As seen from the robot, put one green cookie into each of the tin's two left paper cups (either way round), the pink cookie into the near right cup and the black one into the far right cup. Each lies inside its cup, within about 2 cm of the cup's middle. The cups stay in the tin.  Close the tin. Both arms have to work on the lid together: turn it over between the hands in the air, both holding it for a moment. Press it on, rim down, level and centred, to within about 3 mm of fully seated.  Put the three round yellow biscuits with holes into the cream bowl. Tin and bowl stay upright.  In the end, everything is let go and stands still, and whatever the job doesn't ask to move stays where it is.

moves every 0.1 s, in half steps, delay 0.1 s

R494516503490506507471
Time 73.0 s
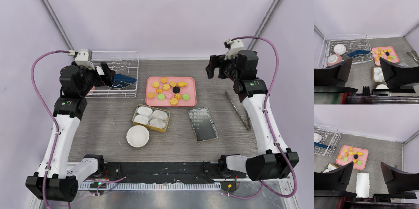C559 R562655394478538590597501523090 L438648384523521595597486480090

R489534505480512514471
R479558512464522523479
R469572516456528529500
R464574518451536533500
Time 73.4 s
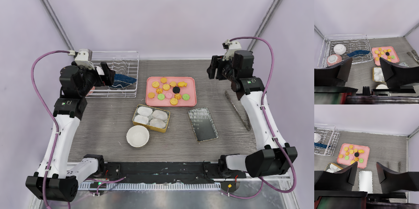C559 R561663395480547586598509518061 L438648384523521595597486480090

R464568515453544535500
R466568514454550530500
R466572514454554527500
R467576515454558522500
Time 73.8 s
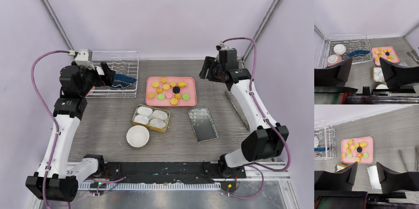C559 R555678398487567573597524495061 L438648384523521595597486480090

R467580515454562519500
R467584515456566512500
R466586514457568508500
R466592514462570501500
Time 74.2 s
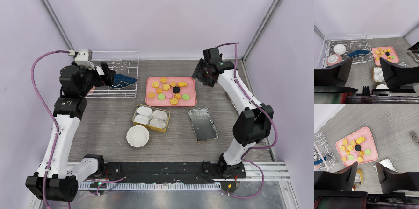C559 R549693400499583556589527463061 L438648384523521595597486480090

R466600514465570495500
R470604512469572485500
R474606511472574480500
R487590504478570474500
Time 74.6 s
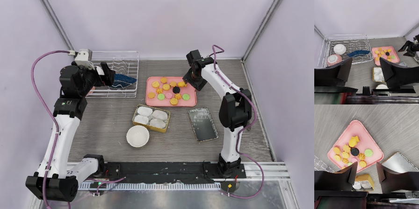C559 R542711404514592537574515434061 L438648384523521595597486480090

R501574496481564471500
R513550487489546477500
R517530486496530482500
R519510485499516487500
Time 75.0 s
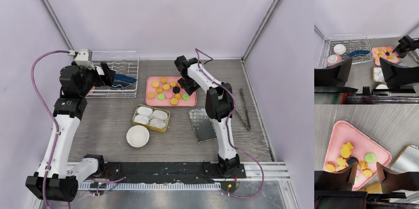C559 R539725405530593522554503416061 L438648384523521595597486480090

R516502485499508487500
R512500486497504489500
R510498487497502489500
R509498486496500490500
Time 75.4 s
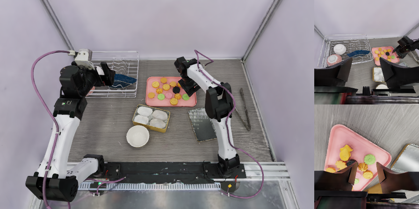C559 R540726405532592521550503414061 L438648384523521595597486480090

R509498486496500490500
R507498487497500491500
R506498489497500494500
R504500493
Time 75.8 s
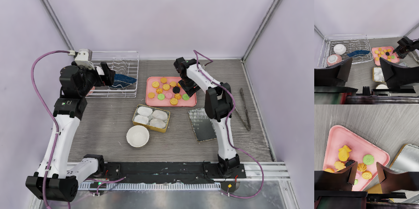C559 R540726404535591521550500413061 L438648384523521595597486480090

R503500494
hold
hold
hold
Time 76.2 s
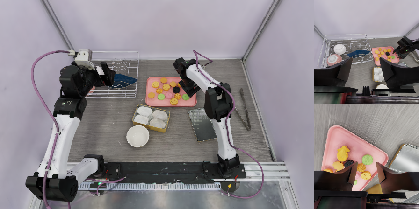C559 R541726404537591520550499413061 L438648384523521595597486480090

hold
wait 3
R494508500
R489520497
R490518498
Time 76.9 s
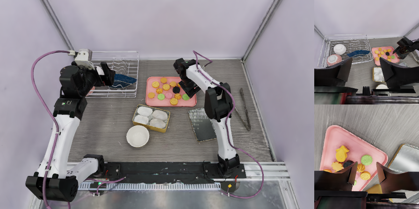C559 R541727402537591519550497413061 L438648384523521595597486480090

R486518503
R487518510506500503500
R490514510506500503500
R490516510
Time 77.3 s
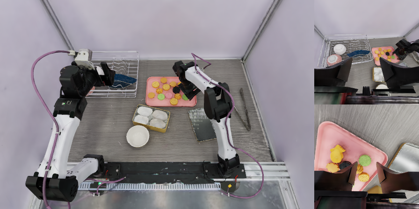C559 R541730401537591518550496414061 L438648384523521595597486480090

R491516511
R491516511
R493520510
R494522508
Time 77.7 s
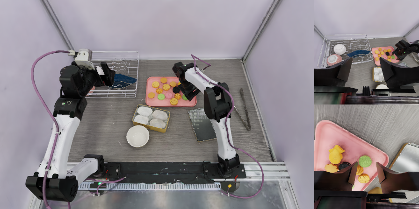C559 R540731401537591518550497413061 L438648384523521595597486480090

R493522507
R493516510
R493512510
R493510510
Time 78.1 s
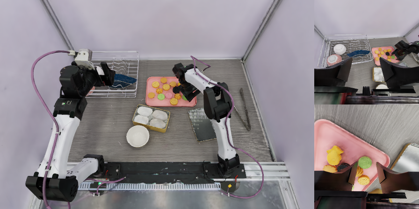C559 R540733401537591519550497413061 L438648384523521595597486480090

R493510507
R494510506
R494510506
R494510506
R497510503
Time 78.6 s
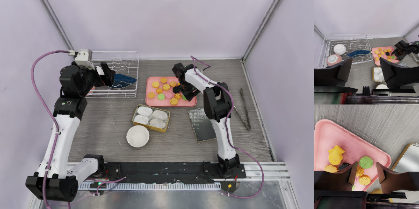C559 R540733402537591520550499413061 L438648384523521595597486480090

R499510501
R500506500
hold
hold
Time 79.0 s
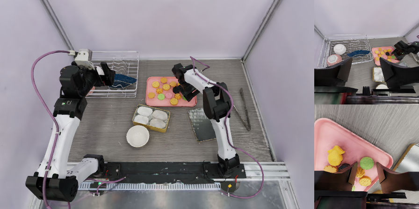C559 R539735402537591520550499414061 L438648384523521595597486480090

hold
R501498499500500500472
R503498497500500500472
R501476499504500501481
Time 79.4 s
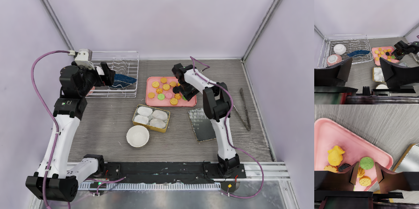C559 R539735402537591520550499414048 L438648384523521595597486480090

R500452503510500504491
R499416504517500506491
R497380508522500509491
R480352505521496507490
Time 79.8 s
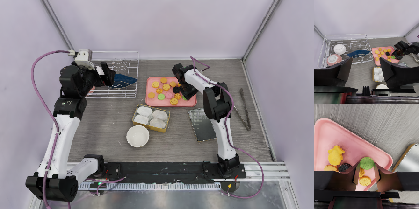C559 R539733402536591521550501413043 L438648384523521595597486480090

R465342495517492506490
R428366478510474504490
R403394454506458503490
R387428437500446500490
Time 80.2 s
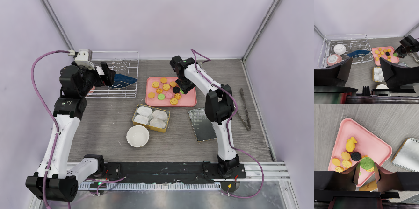C559 R532717403531590530555508417043 L438648384523521595597486480090

R377442433501440501490
R372444440503440503490
R369446445504440507490
R368444450503440509490
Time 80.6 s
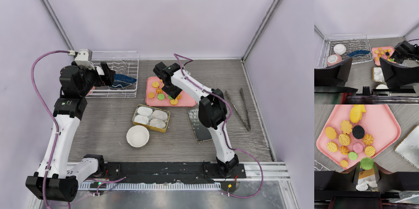C559 R513715392525590535576504435043 L438648384523521595597486480090

R366456451501438507490
R368470447499438504490
R369488443497438500490
R389504446496444499490
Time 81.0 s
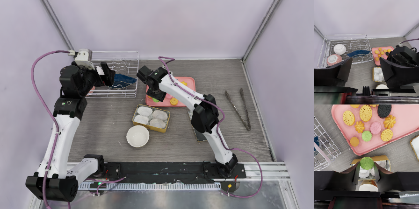C559 R492710384510590543591509460043 L438648384523521595597486480090

R407508456496448499490
R444522471497464500490
R465532489499478501490
R480536500500488503490
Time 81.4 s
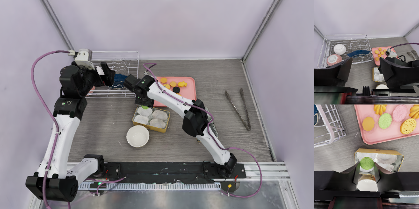C559 R479714377504591542598505480043 L438648384523521595597486480090

R483534503500492506490
R483516505503492509490
R482500504503492509490
R481484507504492510490
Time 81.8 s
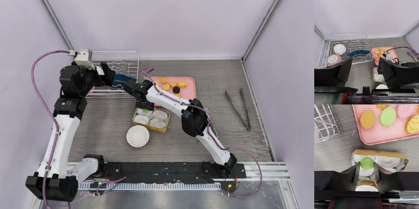C559 R479722376505591541598503482043 L438648384523521595597486480090

R481474507504494510490
R483474505504494510490
R484474504503494509490
R486476503503494509490
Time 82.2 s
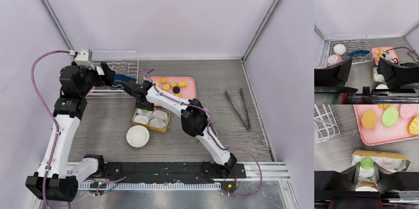C559 R478722377504591541598504483043 L438648384523521595597486480090

R489476503501496507490
R491476503503498506490
R494476503503500506490
R496478504503500506490
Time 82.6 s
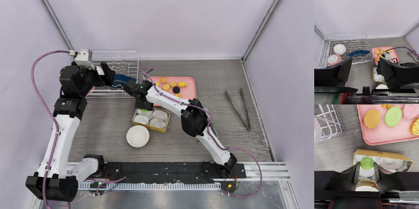C559 R477722376502591541599505485043 L438648384523521595597486480090

R497480503
R497484503
R499492504
hold
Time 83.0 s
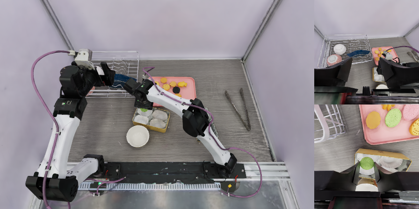C559 R477719377499591542599507485043 L438648384523521595597486480090

R501506501
R503506500
R503506500
R503506500
R503506500
R503506500
R503506500
R503506500
R503506500
R503506500
R503520494499498499490
R503536492500494497490
R504534490
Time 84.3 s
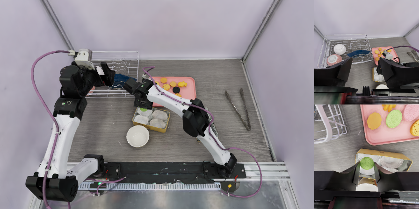C559 R477720377499591542599508485043 L438648384523521595597486480090

R500530494
R492516500
R492516500504498504490
R496512499
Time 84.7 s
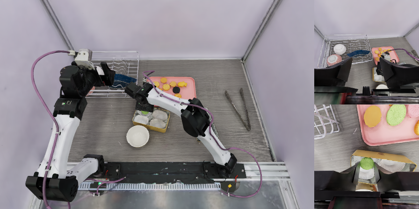C559 R478726376500591542599506486043 L438648384523521595597486480090

R496510499
R496508499
R496508499
R497512497
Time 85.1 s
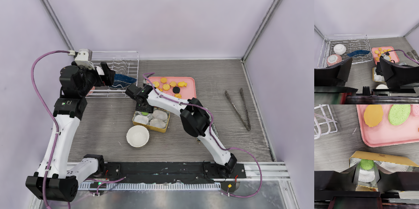C559 R477729376500591542599507486043 L438648384523521595597486480090

R497512497
R497506497
R499502496
R499500496
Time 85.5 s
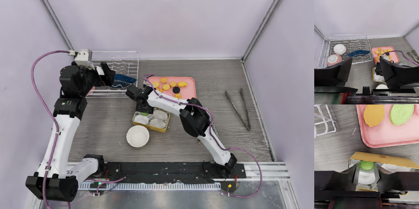C559 R477731376499591542599508486043 L438648384523521595597486480090

R500500494
R500500494
R500498494
R500498494
R499496496
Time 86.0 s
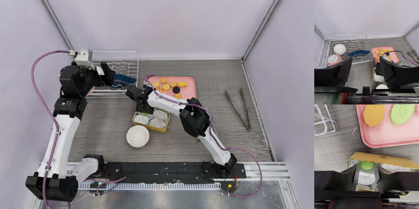C559 R477731376499591542599507486043 L438648384523521595597486480090

R499496496
R500498497
hold
hold
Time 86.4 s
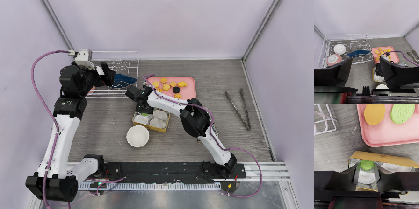C559 R477731376499591543599508487043 L438648384523521595597486480090

hold
hold
R501500501500500500514
R501500501500500500507
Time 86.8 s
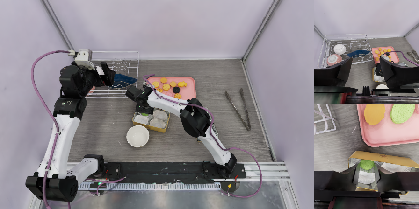C559 R477731376499591542599508487043 L438648384523521595597486480090

R501500501500500500505
hold
hold
hold
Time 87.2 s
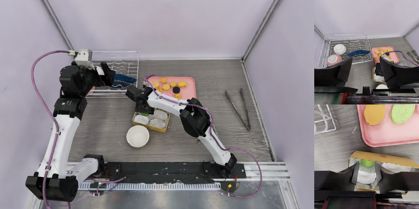C559 R477731376499590543599508487050 L438648384523521595597486480090

hold
R497478503503500503500
R496456504506500509500
R493424507508500511500
R493398510511500514500
R511396520507498507500
R528400532501496499500
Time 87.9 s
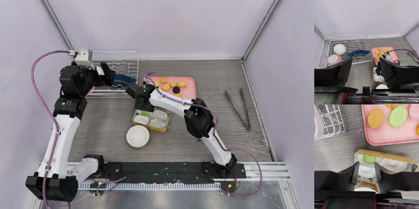C559 R476721376494589546598513488050 L438648384523521595597486480090

R561432555499494493500
R592468569495494489500
R619508580489494486500
R622524580488490484500
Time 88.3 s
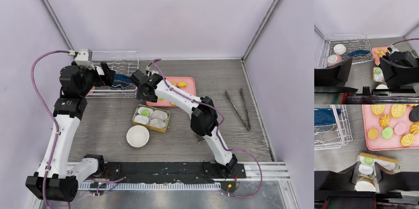C559 R483709385493587549598514490050 L438648384523521595597486480090

R615526578487488487500
R605522577490484490500
R599520580492484491500
R596524582493484493500
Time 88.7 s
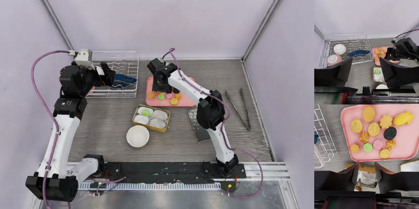C559 R503711398498589545599507491050 L438648384523521595597486480090

R595536587493484493500
R590550591493484493500
R567582575492484491500
R547608557490484493500
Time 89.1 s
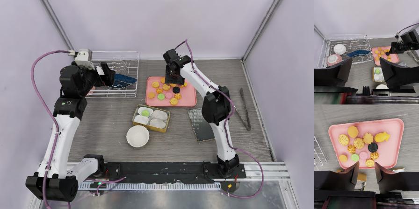C559 R520712411500590544600503494050 L438648384523521595597486480090

R518604533492486494500
R497596517493488498500
R490576510494492500500
R490560510496496501500
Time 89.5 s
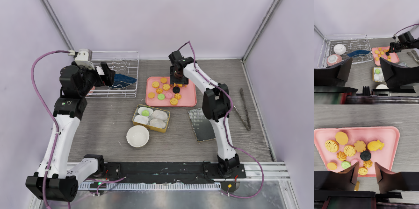C559 R526721416501591542600499499050 L438648384523521595597486480090

R491550508
R491548506494498503500
R493548501493498501500
R494546500492498500500
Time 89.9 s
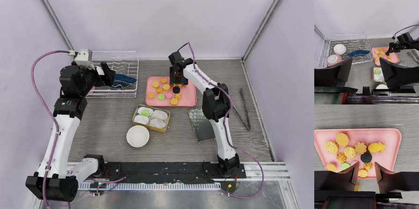C559 R525723417500590543600500500050 L438648384523521595597486480090

R496542499492500500500
R499530499494500500500
R499508501
R499492504
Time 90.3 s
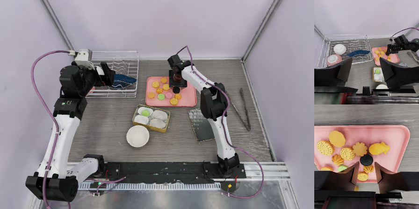C559 R525729416501592539600499500050 L438648384523521595597486480090

R500488503
R500490503
R501490501
R501490501
R501490501
R501490501
R501490501
R500490500
R500492500
R500492500
R501492501
R500492500
R500492500
R500492500
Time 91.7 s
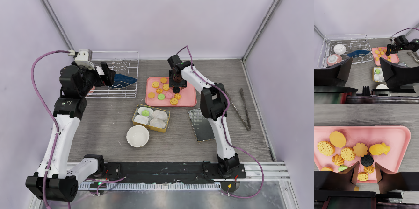C559 R524729416500592540600500500050 L438648384523521595597486480090

R501494501
hold
hold
hold
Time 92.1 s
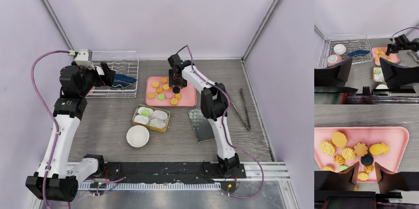C559 R524728417500591541600500500050 L438648384523521595597486480090

hold
R500514497499500499510
R500522494499500499511
R499524493499500499508
R499524496
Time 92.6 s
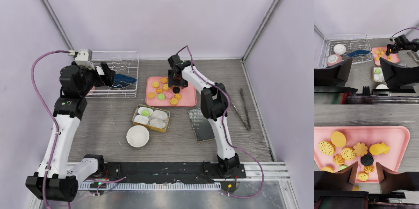C559 R525730416500592540600500500059 L438648384523521595597486480090

R497518503
R496516504
R496518504
R497520503
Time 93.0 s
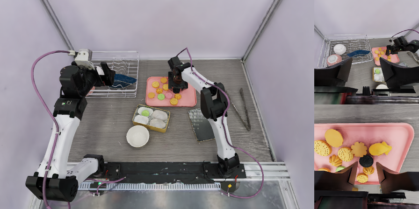C559 R525732415500592539600499500060 L438648384523521595597486480090

R496518504
R496516504
R497512503
R497510503
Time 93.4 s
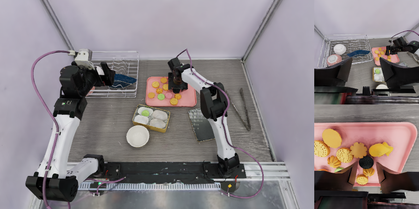C559 R525734416500592540600500500060 L438648384523521595597486480090

R497510500
R497510500
R497510500
R497508500
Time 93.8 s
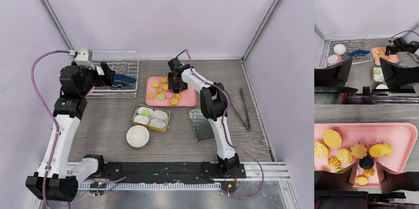C559 R525734416500592540600500500060 L438648384523521595597486480090

R497508500
R499508499
R499508499
R500508497
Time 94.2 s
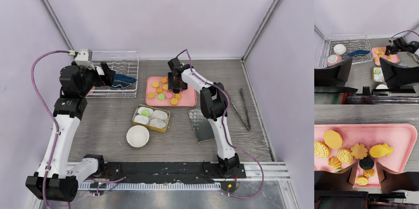C559 R525734416500591541600500500060 L438648384523521595597486480090

R500508497
R500508497
R499506499
R499506499
R499504499
R499504499
R500504500
R500504500
R500504500
R500504500
R500504500
R500504500
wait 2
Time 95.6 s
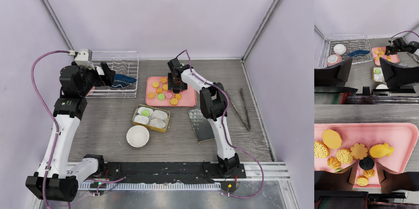C559 R524735416500592540600500500060 L438648384523521595597486480090

hold
R500500500500500500475
R500498500500500500475
R500474503504500501482
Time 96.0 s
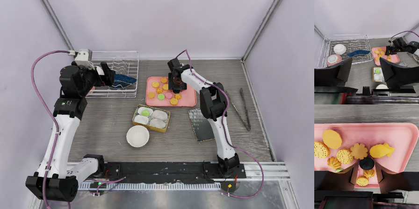C559 R524735416500592540600500500049 L438648384523521595597486480090

R500450506510500504490
R497410508515500507490
R496372510520500509490
R483340486520502509490
R468316464517504509490
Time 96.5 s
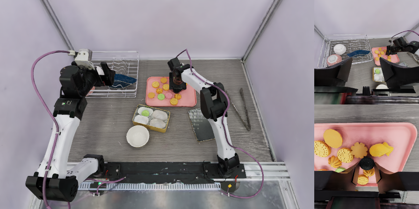C559 R524732416500591541600500500045 L438648384523521595597486480090

R449342424511508506490
R438382390506510503490
R439430365497514500490
R447462353493516498490
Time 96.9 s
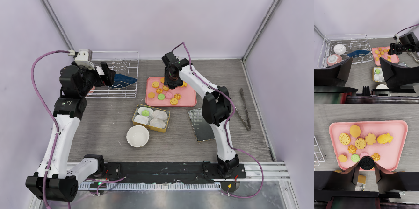C559 R514713407498589546600503499045 L438648384523521595597486480090

R453474356492520497490
R457474361494522497490
R458474371496522499490
R461480376499522499490
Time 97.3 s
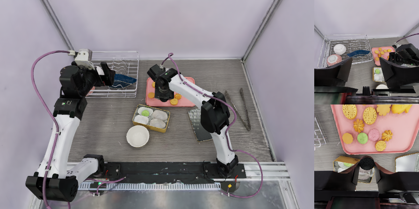C559 R503713385502591541600500495045 L438648384523521595597486480090

R483502411500520500490
R501524443501518499490
R517530475503514500490
R514522500507512504490
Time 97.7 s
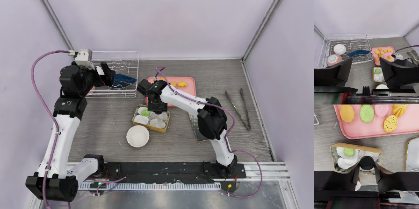C559 R497717369507593537599496491045 L438648384523521595597486480090

R510502510510508507490
R507486513510506507490
R508478514508504506490
R511474512507504504490
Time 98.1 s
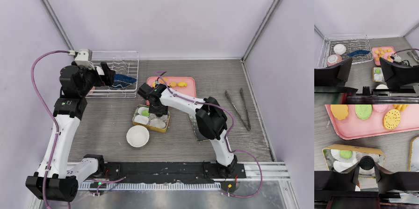C559 R497722369508593537599497488045 L438648384523521595597486480090

R513474510507504504490
R513476507507504504490
R511476506506502503490
R510480504
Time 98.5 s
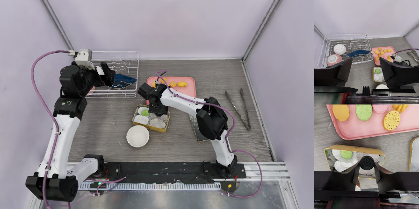C559 R497721369507592539599498487045 L438648384523521595597486480090

R506488506
hold
R501504499
R500504497
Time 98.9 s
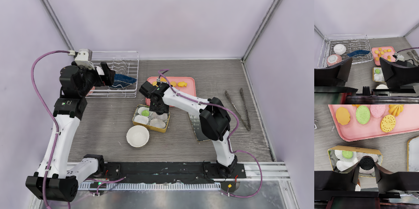C559 R498718370506591540599499486045 L438648384523521595597486480090

R500504497
R500504497
R500504497
R500504497
R500504497
R500504497
R501504499
R501504499
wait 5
R501520499
R501534499
R501544499
R497536500
R491530506
R489528508
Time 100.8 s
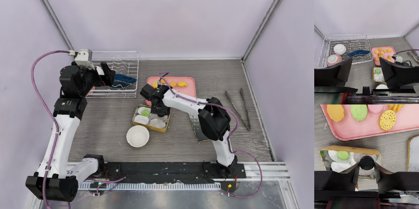C559 R500723369508592539599497486045 L438648384523521595597486480090

R491530508
R493532507
R491534506
R493536504
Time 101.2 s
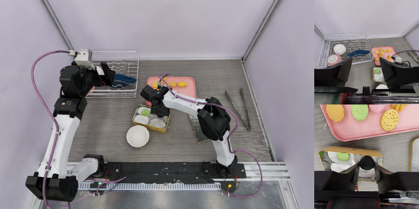C559 R499725369507591540599498486045 L438648384523521595597486480090

R493530504
R493524504
R493518504
R494514506
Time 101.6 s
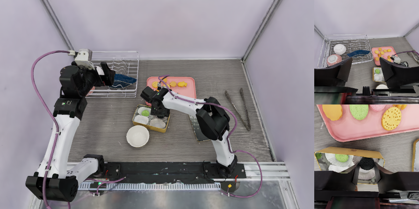C559 R499727369507591540599498486046 L438648384523521595597486480090

R496516504
R496516504
R496514501
R499510501
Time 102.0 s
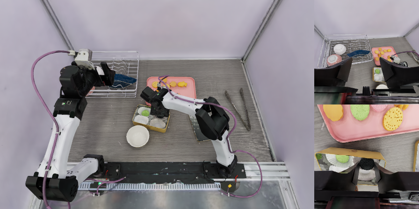C559 R499728369507591540599499486046 L438648384523521595597486480090

hold
hold
hold
hold
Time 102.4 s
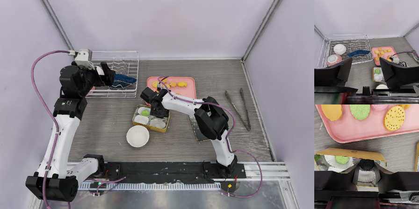C559 R499729370507591540599499486046 L438648384523521595597486480090

hold
R499498499500500500514 L513510502496500499473
R499498499500500500507 L527522505493502498473
R497474503506500506505 L556548509482502498481
R496450504510502510500 L582572513473504495500
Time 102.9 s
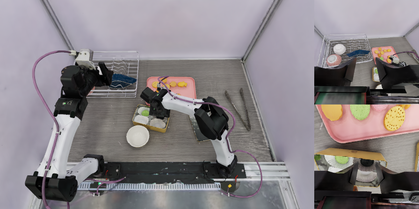C559 R499729370507591540599499486054 L440649384524522595597486479064

R498408507514500512500 L597592517465502495500
R500366508518498516500 L597600517460498496500
R534350506518496513500 L593600516460494499500
R564350505518494507500 L593592516465494501500
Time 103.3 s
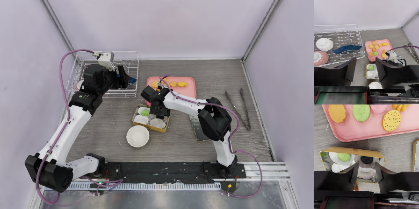C559 R499723369504590543599502487052 L457663387530537588595482475064

R606378500516494502500 L592580517469492502500
R639416494510492496500 L593572519470492504500
R656446486506490489500 L596574519472492505500
R652454487504488490500 L596576519472494508500
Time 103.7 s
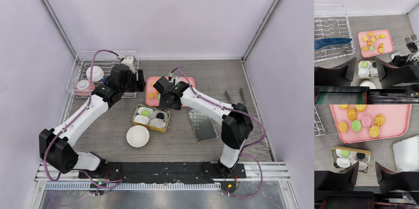C559 R514706370501587549599506487052 L475678389531553579595480476064

R639450488506484494500 L596580516472494511500
R635450487506482497500 L595580514473494512500
R633450488507482499500 L596582513476494515500
R630452488509480497500 L595584512476496518500
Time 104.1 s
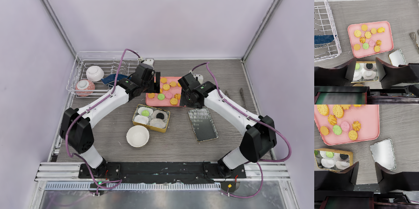C559 R539701369504586551599502488052 L492691392528565570596483477064

R628454488509478497500 L593586510477496519500
R625456488507476496500 L592586511478496521500
R611460488506476497500 L582592507480496525500
R598466486503476497500 L576598504481496527500
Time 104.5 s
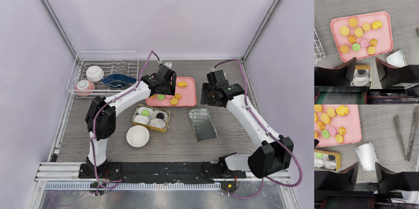C559 R562694369505584554599501489052 L510705395524574562597488477064

R564478486501476499500 L548594498483498528500
R537484486500476500500 L521590493484498529500
R507488490501478501500 L493570490488496522500
R490488493503482503500 L483550494494494517500
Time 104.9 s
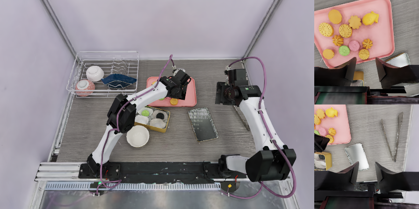C559 R576692368505584554600498493052 L521720396517581556597496475064

R486486494504488504500 L479526495498494510500
R487486496504492504500 L483516497498494507500
R490486496504494504500 L485516495498496507500
R490488496504494504500 L486514497498496507500
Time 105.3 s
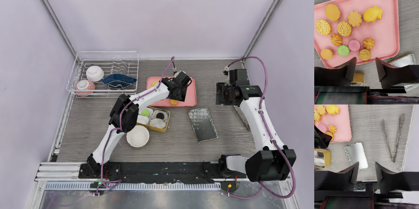C559 R575692368503584554600498497052 L521723396515582555597499476064

R492488497504494504500 L486514497498496507500
R493490498 L486514497498496507500
R497496500 L487512496497496506500
L487514496497496506500
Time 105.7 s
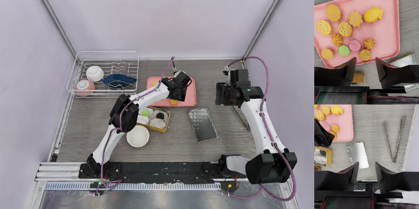C559 R574690367500583556600500500052 L520723396514582555597499476064

L489514494497498506500
L492512494
L494510494
L497504497
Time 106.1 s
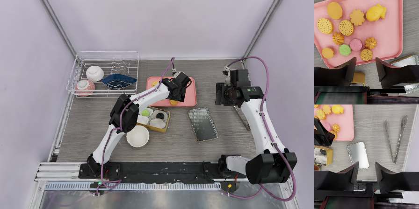C559 R574690367499583556600501501052 L519724396511583555597501478064

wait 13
L504508504
L507518510
L507518510
L508526511
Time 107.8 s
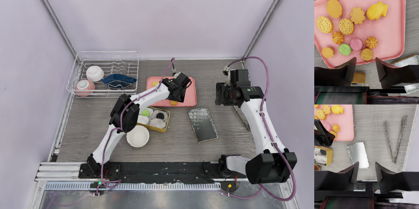C559 R574690367499583556600501501052 L519725396510583554597502478064

L511526512
L513518513
L511516512
L510518510
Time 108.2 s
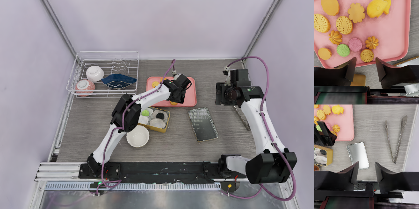C559 R574690367499583556600501501052 L519728396510584553597503478064

L508520509
L508524509
L507526510
L507526510
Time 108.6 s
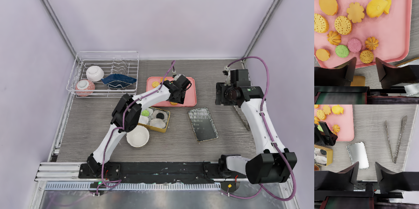C559 R574690367499583556600501501052 L519730396510584554597502478064

L506522509
L507516507
L507510507
L507508507
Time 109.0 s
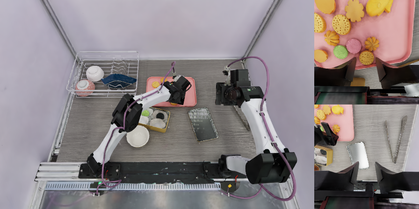C559 R574690367499583556600501501052 L519732396510584554597502478064

L506508509
L507506507
L506506506
L504506504
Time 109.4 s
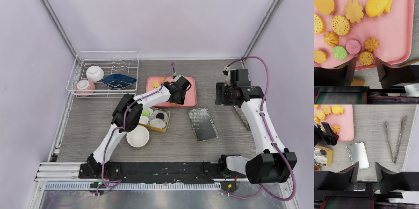C559 R574690367499583556600501501052 L520732396511583554597502478064

L503502503
hold
hold
hold
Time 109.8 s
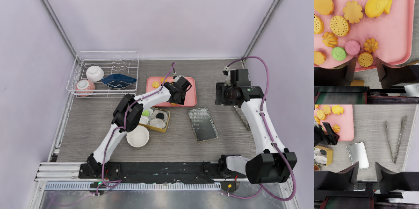C559 R574690367499583556600501501052 L520733397511583555597502478064

hold
L501498499500500500473
L503498500500500500473
L504474501504500496480
L504450504507500493490
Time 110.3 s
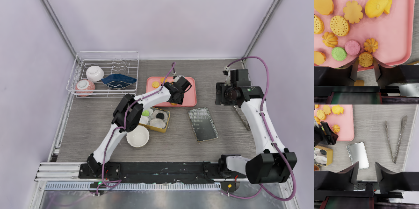C559 R574690367499583556600501501052 L520733397511583555597502478047

L507410507512500489490
L510370510516500485490
L496342493513500485490
L482324478512500486490
L454342447504500490490
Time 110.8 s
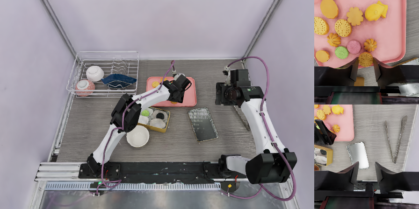C559 R574690367499583556600501501052 L520726397513582556598500478047

L431378420499500496490
L407430389489500503490
L400464377486500505490
L403478374484500504490
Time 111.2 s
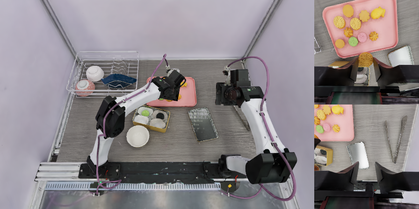C559 R574690367499583556600501501052 L510710387514581557597499477047

L405476375486498503490
L409470380487498501490
L407468381487496498490
L406474380486496500490
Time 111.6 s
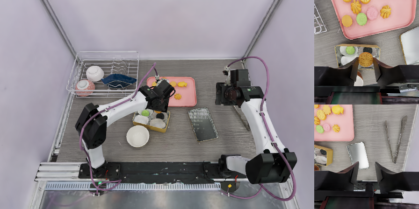C559 R574690367499583556600501501052 L496709369512585551597501476047

L402482375484496501490
L400486374484498504490
L399492372483498505490
L409512388483496505490
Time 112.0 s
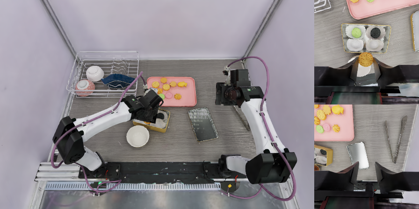C559 R574690367499583556600501501052 L482706352511588546597500476047

L421532404484496507490
L445562434487496507490
L464580457490496504490
L483582477494496500490
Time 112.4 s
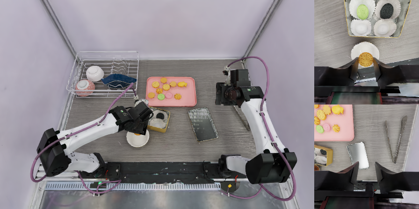C559 R574690367499583556600501501052 L471711339508591541597502476047

L500574492500496494490
L511554503503496492490
L515544505503496492490
L513528504503496492490
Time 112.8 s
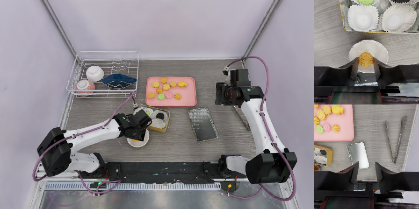C559 R574690367499583556600501501052 L468723337506592539597504476047

L510514502502496493490
L507504499500496494490
L504502499
L501502496
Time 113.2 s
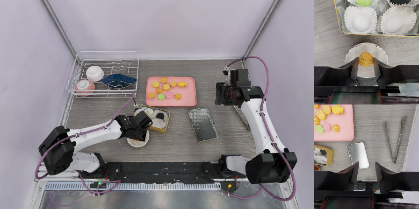C559 R574690367499583556600501501052 L470725338508591540597502476047

L500502494
L499502496
L499502496
L497502497
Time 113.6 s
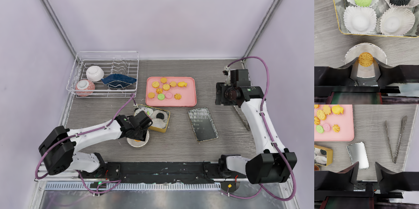C559 R574690367499583556600501501052 L470725337509591540597501478047

L497502497
L497502497
hold
hold
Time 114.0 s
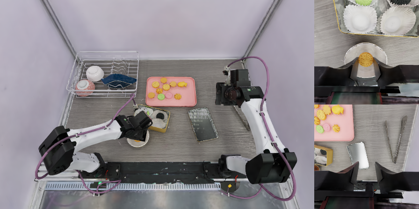C559 R574690367499583556600501501052 L470726337508591540598500478047

hold
L499498499501502501514
L499498499501502501513
L499500499501500501511
hold
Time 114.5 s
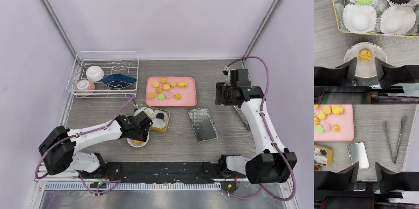C559 R574690367499583556600501501052 L470726337509591540598500478059

hold
L497498503
L499474504509500492500
L501450507516500485500
L506416509522502476500
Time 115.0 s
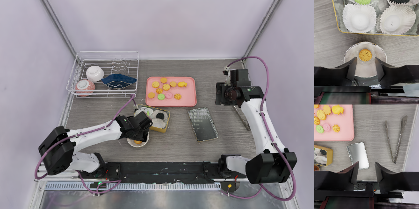C559 R574690367499583556600501501052 L470725337510591540597499478059

L505394511526504475500
L515398527516514488500
L529402547507524499500
L554434584503532506500
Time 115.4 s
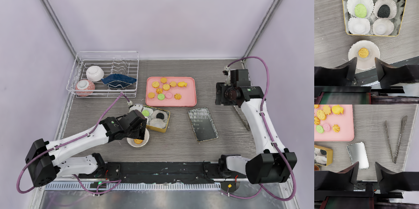C559 R574690367499583556600501501052 L472711338522584549596490475059

L566470606498538510500
L573504616497542511500
L587508625500546506500
L599496635507548496500
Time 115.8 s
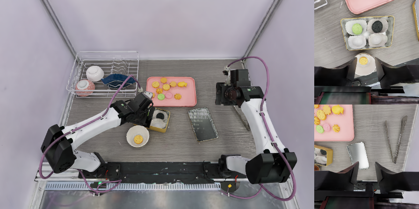C559 R574690367499583556600501501052 L479709352520588544593496464059

L604490639510548490500
L604488642513546490500
L601492642511546492500
L597496637511546492500
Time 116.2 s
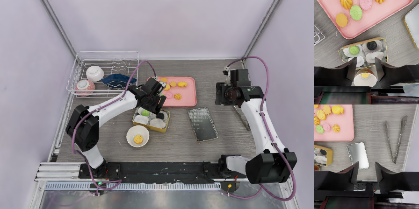C559 R574690367499583556600501501052 L492711371527588539586497448059

L591496632510544493500
L577500617509540494500
L569502606507538496500
L559516590506538497500
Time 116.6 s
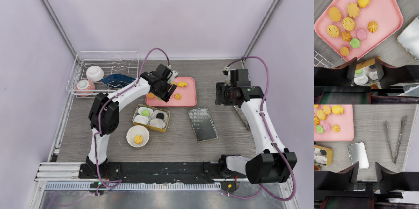C559 R574690367499583556600501501052 L506713392535585538576498435059

L552528583506538497500
L537546561506538497500
L526558544506536497500
L515554524504530496500
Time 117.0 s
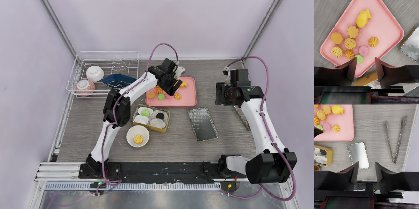C559 R574690367499583556600501501052 L513719403540585535566500425059

L517542523507522493500
L515524521507516490500
L512514519506512492500
L511506517506508492500
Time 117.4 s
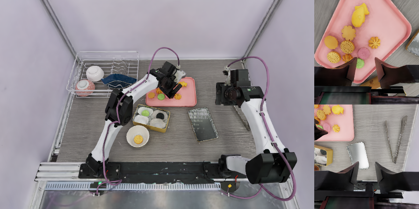C559 R574690367499583556600501501052 L513725404541585532560501420059

L508504517504508493500
L508506514504508493500
L508504514503506494500
L507504513503506494500
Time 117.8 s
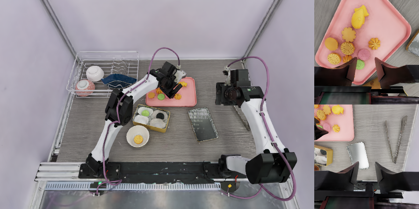C559 R574690367499583556600501501052 L514726405543584532559501419059

L503506509
L503500506
L503496503
L503496500
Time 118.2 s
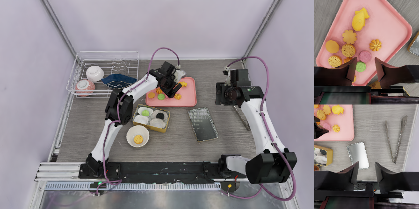C559 R574690367499583556600501501052 L514727406545583532557500418059

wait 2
L497508500
L496518501
L496520501
L494524500
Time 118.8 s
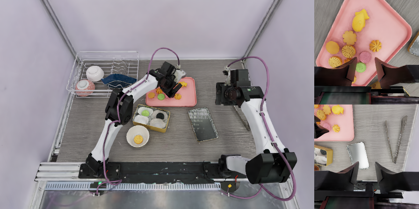C559 R574690367499583556600501501052 L515727406546583532557501418059

L496524501
L496524501
L494526500
L494528500
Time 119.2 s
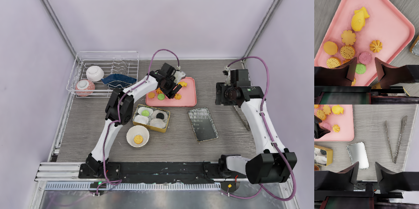C559 R574690367499583556600501501052 L515729406546583533557501418059

L494528500
L496522501
L494516500
L494512500
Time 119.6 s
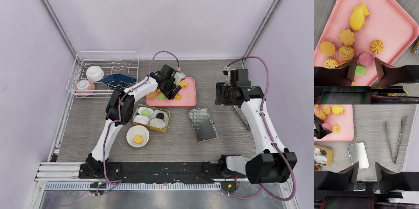C559 R574690367499583556600501501052 L515732406546583532557501418059

L494510500
L494508500
L493508498
L494508497
L496508499
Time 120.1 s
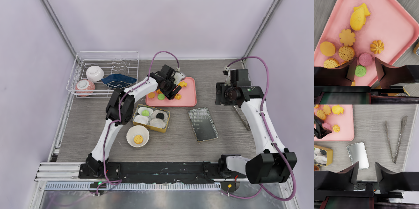C559 R574690367499583556600501501052 L514733407546583533557501418059

hold
hold
hold
hold
L500498500500500500474
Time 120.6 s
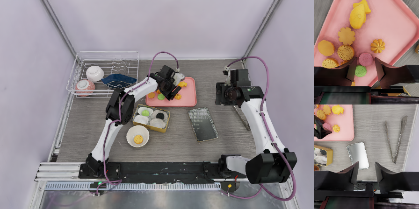C559 R574690367499583556600501501052 L514733406545583532557500418059

L500496500500500500474
L500472503503500497481
L503448506507500493491
L506404506512500489491
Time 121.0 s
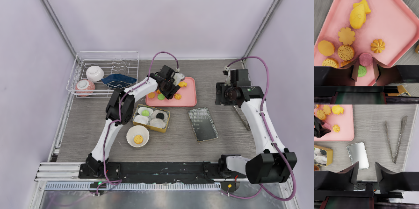C559 R574690367499583556600501501052 L514733406545583532557500418043

L507364507517500486491
L497336483513492490490
L488320459509484492490
L470344417501470499490
L454384386493456504490
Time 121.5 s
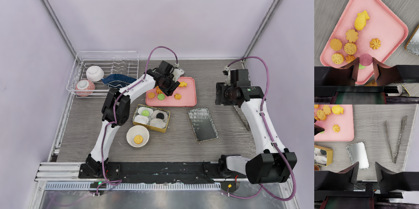C559 R574690367499583556600501501052 L513719405547581536559501420043

L440436352484450510490
L438470343480446514490
L432482349480442514490
L429478357483438514490
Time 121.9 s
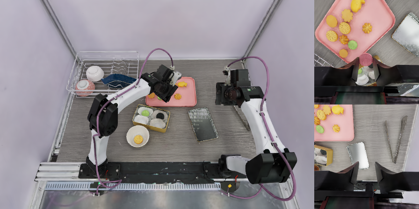C559 R574690367499583556600501501052 L506710385537585537572499431043

L432478366486436514490
L433482370486438514490
L445508406491450511490
L452534436494462508490
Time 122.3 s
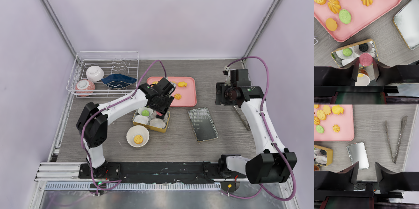C559 R574690367499583556600501501052 L500710364523590536586498449043

L464542468500474506490
L479536490506482503490
L497508506511486497490
L503490511513488496490
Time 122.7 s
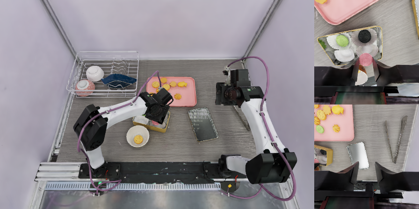C559 R574690367499583556600501501052 L494719357515593532590500457043

L501484510510490496490
L496486507507492499490
L494486506507492499490
L494486503508494500490
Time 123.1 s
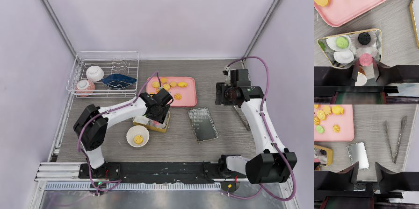C559 R574690367499583556600501501052 L495719358516593534591499459043

L496488501506494500490
L494488503506496500490
L497488500
L499492499
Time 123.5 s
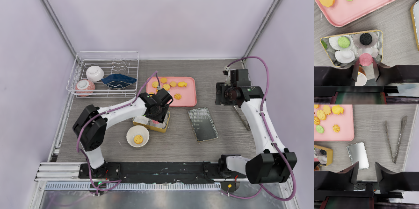C559 R574690367499583556600501501052 L494718359515592537592501462043

L500498497
L499502496
L499504496
L500504497
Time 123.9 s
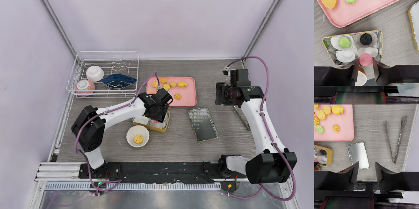C559 R574690367499583556600501501052 L494717359515591538592501462043

L499504499
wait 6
L504518493
L510534485499504501490
L512534486
L514536495
L514534506
L511538509
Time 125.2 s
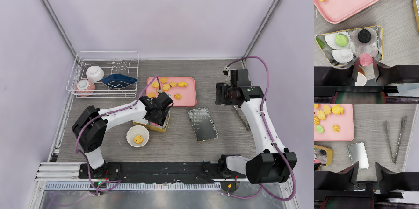C559 R574690367499583556600501501052 L494721356515592537591502460043

L510534507
L510530507
L508534506
L506536506
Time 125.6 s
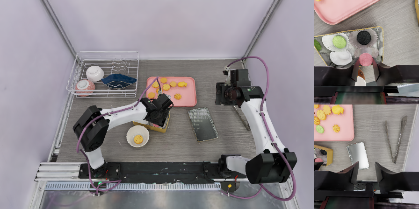C559 R574690367499583556600501501052 L495724356515592537591501460043

L507532507
L510528507
L508522506
L508518506
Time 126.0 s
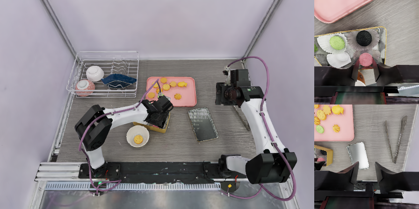C559 R574690367499583556600501501052 L495728356515592537591502460043

L508514506
L507514507
L506514506
L506514506
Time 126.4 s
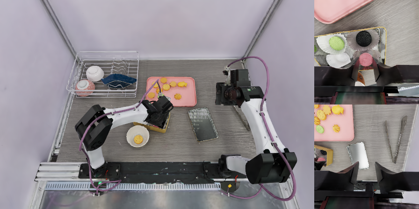C559 R574690367499583556600501501052 L495728356515592537591501460043

L504514504
L503514503
L501512501
L500510500
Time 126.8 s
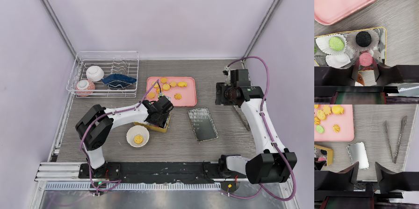C559 R574690367499583556600501501052 L496728357516591538591501460043

L500510500
L500510500
L500508500499500501514
L499508499499500501507
L499508499499500501505
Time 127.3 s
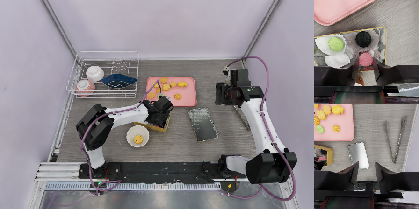C559 R574690367499583556600501501052 L496729357516591538591501460048

hold
L501488501
L501488501
L501488501
L504466504506500492500
L506444506510500487500
L508410509516500482500
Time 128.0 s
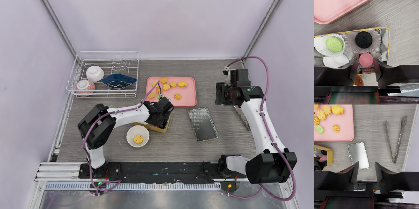C559 R574690367499583556600501501052 L496730357515592537591501460050

L510386507519498479500
L505386528513492487500
L502392548507484496500
L506428589503480503500
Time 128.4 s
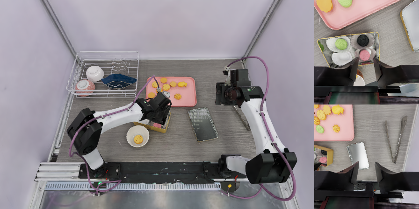C559 R574690367499583556600501501052 L498715359524586544592495460050

L499470617498478507500
L486520633494476514500
L484540633491478517500
L491532626494482514500
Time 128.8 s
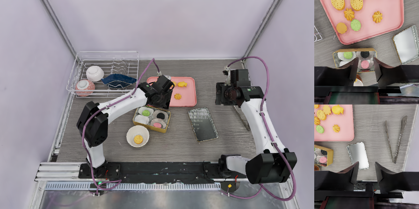C559 R574690367499583556600501501052 L501709377519585548596494471050

L499518626498486510500
L498524619498486510500
L494538609497486511500
L486560575496488513500
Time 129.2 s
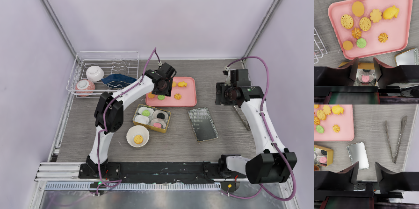C559 R574690367499583556600501501052 L503713398513586549598496481050

L482574545494488514500
L481566515494492511500
L488552511498494507500
L491528511
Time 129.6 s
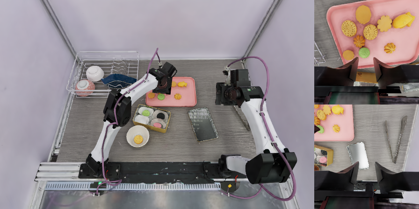C559 R574690367499583556600501501052 L502724404507588547599500485050

L493518513
L493514510
L493512510
L491512508
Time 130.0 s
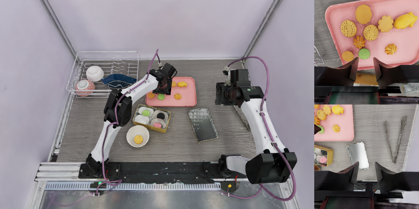C559 R574690367499583556600501501052 L502725405507588547599500486050

L491514508
L493514507
L493512504
L494510503
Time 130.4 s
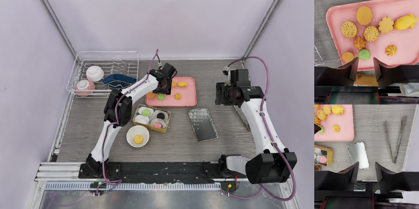C559 R574690367499583556600501501052 L502726406506588548599501487050

L496504501
hold
hold
hold
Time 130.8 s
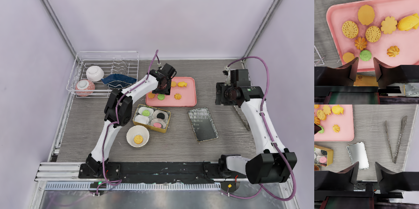C559 R574690367499583556600501501052 L501727406505588548599502488050

hold
L500508500501500499507
L500518503501500499507
L499518501500500500506
L501514504
L503512506
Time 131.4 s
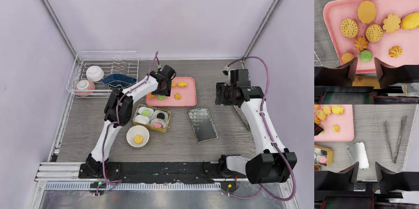C559 R574690367499583556600501501052 L501729406504588547599502488056

L501514504
L501520501
L500522500
L500522500
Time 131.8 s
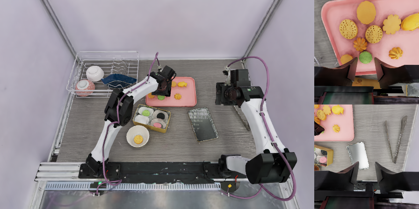C559 R574690367499583556600501501052 L501731406505588548599501488056

L500516500
L501508501
hold
hold
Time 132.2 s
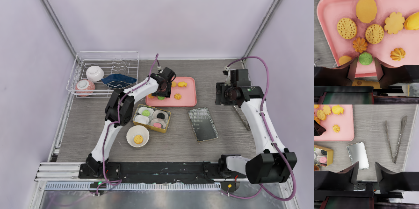C559 R574690367499583556600501501052 L501733406505588548599502488056

hold
hold
L499500499500500500477
L499498499500500500477
L499474501504500496483
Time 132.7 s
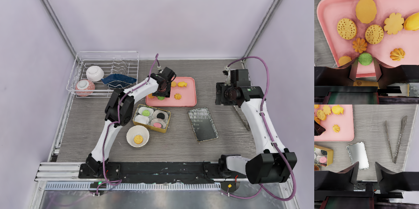C559 R574690367499583556600501501052 L501733406505588548599501488047

L501450504507500493491
L503408506513500490491
L504368507517500486491
L492342489516502488490
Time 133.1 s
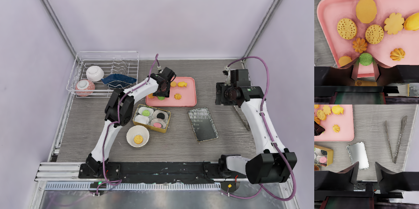C559 R574690367499583556600501501052 L501732406505587548599501488043

L479328467511502492490
L456356429503506494490
L437398394493508501490
L420444366486510505490
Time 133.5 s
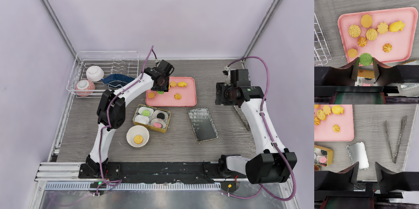C559 R574690367499583556600501501052 L498713403509584553599497488043

L422464359484512507490
L427472359484514504490
L432470360486514503490
L436476370487516501490
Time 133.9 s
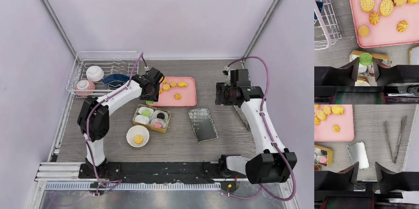C559 R574690367499583556600501501052 L484711383505589546599501487043

L441488373487516501490
L462516403490516501490
L480538433492514500490
L499544465496512499490
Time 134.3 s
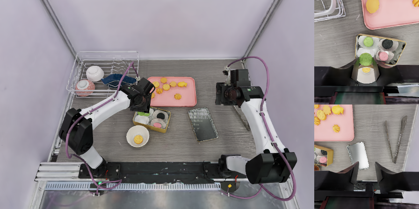C559 R574690367499583556600501501052 L474712367504591541599502485043

L512538486499510496490
L520514498503510494490
L520500500504510493490
L517498497503510494490
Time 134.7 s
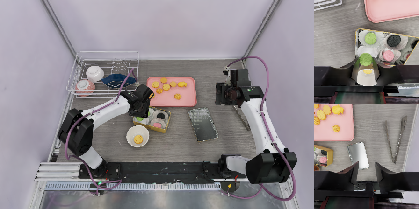C559 R574690367499583556600501501052 L472718364504592540599502484043

L513498493500510497490
L513496490499510499490
L513494490499510499490
L511494492499510499490
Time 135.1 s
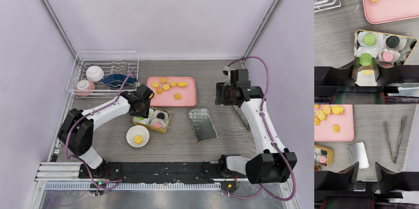C559 R574690367499583556600501501052 L473719365505591541599502483043

L507494496499506499490
L503494497
L500494500
L500494500
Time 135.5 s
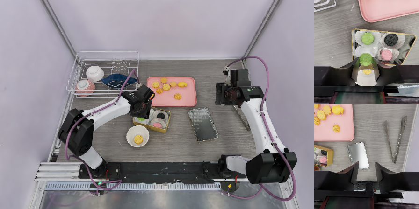C559 R574690367499583556600501501052 L474719364507592539598501480043

L500494500
L500494500
L500494500
L500494500
L500494500
L501494501
L501494501
L503496503
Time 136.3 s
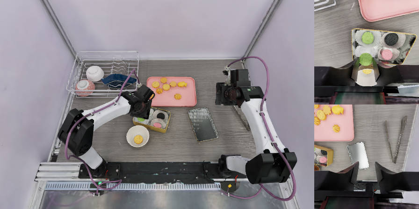C559 R574690367499583556600501501052 L474719363507592539598501480043

L501498501
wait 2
L500514500501502499490
L500528500
L500528500
L499538499
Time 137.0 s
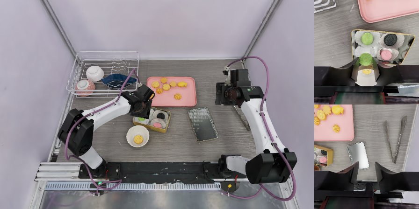C559 R574690367499583556600501501052 L474719364507591540598501479043

L499542499
L499546499
L499544499
L499544499
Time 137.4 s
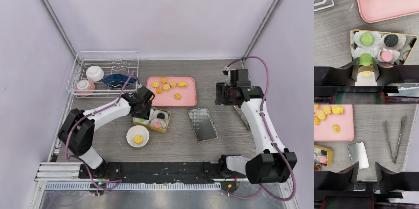C559 R574690367499583556600501501052 L474721364508591541598500479043

L497546497
L496550496497504503490
L494554494496504504490
L494550494496504504490
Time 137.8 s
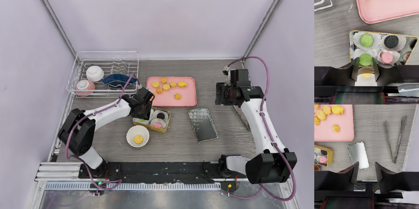C559 R574690367499583556600501501052 L475723364509590542598499479043

L496544496496504504490
L494538494496504504490
L494536494496504504490
L493536493494504506490
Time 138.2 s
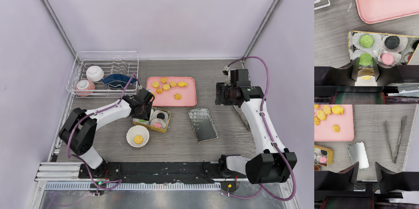C559 R574690367499583556600501501052 L475724365510590542598499479043

L492536491493504504490
L492532491493502504490
L494518494
L500504500
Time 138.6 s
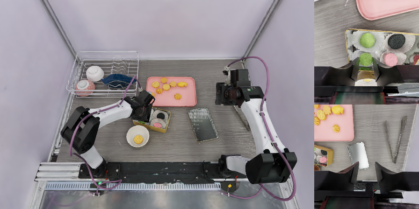C559 R574690367499583556600501501052 L474728363508591540598501478043

hold
hold
hold
hold
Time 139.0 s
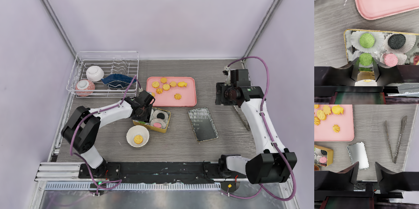C559 R574690367499583556600501501052 L474729363508591540597501478043

L500498500500500500514
L500500500500500500507
L500500500500500500505
hold
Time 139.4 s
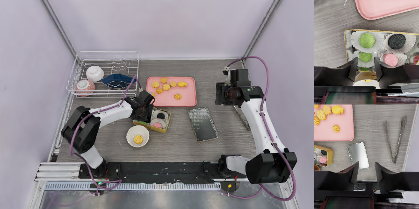C559 R574690367499583556600501501052 L474729363508591540597501478052

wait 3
L501474501507500496500
L504448504513500490500
L507408510521502485500
L508374514527504482500
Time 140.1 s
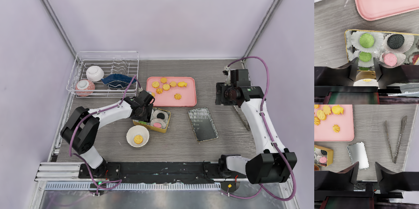C559 R574690367499583556600501501052 L475726364510590542597500477050

L525380543526510486500
L543400573520514492500
L560442609516516496500
L567484621511518500500
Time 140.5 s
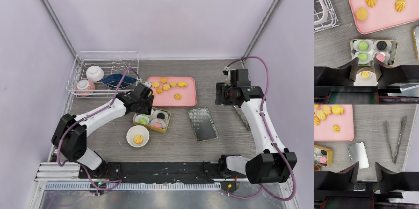C559 R574690367499583556600501501052 L480709371520582553596495473050

L564510627508518503500
L571508634511518500500
L581492644518520496500
L585484649523520492500
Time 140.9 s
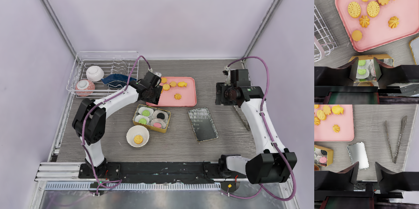C559 R574690367499583556600501501052 L490714389521583552594498465050

L581486644521518493500
L574490637519516493500
L567502624517516495500
L557512611513516496500
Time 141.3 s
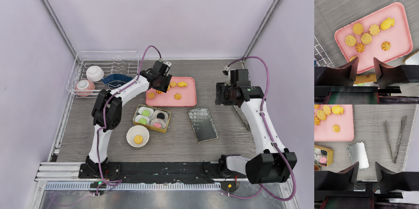C559 R574690367499583556600501501052 L503715410528577557590499457050

L538534580511516497500
L527550557510516499500
L511552528507512499500
L508542523509508497500
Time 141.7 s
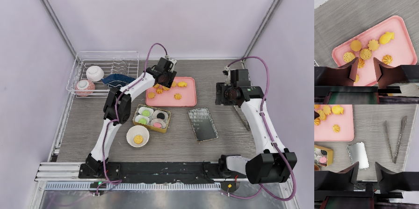C559 R574690367499583556600501501052 L509722421532575558587501451050

L505524517507504496500
L505510517506502494500
L505500517506502494500
L503498514504502496500
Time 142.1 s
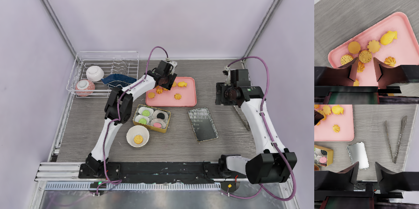C559 R574690367499583556600501501052 L510726422533574558586502449050

L500500514
L498500513
L500502511
L500500508
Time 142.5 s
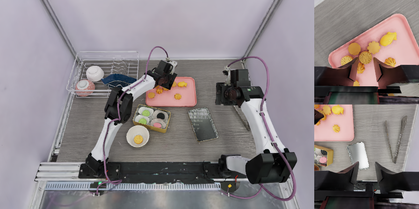C559 R574690367499583556600501501052 L510726423534573559586501448050

L501496504
L503494503
L503494500
L503494500
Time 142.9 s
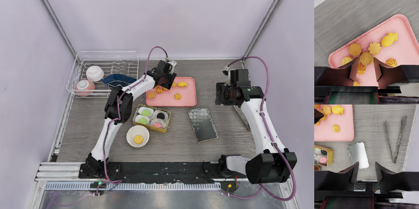C559 R574690367499583556600501501052 L510727424535573559586501448050

L501494501
L501494501
L501494501
L501494501
L501494501
L503496500
L500496500
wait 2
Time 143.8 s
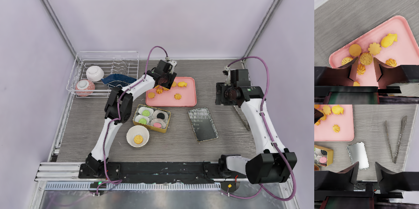C559 R574690367499583556600501501052 L510726424535572559586501448050

hold
L503510497500500500515
L506518494500500500515
L506520494500498500511
L506528494
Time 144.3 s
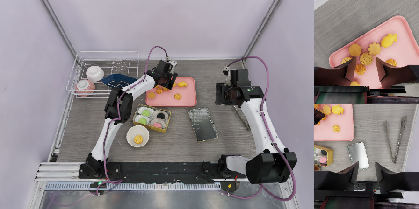C559 R574690367499583556600501501052 L510726424535572560586501448064

L502534493
L499540493
L496548493
L496550493
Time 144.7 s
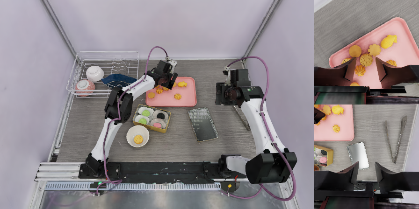C559 R574690367499583556600501501052 L511727425536571560586501448064

L496548493
L497542491
L497534491
L497528491
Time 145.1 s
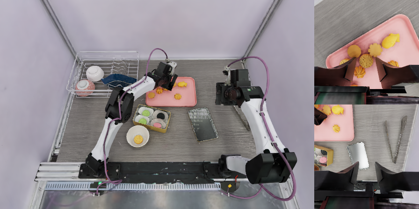C559 R574690367499583556600501501052 L510730425536571560586501448064

L497528491
L496528490
L496528490
L494524491
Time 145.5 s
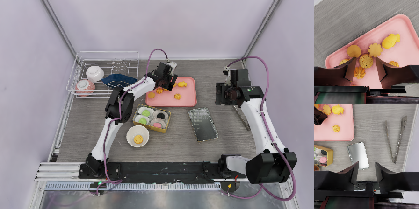C559 R574690367499583556600501501052 L510731425536571560586501448064

L496514496
L500504500
hold
hold
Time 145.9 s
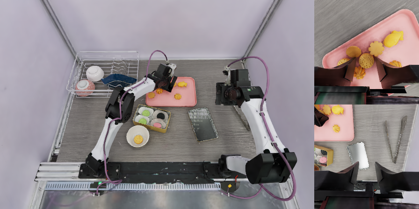C559 R574690367499583556600501501052 L510733424535572560586501449064

hold
hold
hold
hold
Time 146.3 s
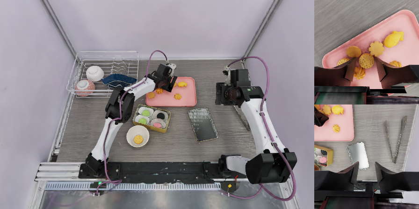C559 R574690367499583556600501501052 L510733424535572560586501449064

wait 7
L499500499500502500472
L496498501500502500472
L496476504503502497480
L496452507507500496490
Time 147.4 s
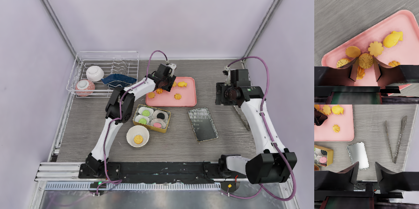C559 R574690367499583556600501501052 L510733424535572560586500449047

L497410511513500493490
L500366514517500489490
L489340491514500492490
L479316470513500493490
L463330433507500496490
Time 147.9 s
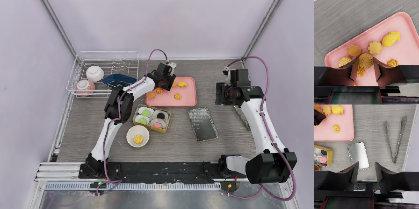C559 R574690367499583556600501501052 L510727423535572560586500449047

L448366397500500500490
L436420370491500506490
L434454363487500507490
L433466364486498508490
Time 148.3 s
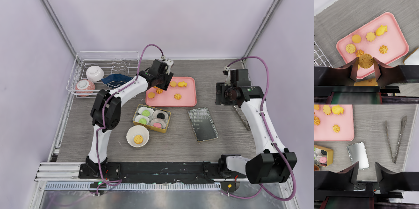C559 R574690367499583556600501501052 L503711408536572559585500448047

L433464367487498507490
L433456370489496505490
L432454369491496506490
L430458367491496506490
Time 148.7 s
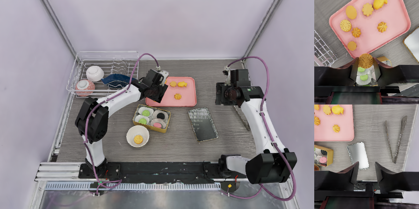C559 R574690367499583556600501501052 L494711387532579552585500447047

L429466366487496507490
L427474364486496508490
L426480366484494510490
L423484360484494510490
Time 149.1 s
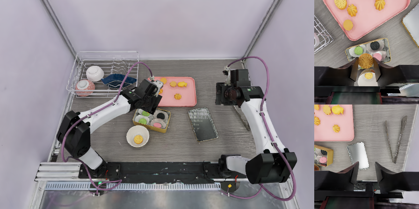C559 R574690367499583556600501501052 L486707367530583548585500447047

L422486359483494511490
L423498369483494511490
L426510377481494512490
L438540410486494511490
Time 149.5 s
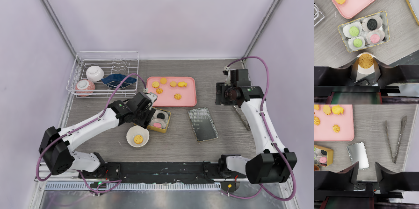C559 R574690367499583556600501501052 L477706347527587542584499446047

L450564437490492510490
L467574468496492507490
L483570491501494501490
L501548507506496494490
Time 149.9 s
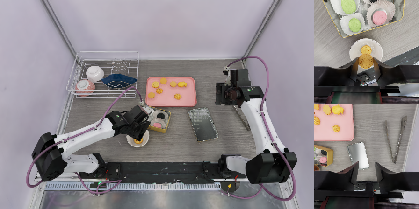C559 R574690367499583556600501501052 L470717336520592535585501447047

L510536516509496492490
L511518514507496493490
L507506513506496494490
L505496511506496494490
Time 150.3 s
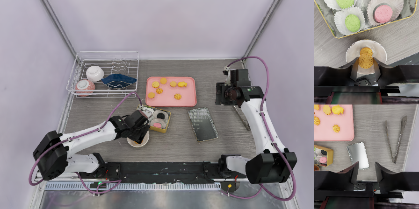C559 R574690367499583556600501501052 L470723336521591536585501448047

L503494509504498496490
L498494507
L496496504
L496496504
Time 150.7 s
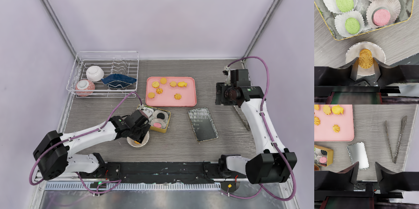C559 R574690367499583556600501501052 L471723336522590537585500448047

L497496500
L499496501
L499496501
L499496501
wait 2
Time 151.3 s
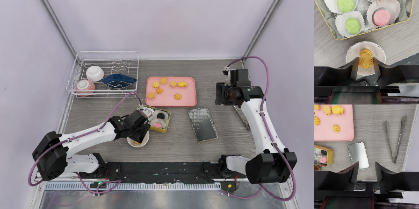C559 R574690367499583556600501501052 L471723336523590537585500448047

hold
hold
L500500500501500501514
L500500500501500501513
L500500500500500500511
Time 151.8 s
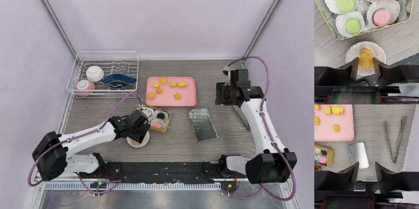C559 R574690367499583556600501501052 L470723337523590538585500448053

hold
hold
hold
L503478500506500492500
L506454503513500485500
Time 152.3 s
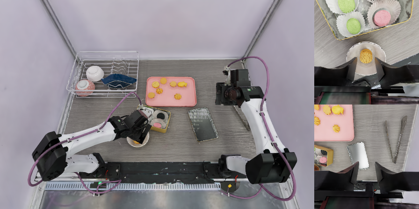C559 R574690367499583556600501501052 L470723337523590538586501448059

L508424506519498479500
L507404507520498478500
L508412534513492487500
L514418561507488496500
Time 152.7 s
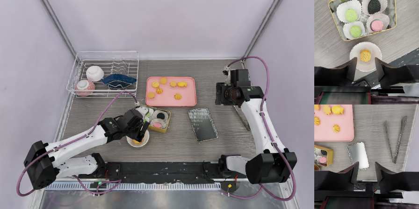C559 R574690367499583556600501501052 L471713338532583547586496448059

L525448601504486501500
L526482625501486504500
L527506635503490506500
L539506644506494500500
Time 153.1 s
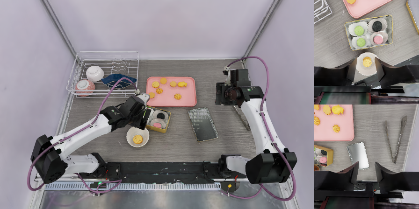C559 R574690367499583556600501501052 L474707352526582550590497457059

L550494652510496496500
L555486658513498493500
L555488658513496493500
L552492655511496495500
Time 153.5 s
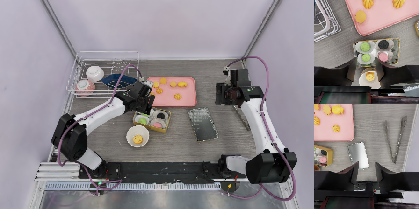C559 R574690367499583556600501501052 L478710373521583552593500463059

L548496654510496496500
L545498654510496496500
L541500649510494496500
L537500642509494497500
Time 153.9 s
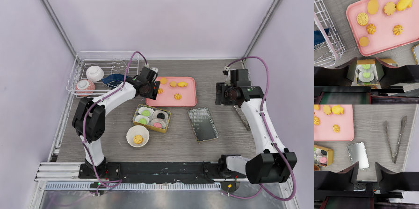C559 R574690367499583556600501501052 L485712396519581556595500468059

L533504629504494499500
L526508616501496501500
L518524602500494503500
L513540588499494504500
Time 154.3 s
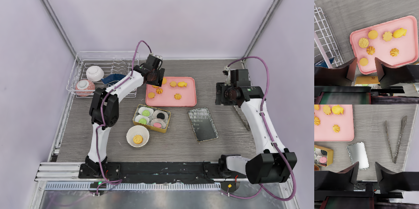C559 R574690367499583556600501501052 L492712418519577561596499472059

L505558562497492506500
L499568542497492506500
L493564521497492506500
L494552517500494503500
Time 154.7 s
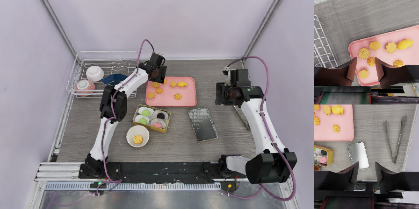C559 R574690367499583556600501501052 L494721427515578560597501475059

L497528517
L498516516503496497500
L497516511
L497514511
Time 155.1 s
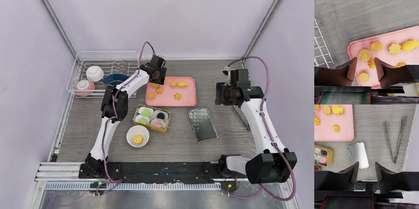C559 R574690367499583556600501501052 L493724427514578560597502476059

L496514510
L496514510
L497514508
L498510507
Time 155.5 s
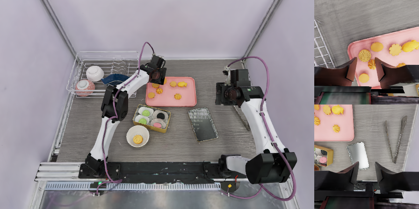C559 R574690367499583556600501501052 L493725428514578561597501476059

L501502504
L503494503
L503490503
L503490503
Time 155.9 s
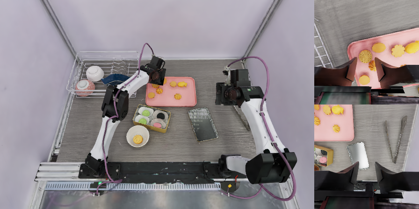C559 R574690367499583556600501501052 L493727428513579560597501477059

L503490503
L501490501
L501492501
L501492501
L501492501
L501492501
L501492501
L501492501
L501492501
L501492501
L501492501
L501494501
L500496500
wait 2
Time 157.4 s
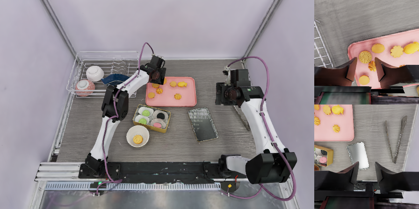C559 R574690367499583556600501501052 L493726429514578561597501477059

hold
L496510501500500500506
L493518504500500500506
L491520506500500500505
L491528503
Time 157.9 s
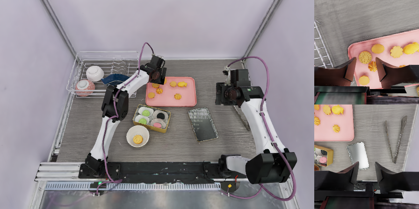C559 R574690367499583556600501501052 L493726429514578561597500477064

L490536498
L493542493
L494546491494502503500
L494546491
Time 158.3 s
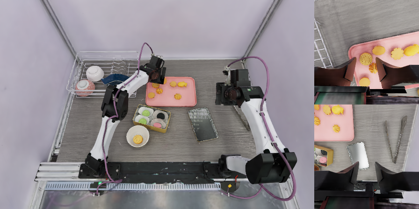C559 R574690367499583556600501501052 L493727430514577563598500478065

L496546493
L494548491496502504500
L493544490493502504500
L493542490493502504500
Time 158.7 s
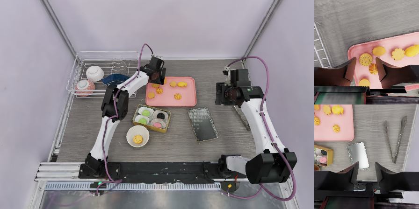C559 R574690367499583556600501501052 L493728431514576563598500478065

L493538490493502504500
L493538490493502504500
L493538490493502504500
L492538491494502506500
L493534493496502504500
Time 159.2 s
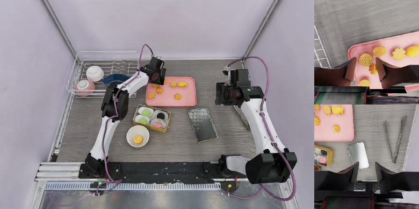C559 R574690367499583556600501501052 L493729430514577563598500478065

L494526494
L497514497
hold
hold
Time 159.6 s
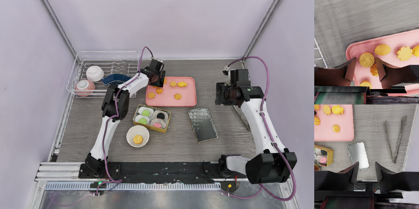C559 R574690367499583556600501501052 L492733430513578561597501477065

hold
hold
L504500499500500500471
L506498497500500500471
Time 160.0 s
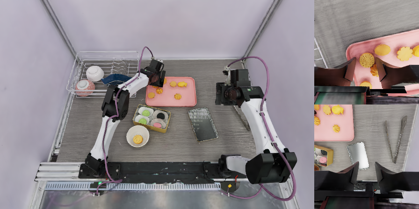C559 R574690367499583556600501501052 L492733430513578562597501477061

L507474502503500497479
L508448503507498496490
L508406506513498493490
L510364507519498490490
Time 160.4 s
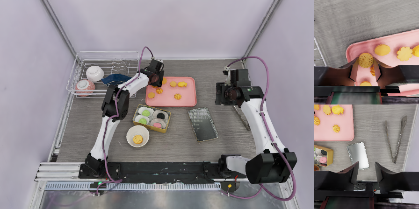C559 R574690367499583556600501501052 L492733430513578562597501477047

L505338482516500490490
L501316458511500492490
L490336415504500493490
L477382375496498499490
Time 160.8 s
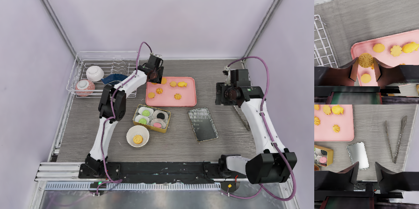C559 R574690367499583556600501501052 L491719428515575565597500477047

L467438342486498503490
L470466334482498504490
L473470340483496503490
L469466344487494501490
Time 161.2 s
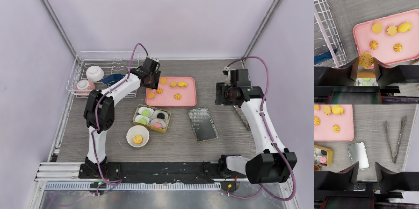C559 R574690367499583556600501501052 L486711407515579559597501475047

L466460347489492500490
L465460345489492500490
L463464347487492501490
L462472345486492503490
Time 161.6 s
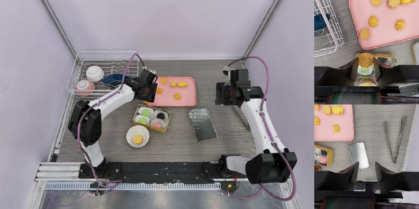C559 R574690367499583556600501501052 L481709384514584553597500474047

L458478341484492504490
L453482339483492505490
L450486339483490508490
L449488341483490508490
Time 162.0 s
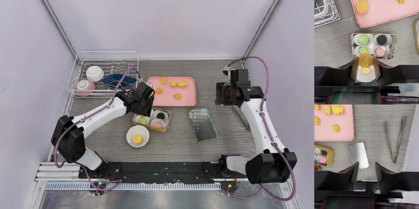C559 R574690367499583556600501501052 L477707361514587547596499473047

L453514365483488508490
L454538389484488510490
L462560431489486508490
L472570460494488508490
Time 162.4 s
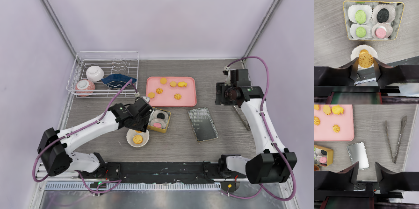C559 R574690367499583556600501501052 L473709341513591540596499473047

L485558484500490503490
L500542500506492497490
L507518507507492496490
L508504509507494496490
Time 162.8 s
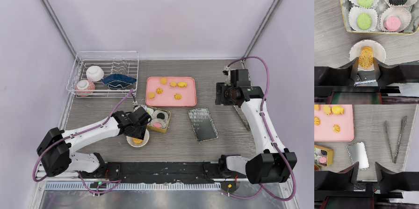C559 R574690367499583556600501501052 L469720337508593537597501475047

L506496506506494497490
L501496501506494500490
L497498500504494501490
L496498499503494503490
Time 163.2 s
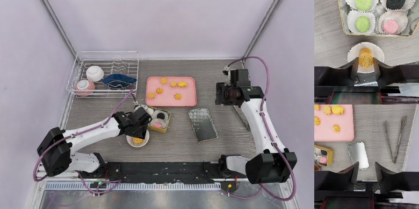C559 R574690367499583556600501501052 L470720338510592539597500476047

L494498497
L494498497
L494498497
L494498497
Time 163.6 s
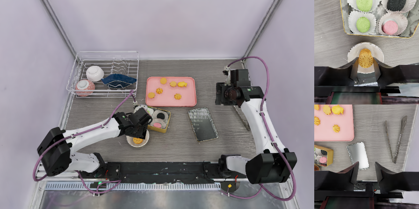C559 R574690367499583556600501501052 L470720338509591540598500478047

L494498497
L496498496
L497498497
hold
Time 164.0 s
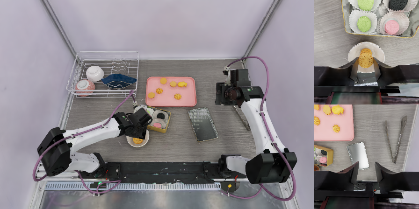C559 R574690367499583556600501501052 L470720338508591540598501478047

hold
L501496501
L503496503
L504496501
L504496501
L503496503
L504498501
L504496501
L504496501
L503496503
L503498503
R497498503497510511508 L504498501500500497514
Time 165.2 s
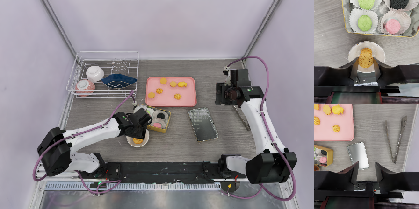C559 R574690367499583556600501501052 L469720338507591540598502478047

R496494504491518522508 L504498501501500499513
R493490510485532539506 L506474503507500490511
R487482513482540553500 L508450506514500483500
R480478511479548565500 L515420505519510479500
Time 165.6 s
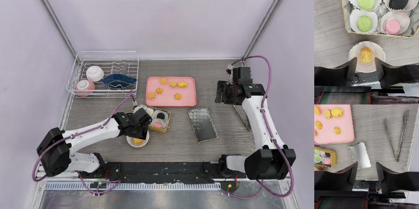C559 R575690369497585553599509491059 L470719338509591541598500478059

R473476507475552569500 L521404505517518480500
R469476505472554572500 L559424501512532489500
R467476504469554574500 L595452495506542497500
R466476502466556574500 L626490487500550503500
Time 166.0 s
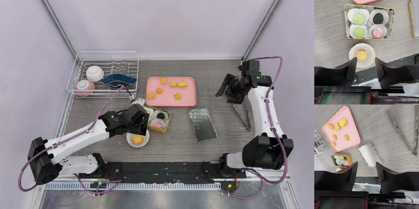C559 R574688371485587547587534464059 L475703340524583550595490471059

R466474502466556574500 L640514484500552506500
R465472504465556573500 L647516491503550500500
R465470504462556573500 L657510496506550494500
R469468505461558571500 L664502500509550489500
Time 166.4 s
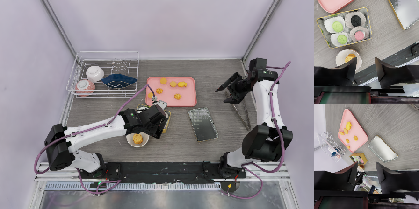C559 R572686373470586540559550437059 L495704337531585542586494449059

R469466508459558573500 L667502500510550487500
R469466505459558573500 L667504497512550489500
R469464508456556573500 L667504497512552489500
R470462509456556573500 L667506494512552489500
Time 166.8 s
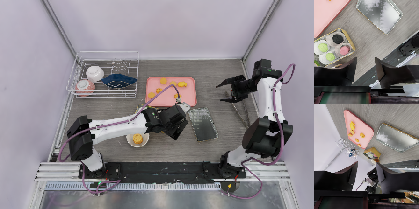C559 R569684375456582537523550417059 L518705336543582537572494431059

R470466509453556573500 L664506494512554489500
R473466509453554573500 L663508493512554489500
R473468507451552573500 L663510490512554489500
R474478502452546568500 L647526488512554489500
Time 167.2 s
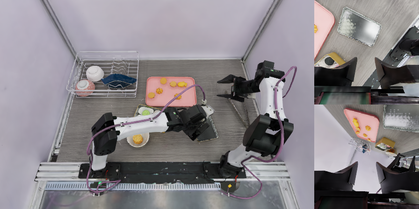C559 R567679377443573537487537408059 L542705336553579530554495416059

R476482501454540564500 L629544487513554490500
R480486500459534556500 L589574486513554490500
R484484501467528549500 L567594488514552489500
R487486498477520536500 L544588491509540489500
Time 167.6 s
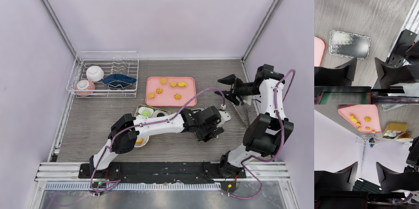C559 R565677379434565537463514408059 L558711335562576521534499406059

R489488497484512527500 L533578493507528490500
R490490496490506518500 L526556495503518492500
R490490496493504515500 L520536495502512493500
R490492493494502514500 L516526496500508494500
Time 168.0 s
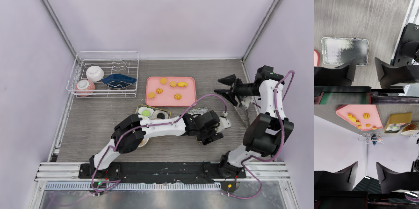C559 R564676379431563537457506410059 L561719335565574517523501403059

R490492493496502513500 L510526496499508496500
R490494493497500511500 L507528496499508499500
R493494493497500508500 L506528494499508499500
R496494496 L503528494497506500500
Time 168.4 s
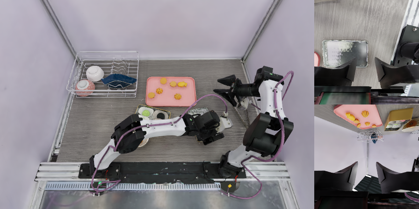C559 R564676379429560537456503410059 L562719335567572516522501402059

R499496496 L501524496
L501512499
hold
L501494499
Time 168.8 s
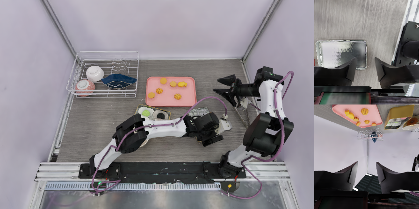C559 R563675379428559537456502410059 L563723334567573513519500402059

L500494500
L499496501
L499496501
L499496501
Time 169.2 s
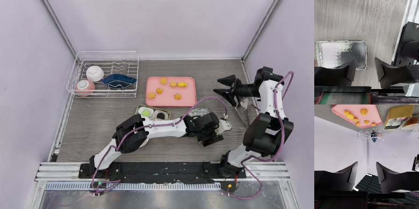C559 R563675379428559536456501410059 L563723334568572513519500402059

L500496500
L499496501
L499496501
L499496501
L500496500
L500496500
hold
L499496501
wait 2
L503514500500498500465
L507528502500498500465
L508536500500498500475
L508544503
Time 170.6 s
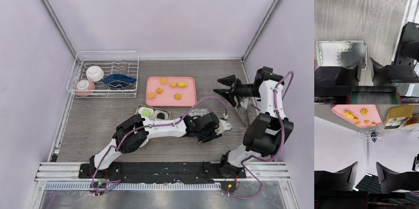C559 R563675379428559536456501410059 L563723334568572513519500402025

L506552503
L503552503
L501544504
L503538503
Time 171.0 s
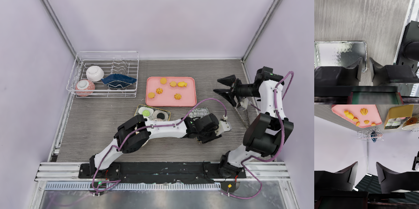C559 R563675379428559537456501410059 L564727334568572513519500402025

L503538503
L503540503
L501546504
L500542503
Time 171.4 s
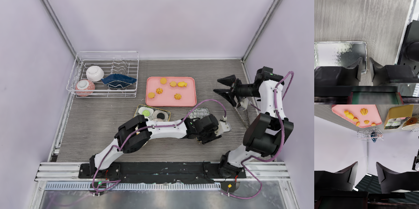C559 R563675379428559537456501410059 L564728334568572513519500402025

L500534503
L500528503
L501524504
L500524503
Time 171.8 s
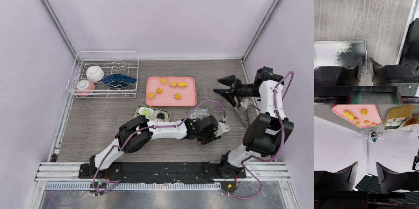C559 R563675379428559537456501410059 L564730334568572513519500402025

L500526503
L499524501
L499518501
L499508501
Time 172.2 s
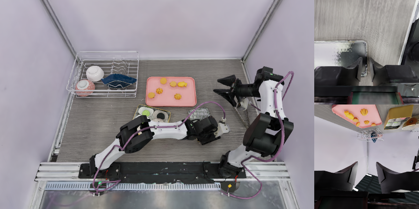C559 R563675379428559537456501410059 L564733334568572514519500402025

hold
hold
hold
hold
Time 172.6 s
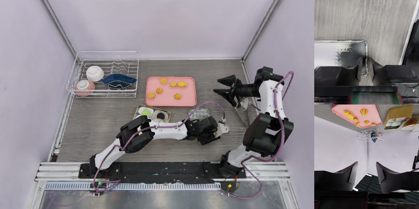C559 R563675379428559537456501410059 L564733334568572514520500402025

L499500499500500500476
L499500499500500500476
L499500499501500501485
hold
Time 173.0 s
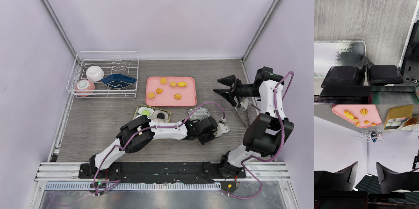C559 R563675379428559537456501410059 L564733334568572515520501402002

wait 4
L497478500
L497454500
L479442495515512513499
L459430492529524525499
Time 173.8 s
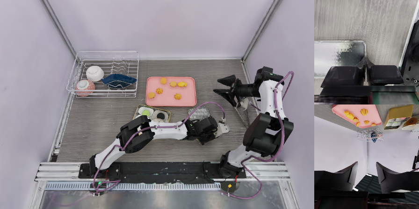C559 R563675379428559537456501410059 L564733334567573515520501402002

L427430490543536533499
L403428488552544536499
L384428492556548535499
L371436499556550535499
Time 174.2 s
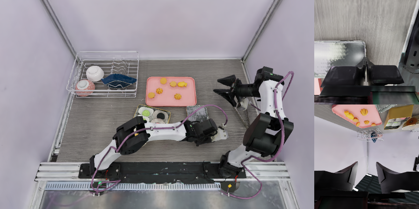C559 R563675379428559537456501410059 L553730332556581518505518402002

L370440509559550535499
L371444516559550535499
L371442522559552535499
L372438523559552535499
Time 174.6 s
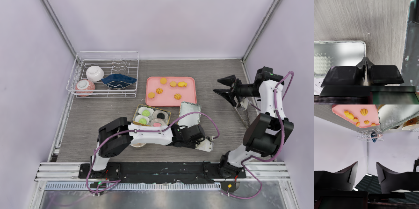C559 R563675379428559537456501410059 L531727331544586526478538410002

L374434528559552535499
L375432532560552536499
R480500488496492499500 L376432533560552536499
R461500477494484497500 L376432536560550539499
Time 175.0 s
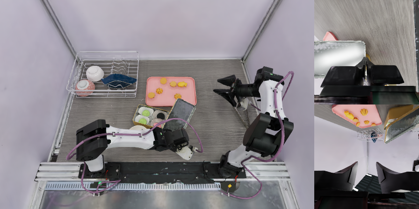C559 R563675379428559537456501410059 L509721334536585538452552429002

R424500451489470494500 L376428539559550541499
R391502430483456494500 L378426543560548542499
R371502413480448494500 L386428543556546541499
R369502407477446494500 L392432543553542541499
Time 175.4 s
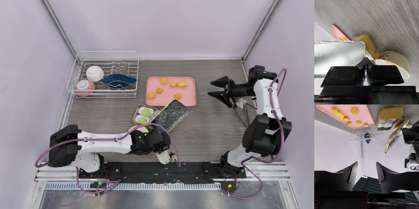C559 R553675373425562524469499405059 L490713338533580551429556458002

R373506406476446493500 L417442538543534536499
R376506406475446491500 L440454530535526530499
R394512422478456491500 L467472518522518523499
R411520439479468493500 L481486512514512517499
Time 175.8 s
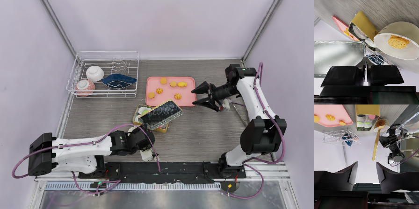C559 R532674359424565497499494400059 L478706343532573561418553480002

R430536462482484493500 L489492508508506511499
R438546479482496493500 L491492508507502507499
R448550489485502495500 L491492506506500506499
R455550494486506494500 L491492506504500504499
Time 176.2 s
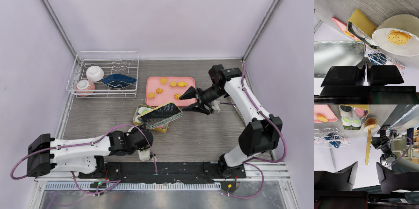C559 R520675352427566485512490401059 L477705343531572562415550484002

R470536498490506496500 L493492504
R483524500493506496500 L496492504
R493518498493504498500 L497494503
R496518496492504497500 L501496501
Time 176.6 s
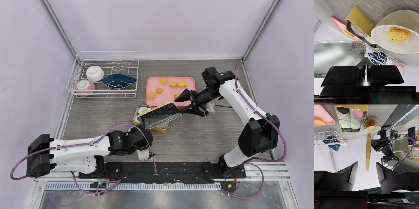C559 R516679352427567484510488401059 L476705344529572563413548485002

R496520493492502497500 L503496500
R497520491492502497500
R497516491492502497500
R497510494
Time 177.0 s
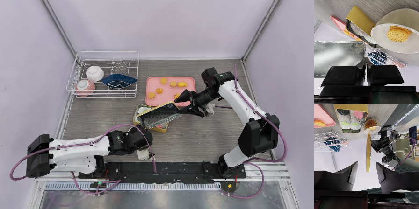C559 R516680352427567484509486401059 L476705344529572563413548485002

R497504497
R499502499
R501500499
hold
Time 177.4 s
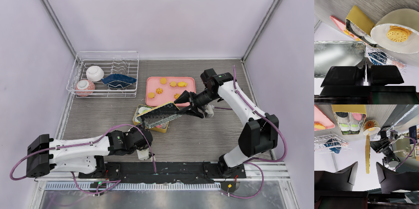C559 R516681352428567483508484402059 L476705344529572563413548485002

hold
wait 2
R501500499501498501460
R501498496501498501460
R500498497501498501460
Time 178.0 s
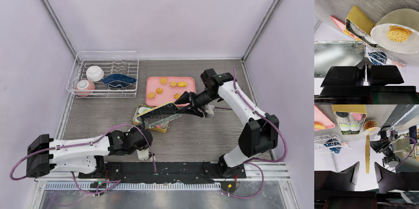C559 R516681352428567483508484402035 L476705344529572563413548485002

R500498497501500501479
R500500497500500500484
R500500497500500500487
R499500499500498500487
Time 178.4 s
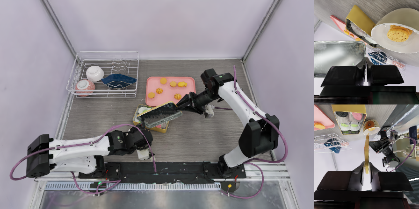C559 R516681352428567483508484402014 L476704344529572563413548485002

R499500499500498500487
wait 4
L501500501500500500517
L501500501500500500517
L501500501500500500515
L499504499
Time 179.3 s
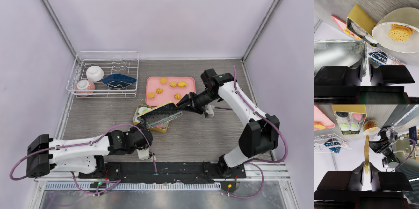C559 R516681351428567484508485402014 L476703344530572563414549485017

L497508500
L497508500
L497508500
L499504479497498500500
L499502459497496497500
R494502503511498503490 L490502446487478490500
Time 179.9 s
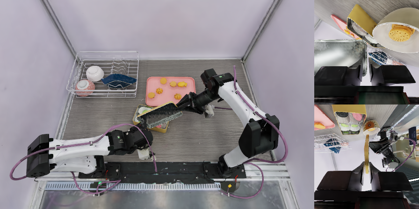C559 R516681351428567483509485402014 L477704343530572563414549485018

R490504510525496503490 L478504443479460484500
R486508517545494506490 L463502458472440477500
R483510520562490507490 L453504465469430474500
R481510527575490508490 L444508474469428474500
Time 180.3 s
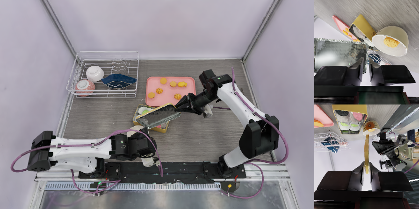C559 R514682351428568485512492401014 L478704335529575560422555469018

R478508535585488510490 L442508481469428474500
R477510542588490510490 L442506489468428473500
R475510546590490510490 L445506495467430471500
R474506550595490512490 L443506508467428471500
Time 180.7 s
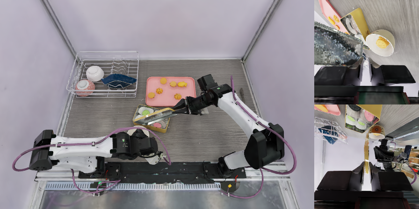C559 R511686351426568501519522404014 L472704333521579558446558439018

R474502553596490513490 L445506512467430471500
R472500555599490513490 L446502519468432470500
R474496556600490514490 L449500522469434468500
R475494555602490516490 L453498523471436467500
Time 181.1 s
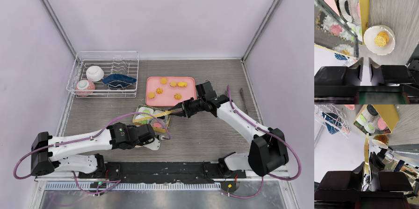C559 R508692353423562517525553419014 L465704337513584553481554418018

R475490555603490517490 L456496523471438464500
R478490552604490519490 L459494520471438464500
R476488551607488519490 L460494522472438466500
R479504551600490517490 L464494521474440464500
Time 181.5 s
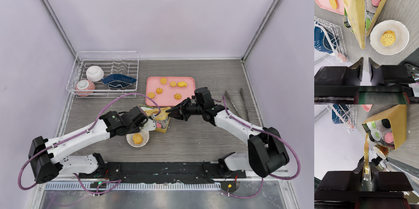C559 R506698356419550530528579446014 L458703344509588547519545413018

R481522549592492517490 L466498519474440464500
R487522541579496516490 L467502518472440466500
R491510534570498515490 L469500519471440464500
R494478528559500515490 L473498521472440463500
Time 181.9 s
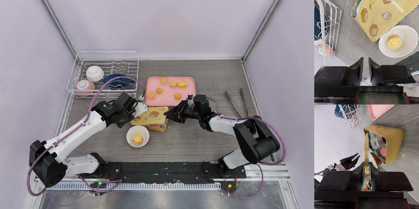C559 R503709359415537537528592472014 L451702350509590543553532422018

R498472524545502512490 L474498519475440463500
R500468520534504509490 L480498514477446464500
R501468518527506508490 L484498510478450468500
R503472514521506507490 L490498507481460471500
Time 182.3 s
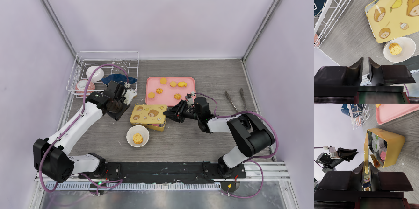C559 R503709361413530540526595485014 L446702356510592538579515441018

R503476514518506507490 L493496504483466474500
R503476511518504507490 L500498494488478481500
R501476513515504507490 L506496489490488487500
R500478511511504506490 L510496487492496491500
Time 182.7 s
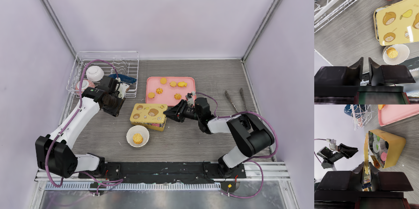C559 R503708362413527542524596489014 L443702359512593535589505455018

R500484508508502503490 L510496487493500493500
R501490504 L509498489493500493500
R501496501 L507498487494500494500
L504498490494500494500
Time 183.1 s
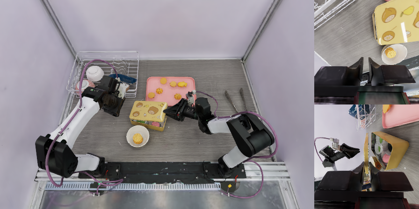C559 R503706363413524544523597493014 L444702358514593534590503456018

L502498493
hold
hold
hold
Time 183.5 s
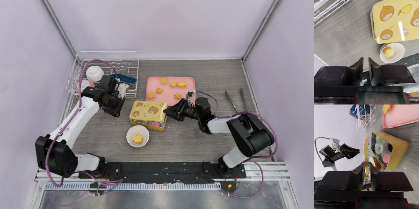C559 R503706363413523544523597493014 L445701357516593532590500456018

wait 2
R493508504
R486518511
R484526512
R484532515
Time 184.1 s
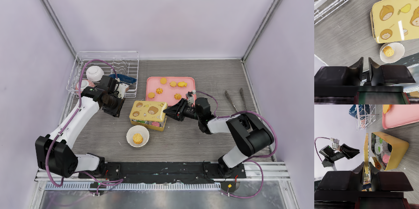C559 R502708363413524544523597493014 L445701357516593532590499456018

R486516514
R490508510
R493508507
R496510507
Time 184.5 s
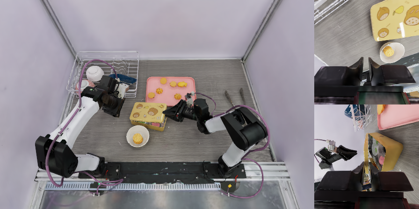C559 R502712364414525544524597492014 L445701357516593532590499456018

R501512504
R508512500
R514510497
R511512495
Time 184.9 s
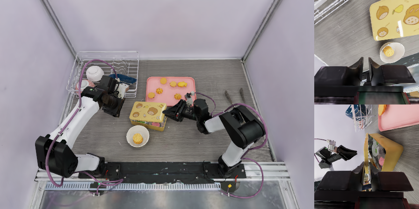C559 R502712364413523544523597494014 L445701357516593532590499456018

R509512494
R503512494
R501512496
R501512496
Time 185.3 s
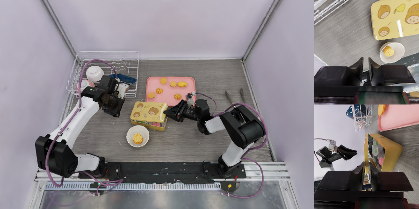C559 R503712364413523544522597494014 L445701357516593532590499456018

R501512496
R501510496
R501510496
R501510496
R501510496
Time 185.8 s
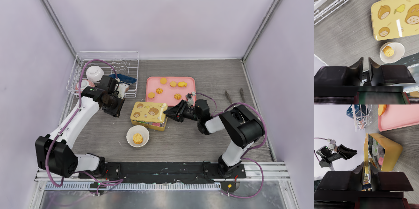C559 R503712364413522544522597495014 L445701357516593532590499456018

R500508497
R501506499
hold
hold
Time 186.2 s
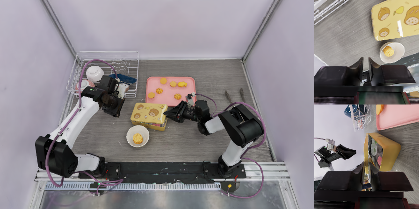C559 R503714364413523544523597494014 L445701357516593532590499456018

hold
hold
R499496501
R499496501
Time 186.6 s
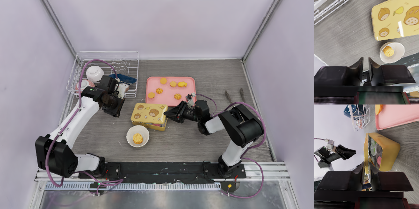C559 R503714363413524543523597493014 L445701357516593532590499456018

R499494501
R499494501501500501540
R499494501501500501540
R499496501501500501540
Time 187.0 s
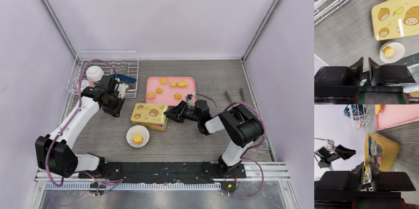C559 R503714363413524543523597493034 L445701357516593532590500456018

R499496501501500501524
R499496501501500501520
R499496501501500501512
R499496501
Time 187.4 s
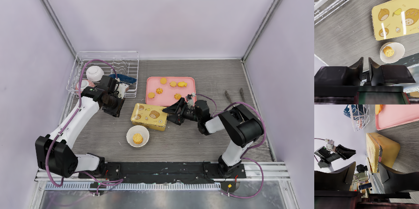C559 R503714363413524543523597493073 L445701357516593532590500456018

R499496501
R499496501
R508496500 L521502505499500501500
R517496497 L539504509496500504500
R528496495 L580508520491500506500
R537496489 L613510530487500507500
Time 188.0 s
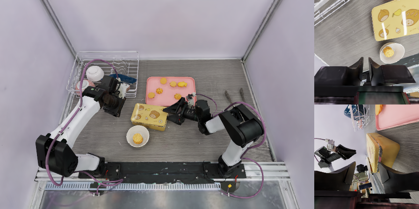C559 R504714364413524544523597493074 L447701358515594532590501456018

R540480484 L631514535484496507500
R540464478 L632516531481492507500
R541442477 L627518525480488508500
R546436473497496494500 L623520518479488510500
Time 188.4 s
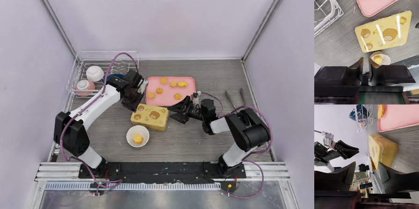C559 R510708364413520546520598495074 L468703365514595527588500452018

R539458471490496493500 L596536507480490511500
R529478475487496493500 L568550496481490512500
R512504483485496493500 L530562485484492510500
R504514490486496494500 L512564483489492508500
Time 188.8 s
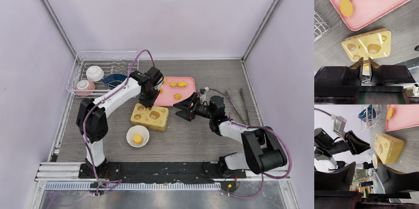C559 R516698362413519546520598498074 L485708369512597521589499454018

R501512496490498496500 L503558489493494507500
R501504499 L502562487494496506500
L502550487494498506500
L502538487494498506500
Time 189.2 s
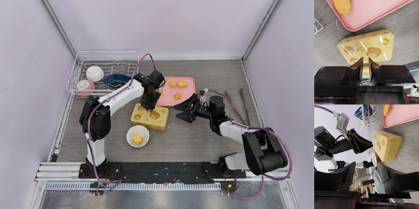C559 R516700360413522544521597493074 L485714369510598519590499456018

L503526489496498504500
L502524487496498504500
L500524486494498506500
L499524484493498507500
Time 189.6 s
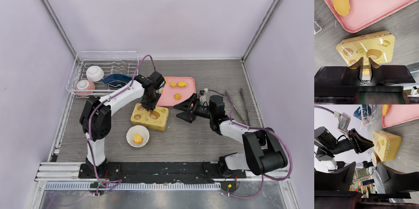C559 R516700360413523544522597492074 L485715370511597520590499456018

L499520484494500506500
L496514487494500506500
L494508491
hold
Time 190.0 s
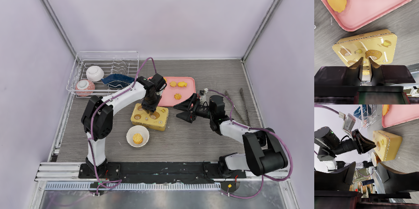C559 R516700360413523544523597493074 L486718368509598518590500456018

hold
hold
hold
hold
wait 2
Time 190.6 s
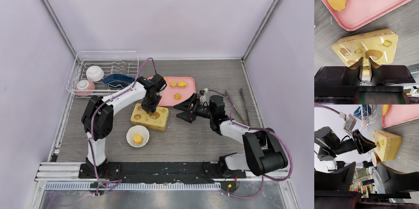C559 R516700360413523544523597493074 L485718368508598517590500456018

hold
L501496501
L503496503
L503496503
L503496503
L504496504
L504496504
L504496504
L503496503
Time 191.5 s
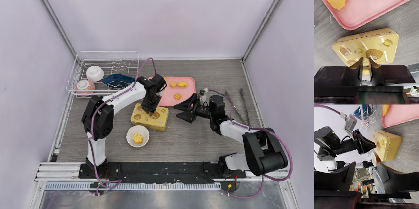C559 R516700360413523544523597493074 L485718367507598517590501456018

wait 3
L500504500
L500510500
L500514500
L500518500
L503520500
L504522499
L507520496
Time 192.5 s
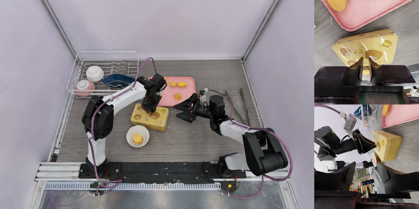C559 R516700360413523544522597493074 L486718368508598517590500457018

L509520494
L510518493
L511518495
L509520497
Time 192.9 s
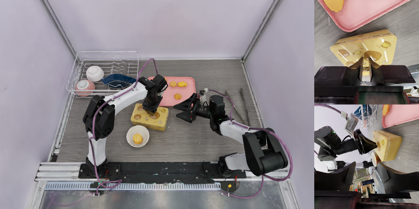C559 R516700360413523544522597493074 L487719368508598517590501456018

L507522499
L503520500
L500522500
L499520499
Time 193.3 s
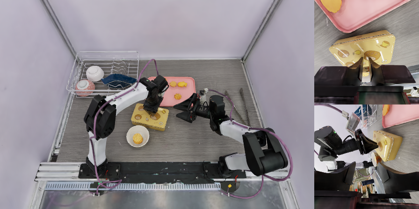C559 R516700360413523544522597493074 L488720368508598517590500456018

L499520496
L499518496
L499516496
L497516494
L497518494
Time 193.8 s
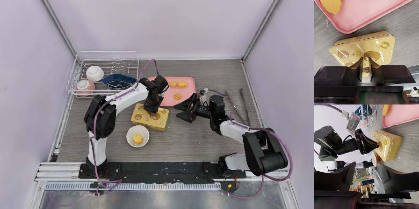C559 R516700360413523544522597493074 L488721368508598517590500456018

L497514494
L500510497
L499508499
L499508499
L499492499500500500527
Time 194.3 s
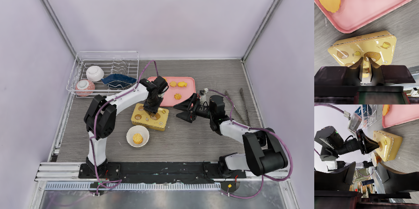C559 R516700360413523544522597493074 L488722368508598517590500456018

L500476497500500500527
L497444497499500499520
L496410499
L476386504
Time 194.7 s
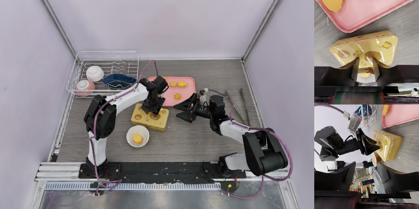C559 R516700360413523544522597493074 L487720368506598517590502457044

L453378509
L436398500
L426406499
L449424496
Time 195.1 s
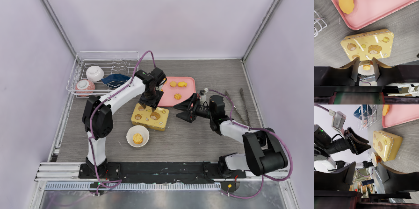C559 R516700360413523544522597493074 L483709370506598518591502458044

L472440491499508496500
L489454488500508494500
L493460490500508494500
L496460493503506494500
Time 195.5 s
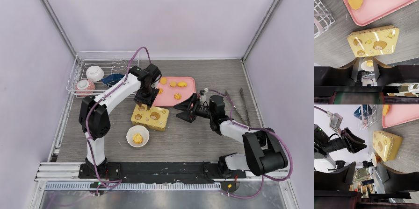C559 R516700360413523544522597493074 L479705370505599516591503459044

L494460494503506494500
L496462496504504493500
L499470499503504494500
L497486500
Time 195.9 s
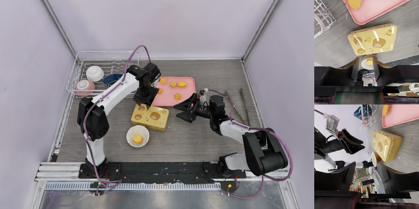C559 R516700360413523544522597493074 L479701369507598517590501456044

hold
L499510501
L500510500
L500510500
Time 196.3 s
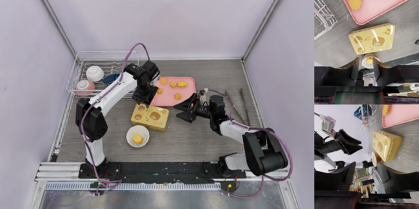C559 R516700360413523544522597493074 L478699369508598518590500456044

L501510501
L501510501
L501510501
L501510501
L501510501
L501508501
L500504500
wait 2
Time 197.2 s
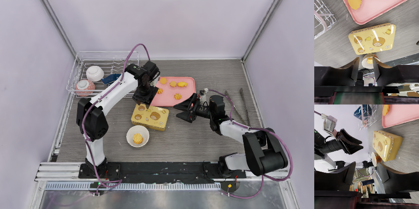C559 R516700360413523544522597493074 L478700369508598517590501456044

hold
hold
hold
hold
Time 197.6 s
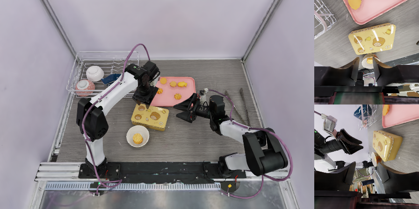C559 R516700360413523544522597493074 L478700369508598517590501456044

hold
hold
hold
hold
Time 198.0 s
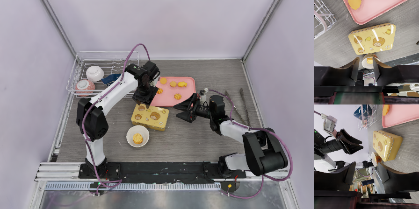C559 R516700360413523544522597493074 L478700369508598517590501456044

hold
hold
hold
hold
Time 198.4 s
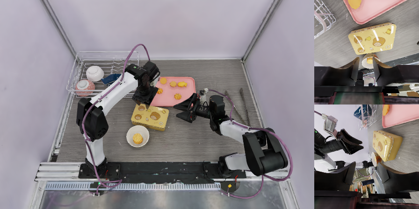C559 R516700360413523544522597493074 L478700369508598516590501456044

done
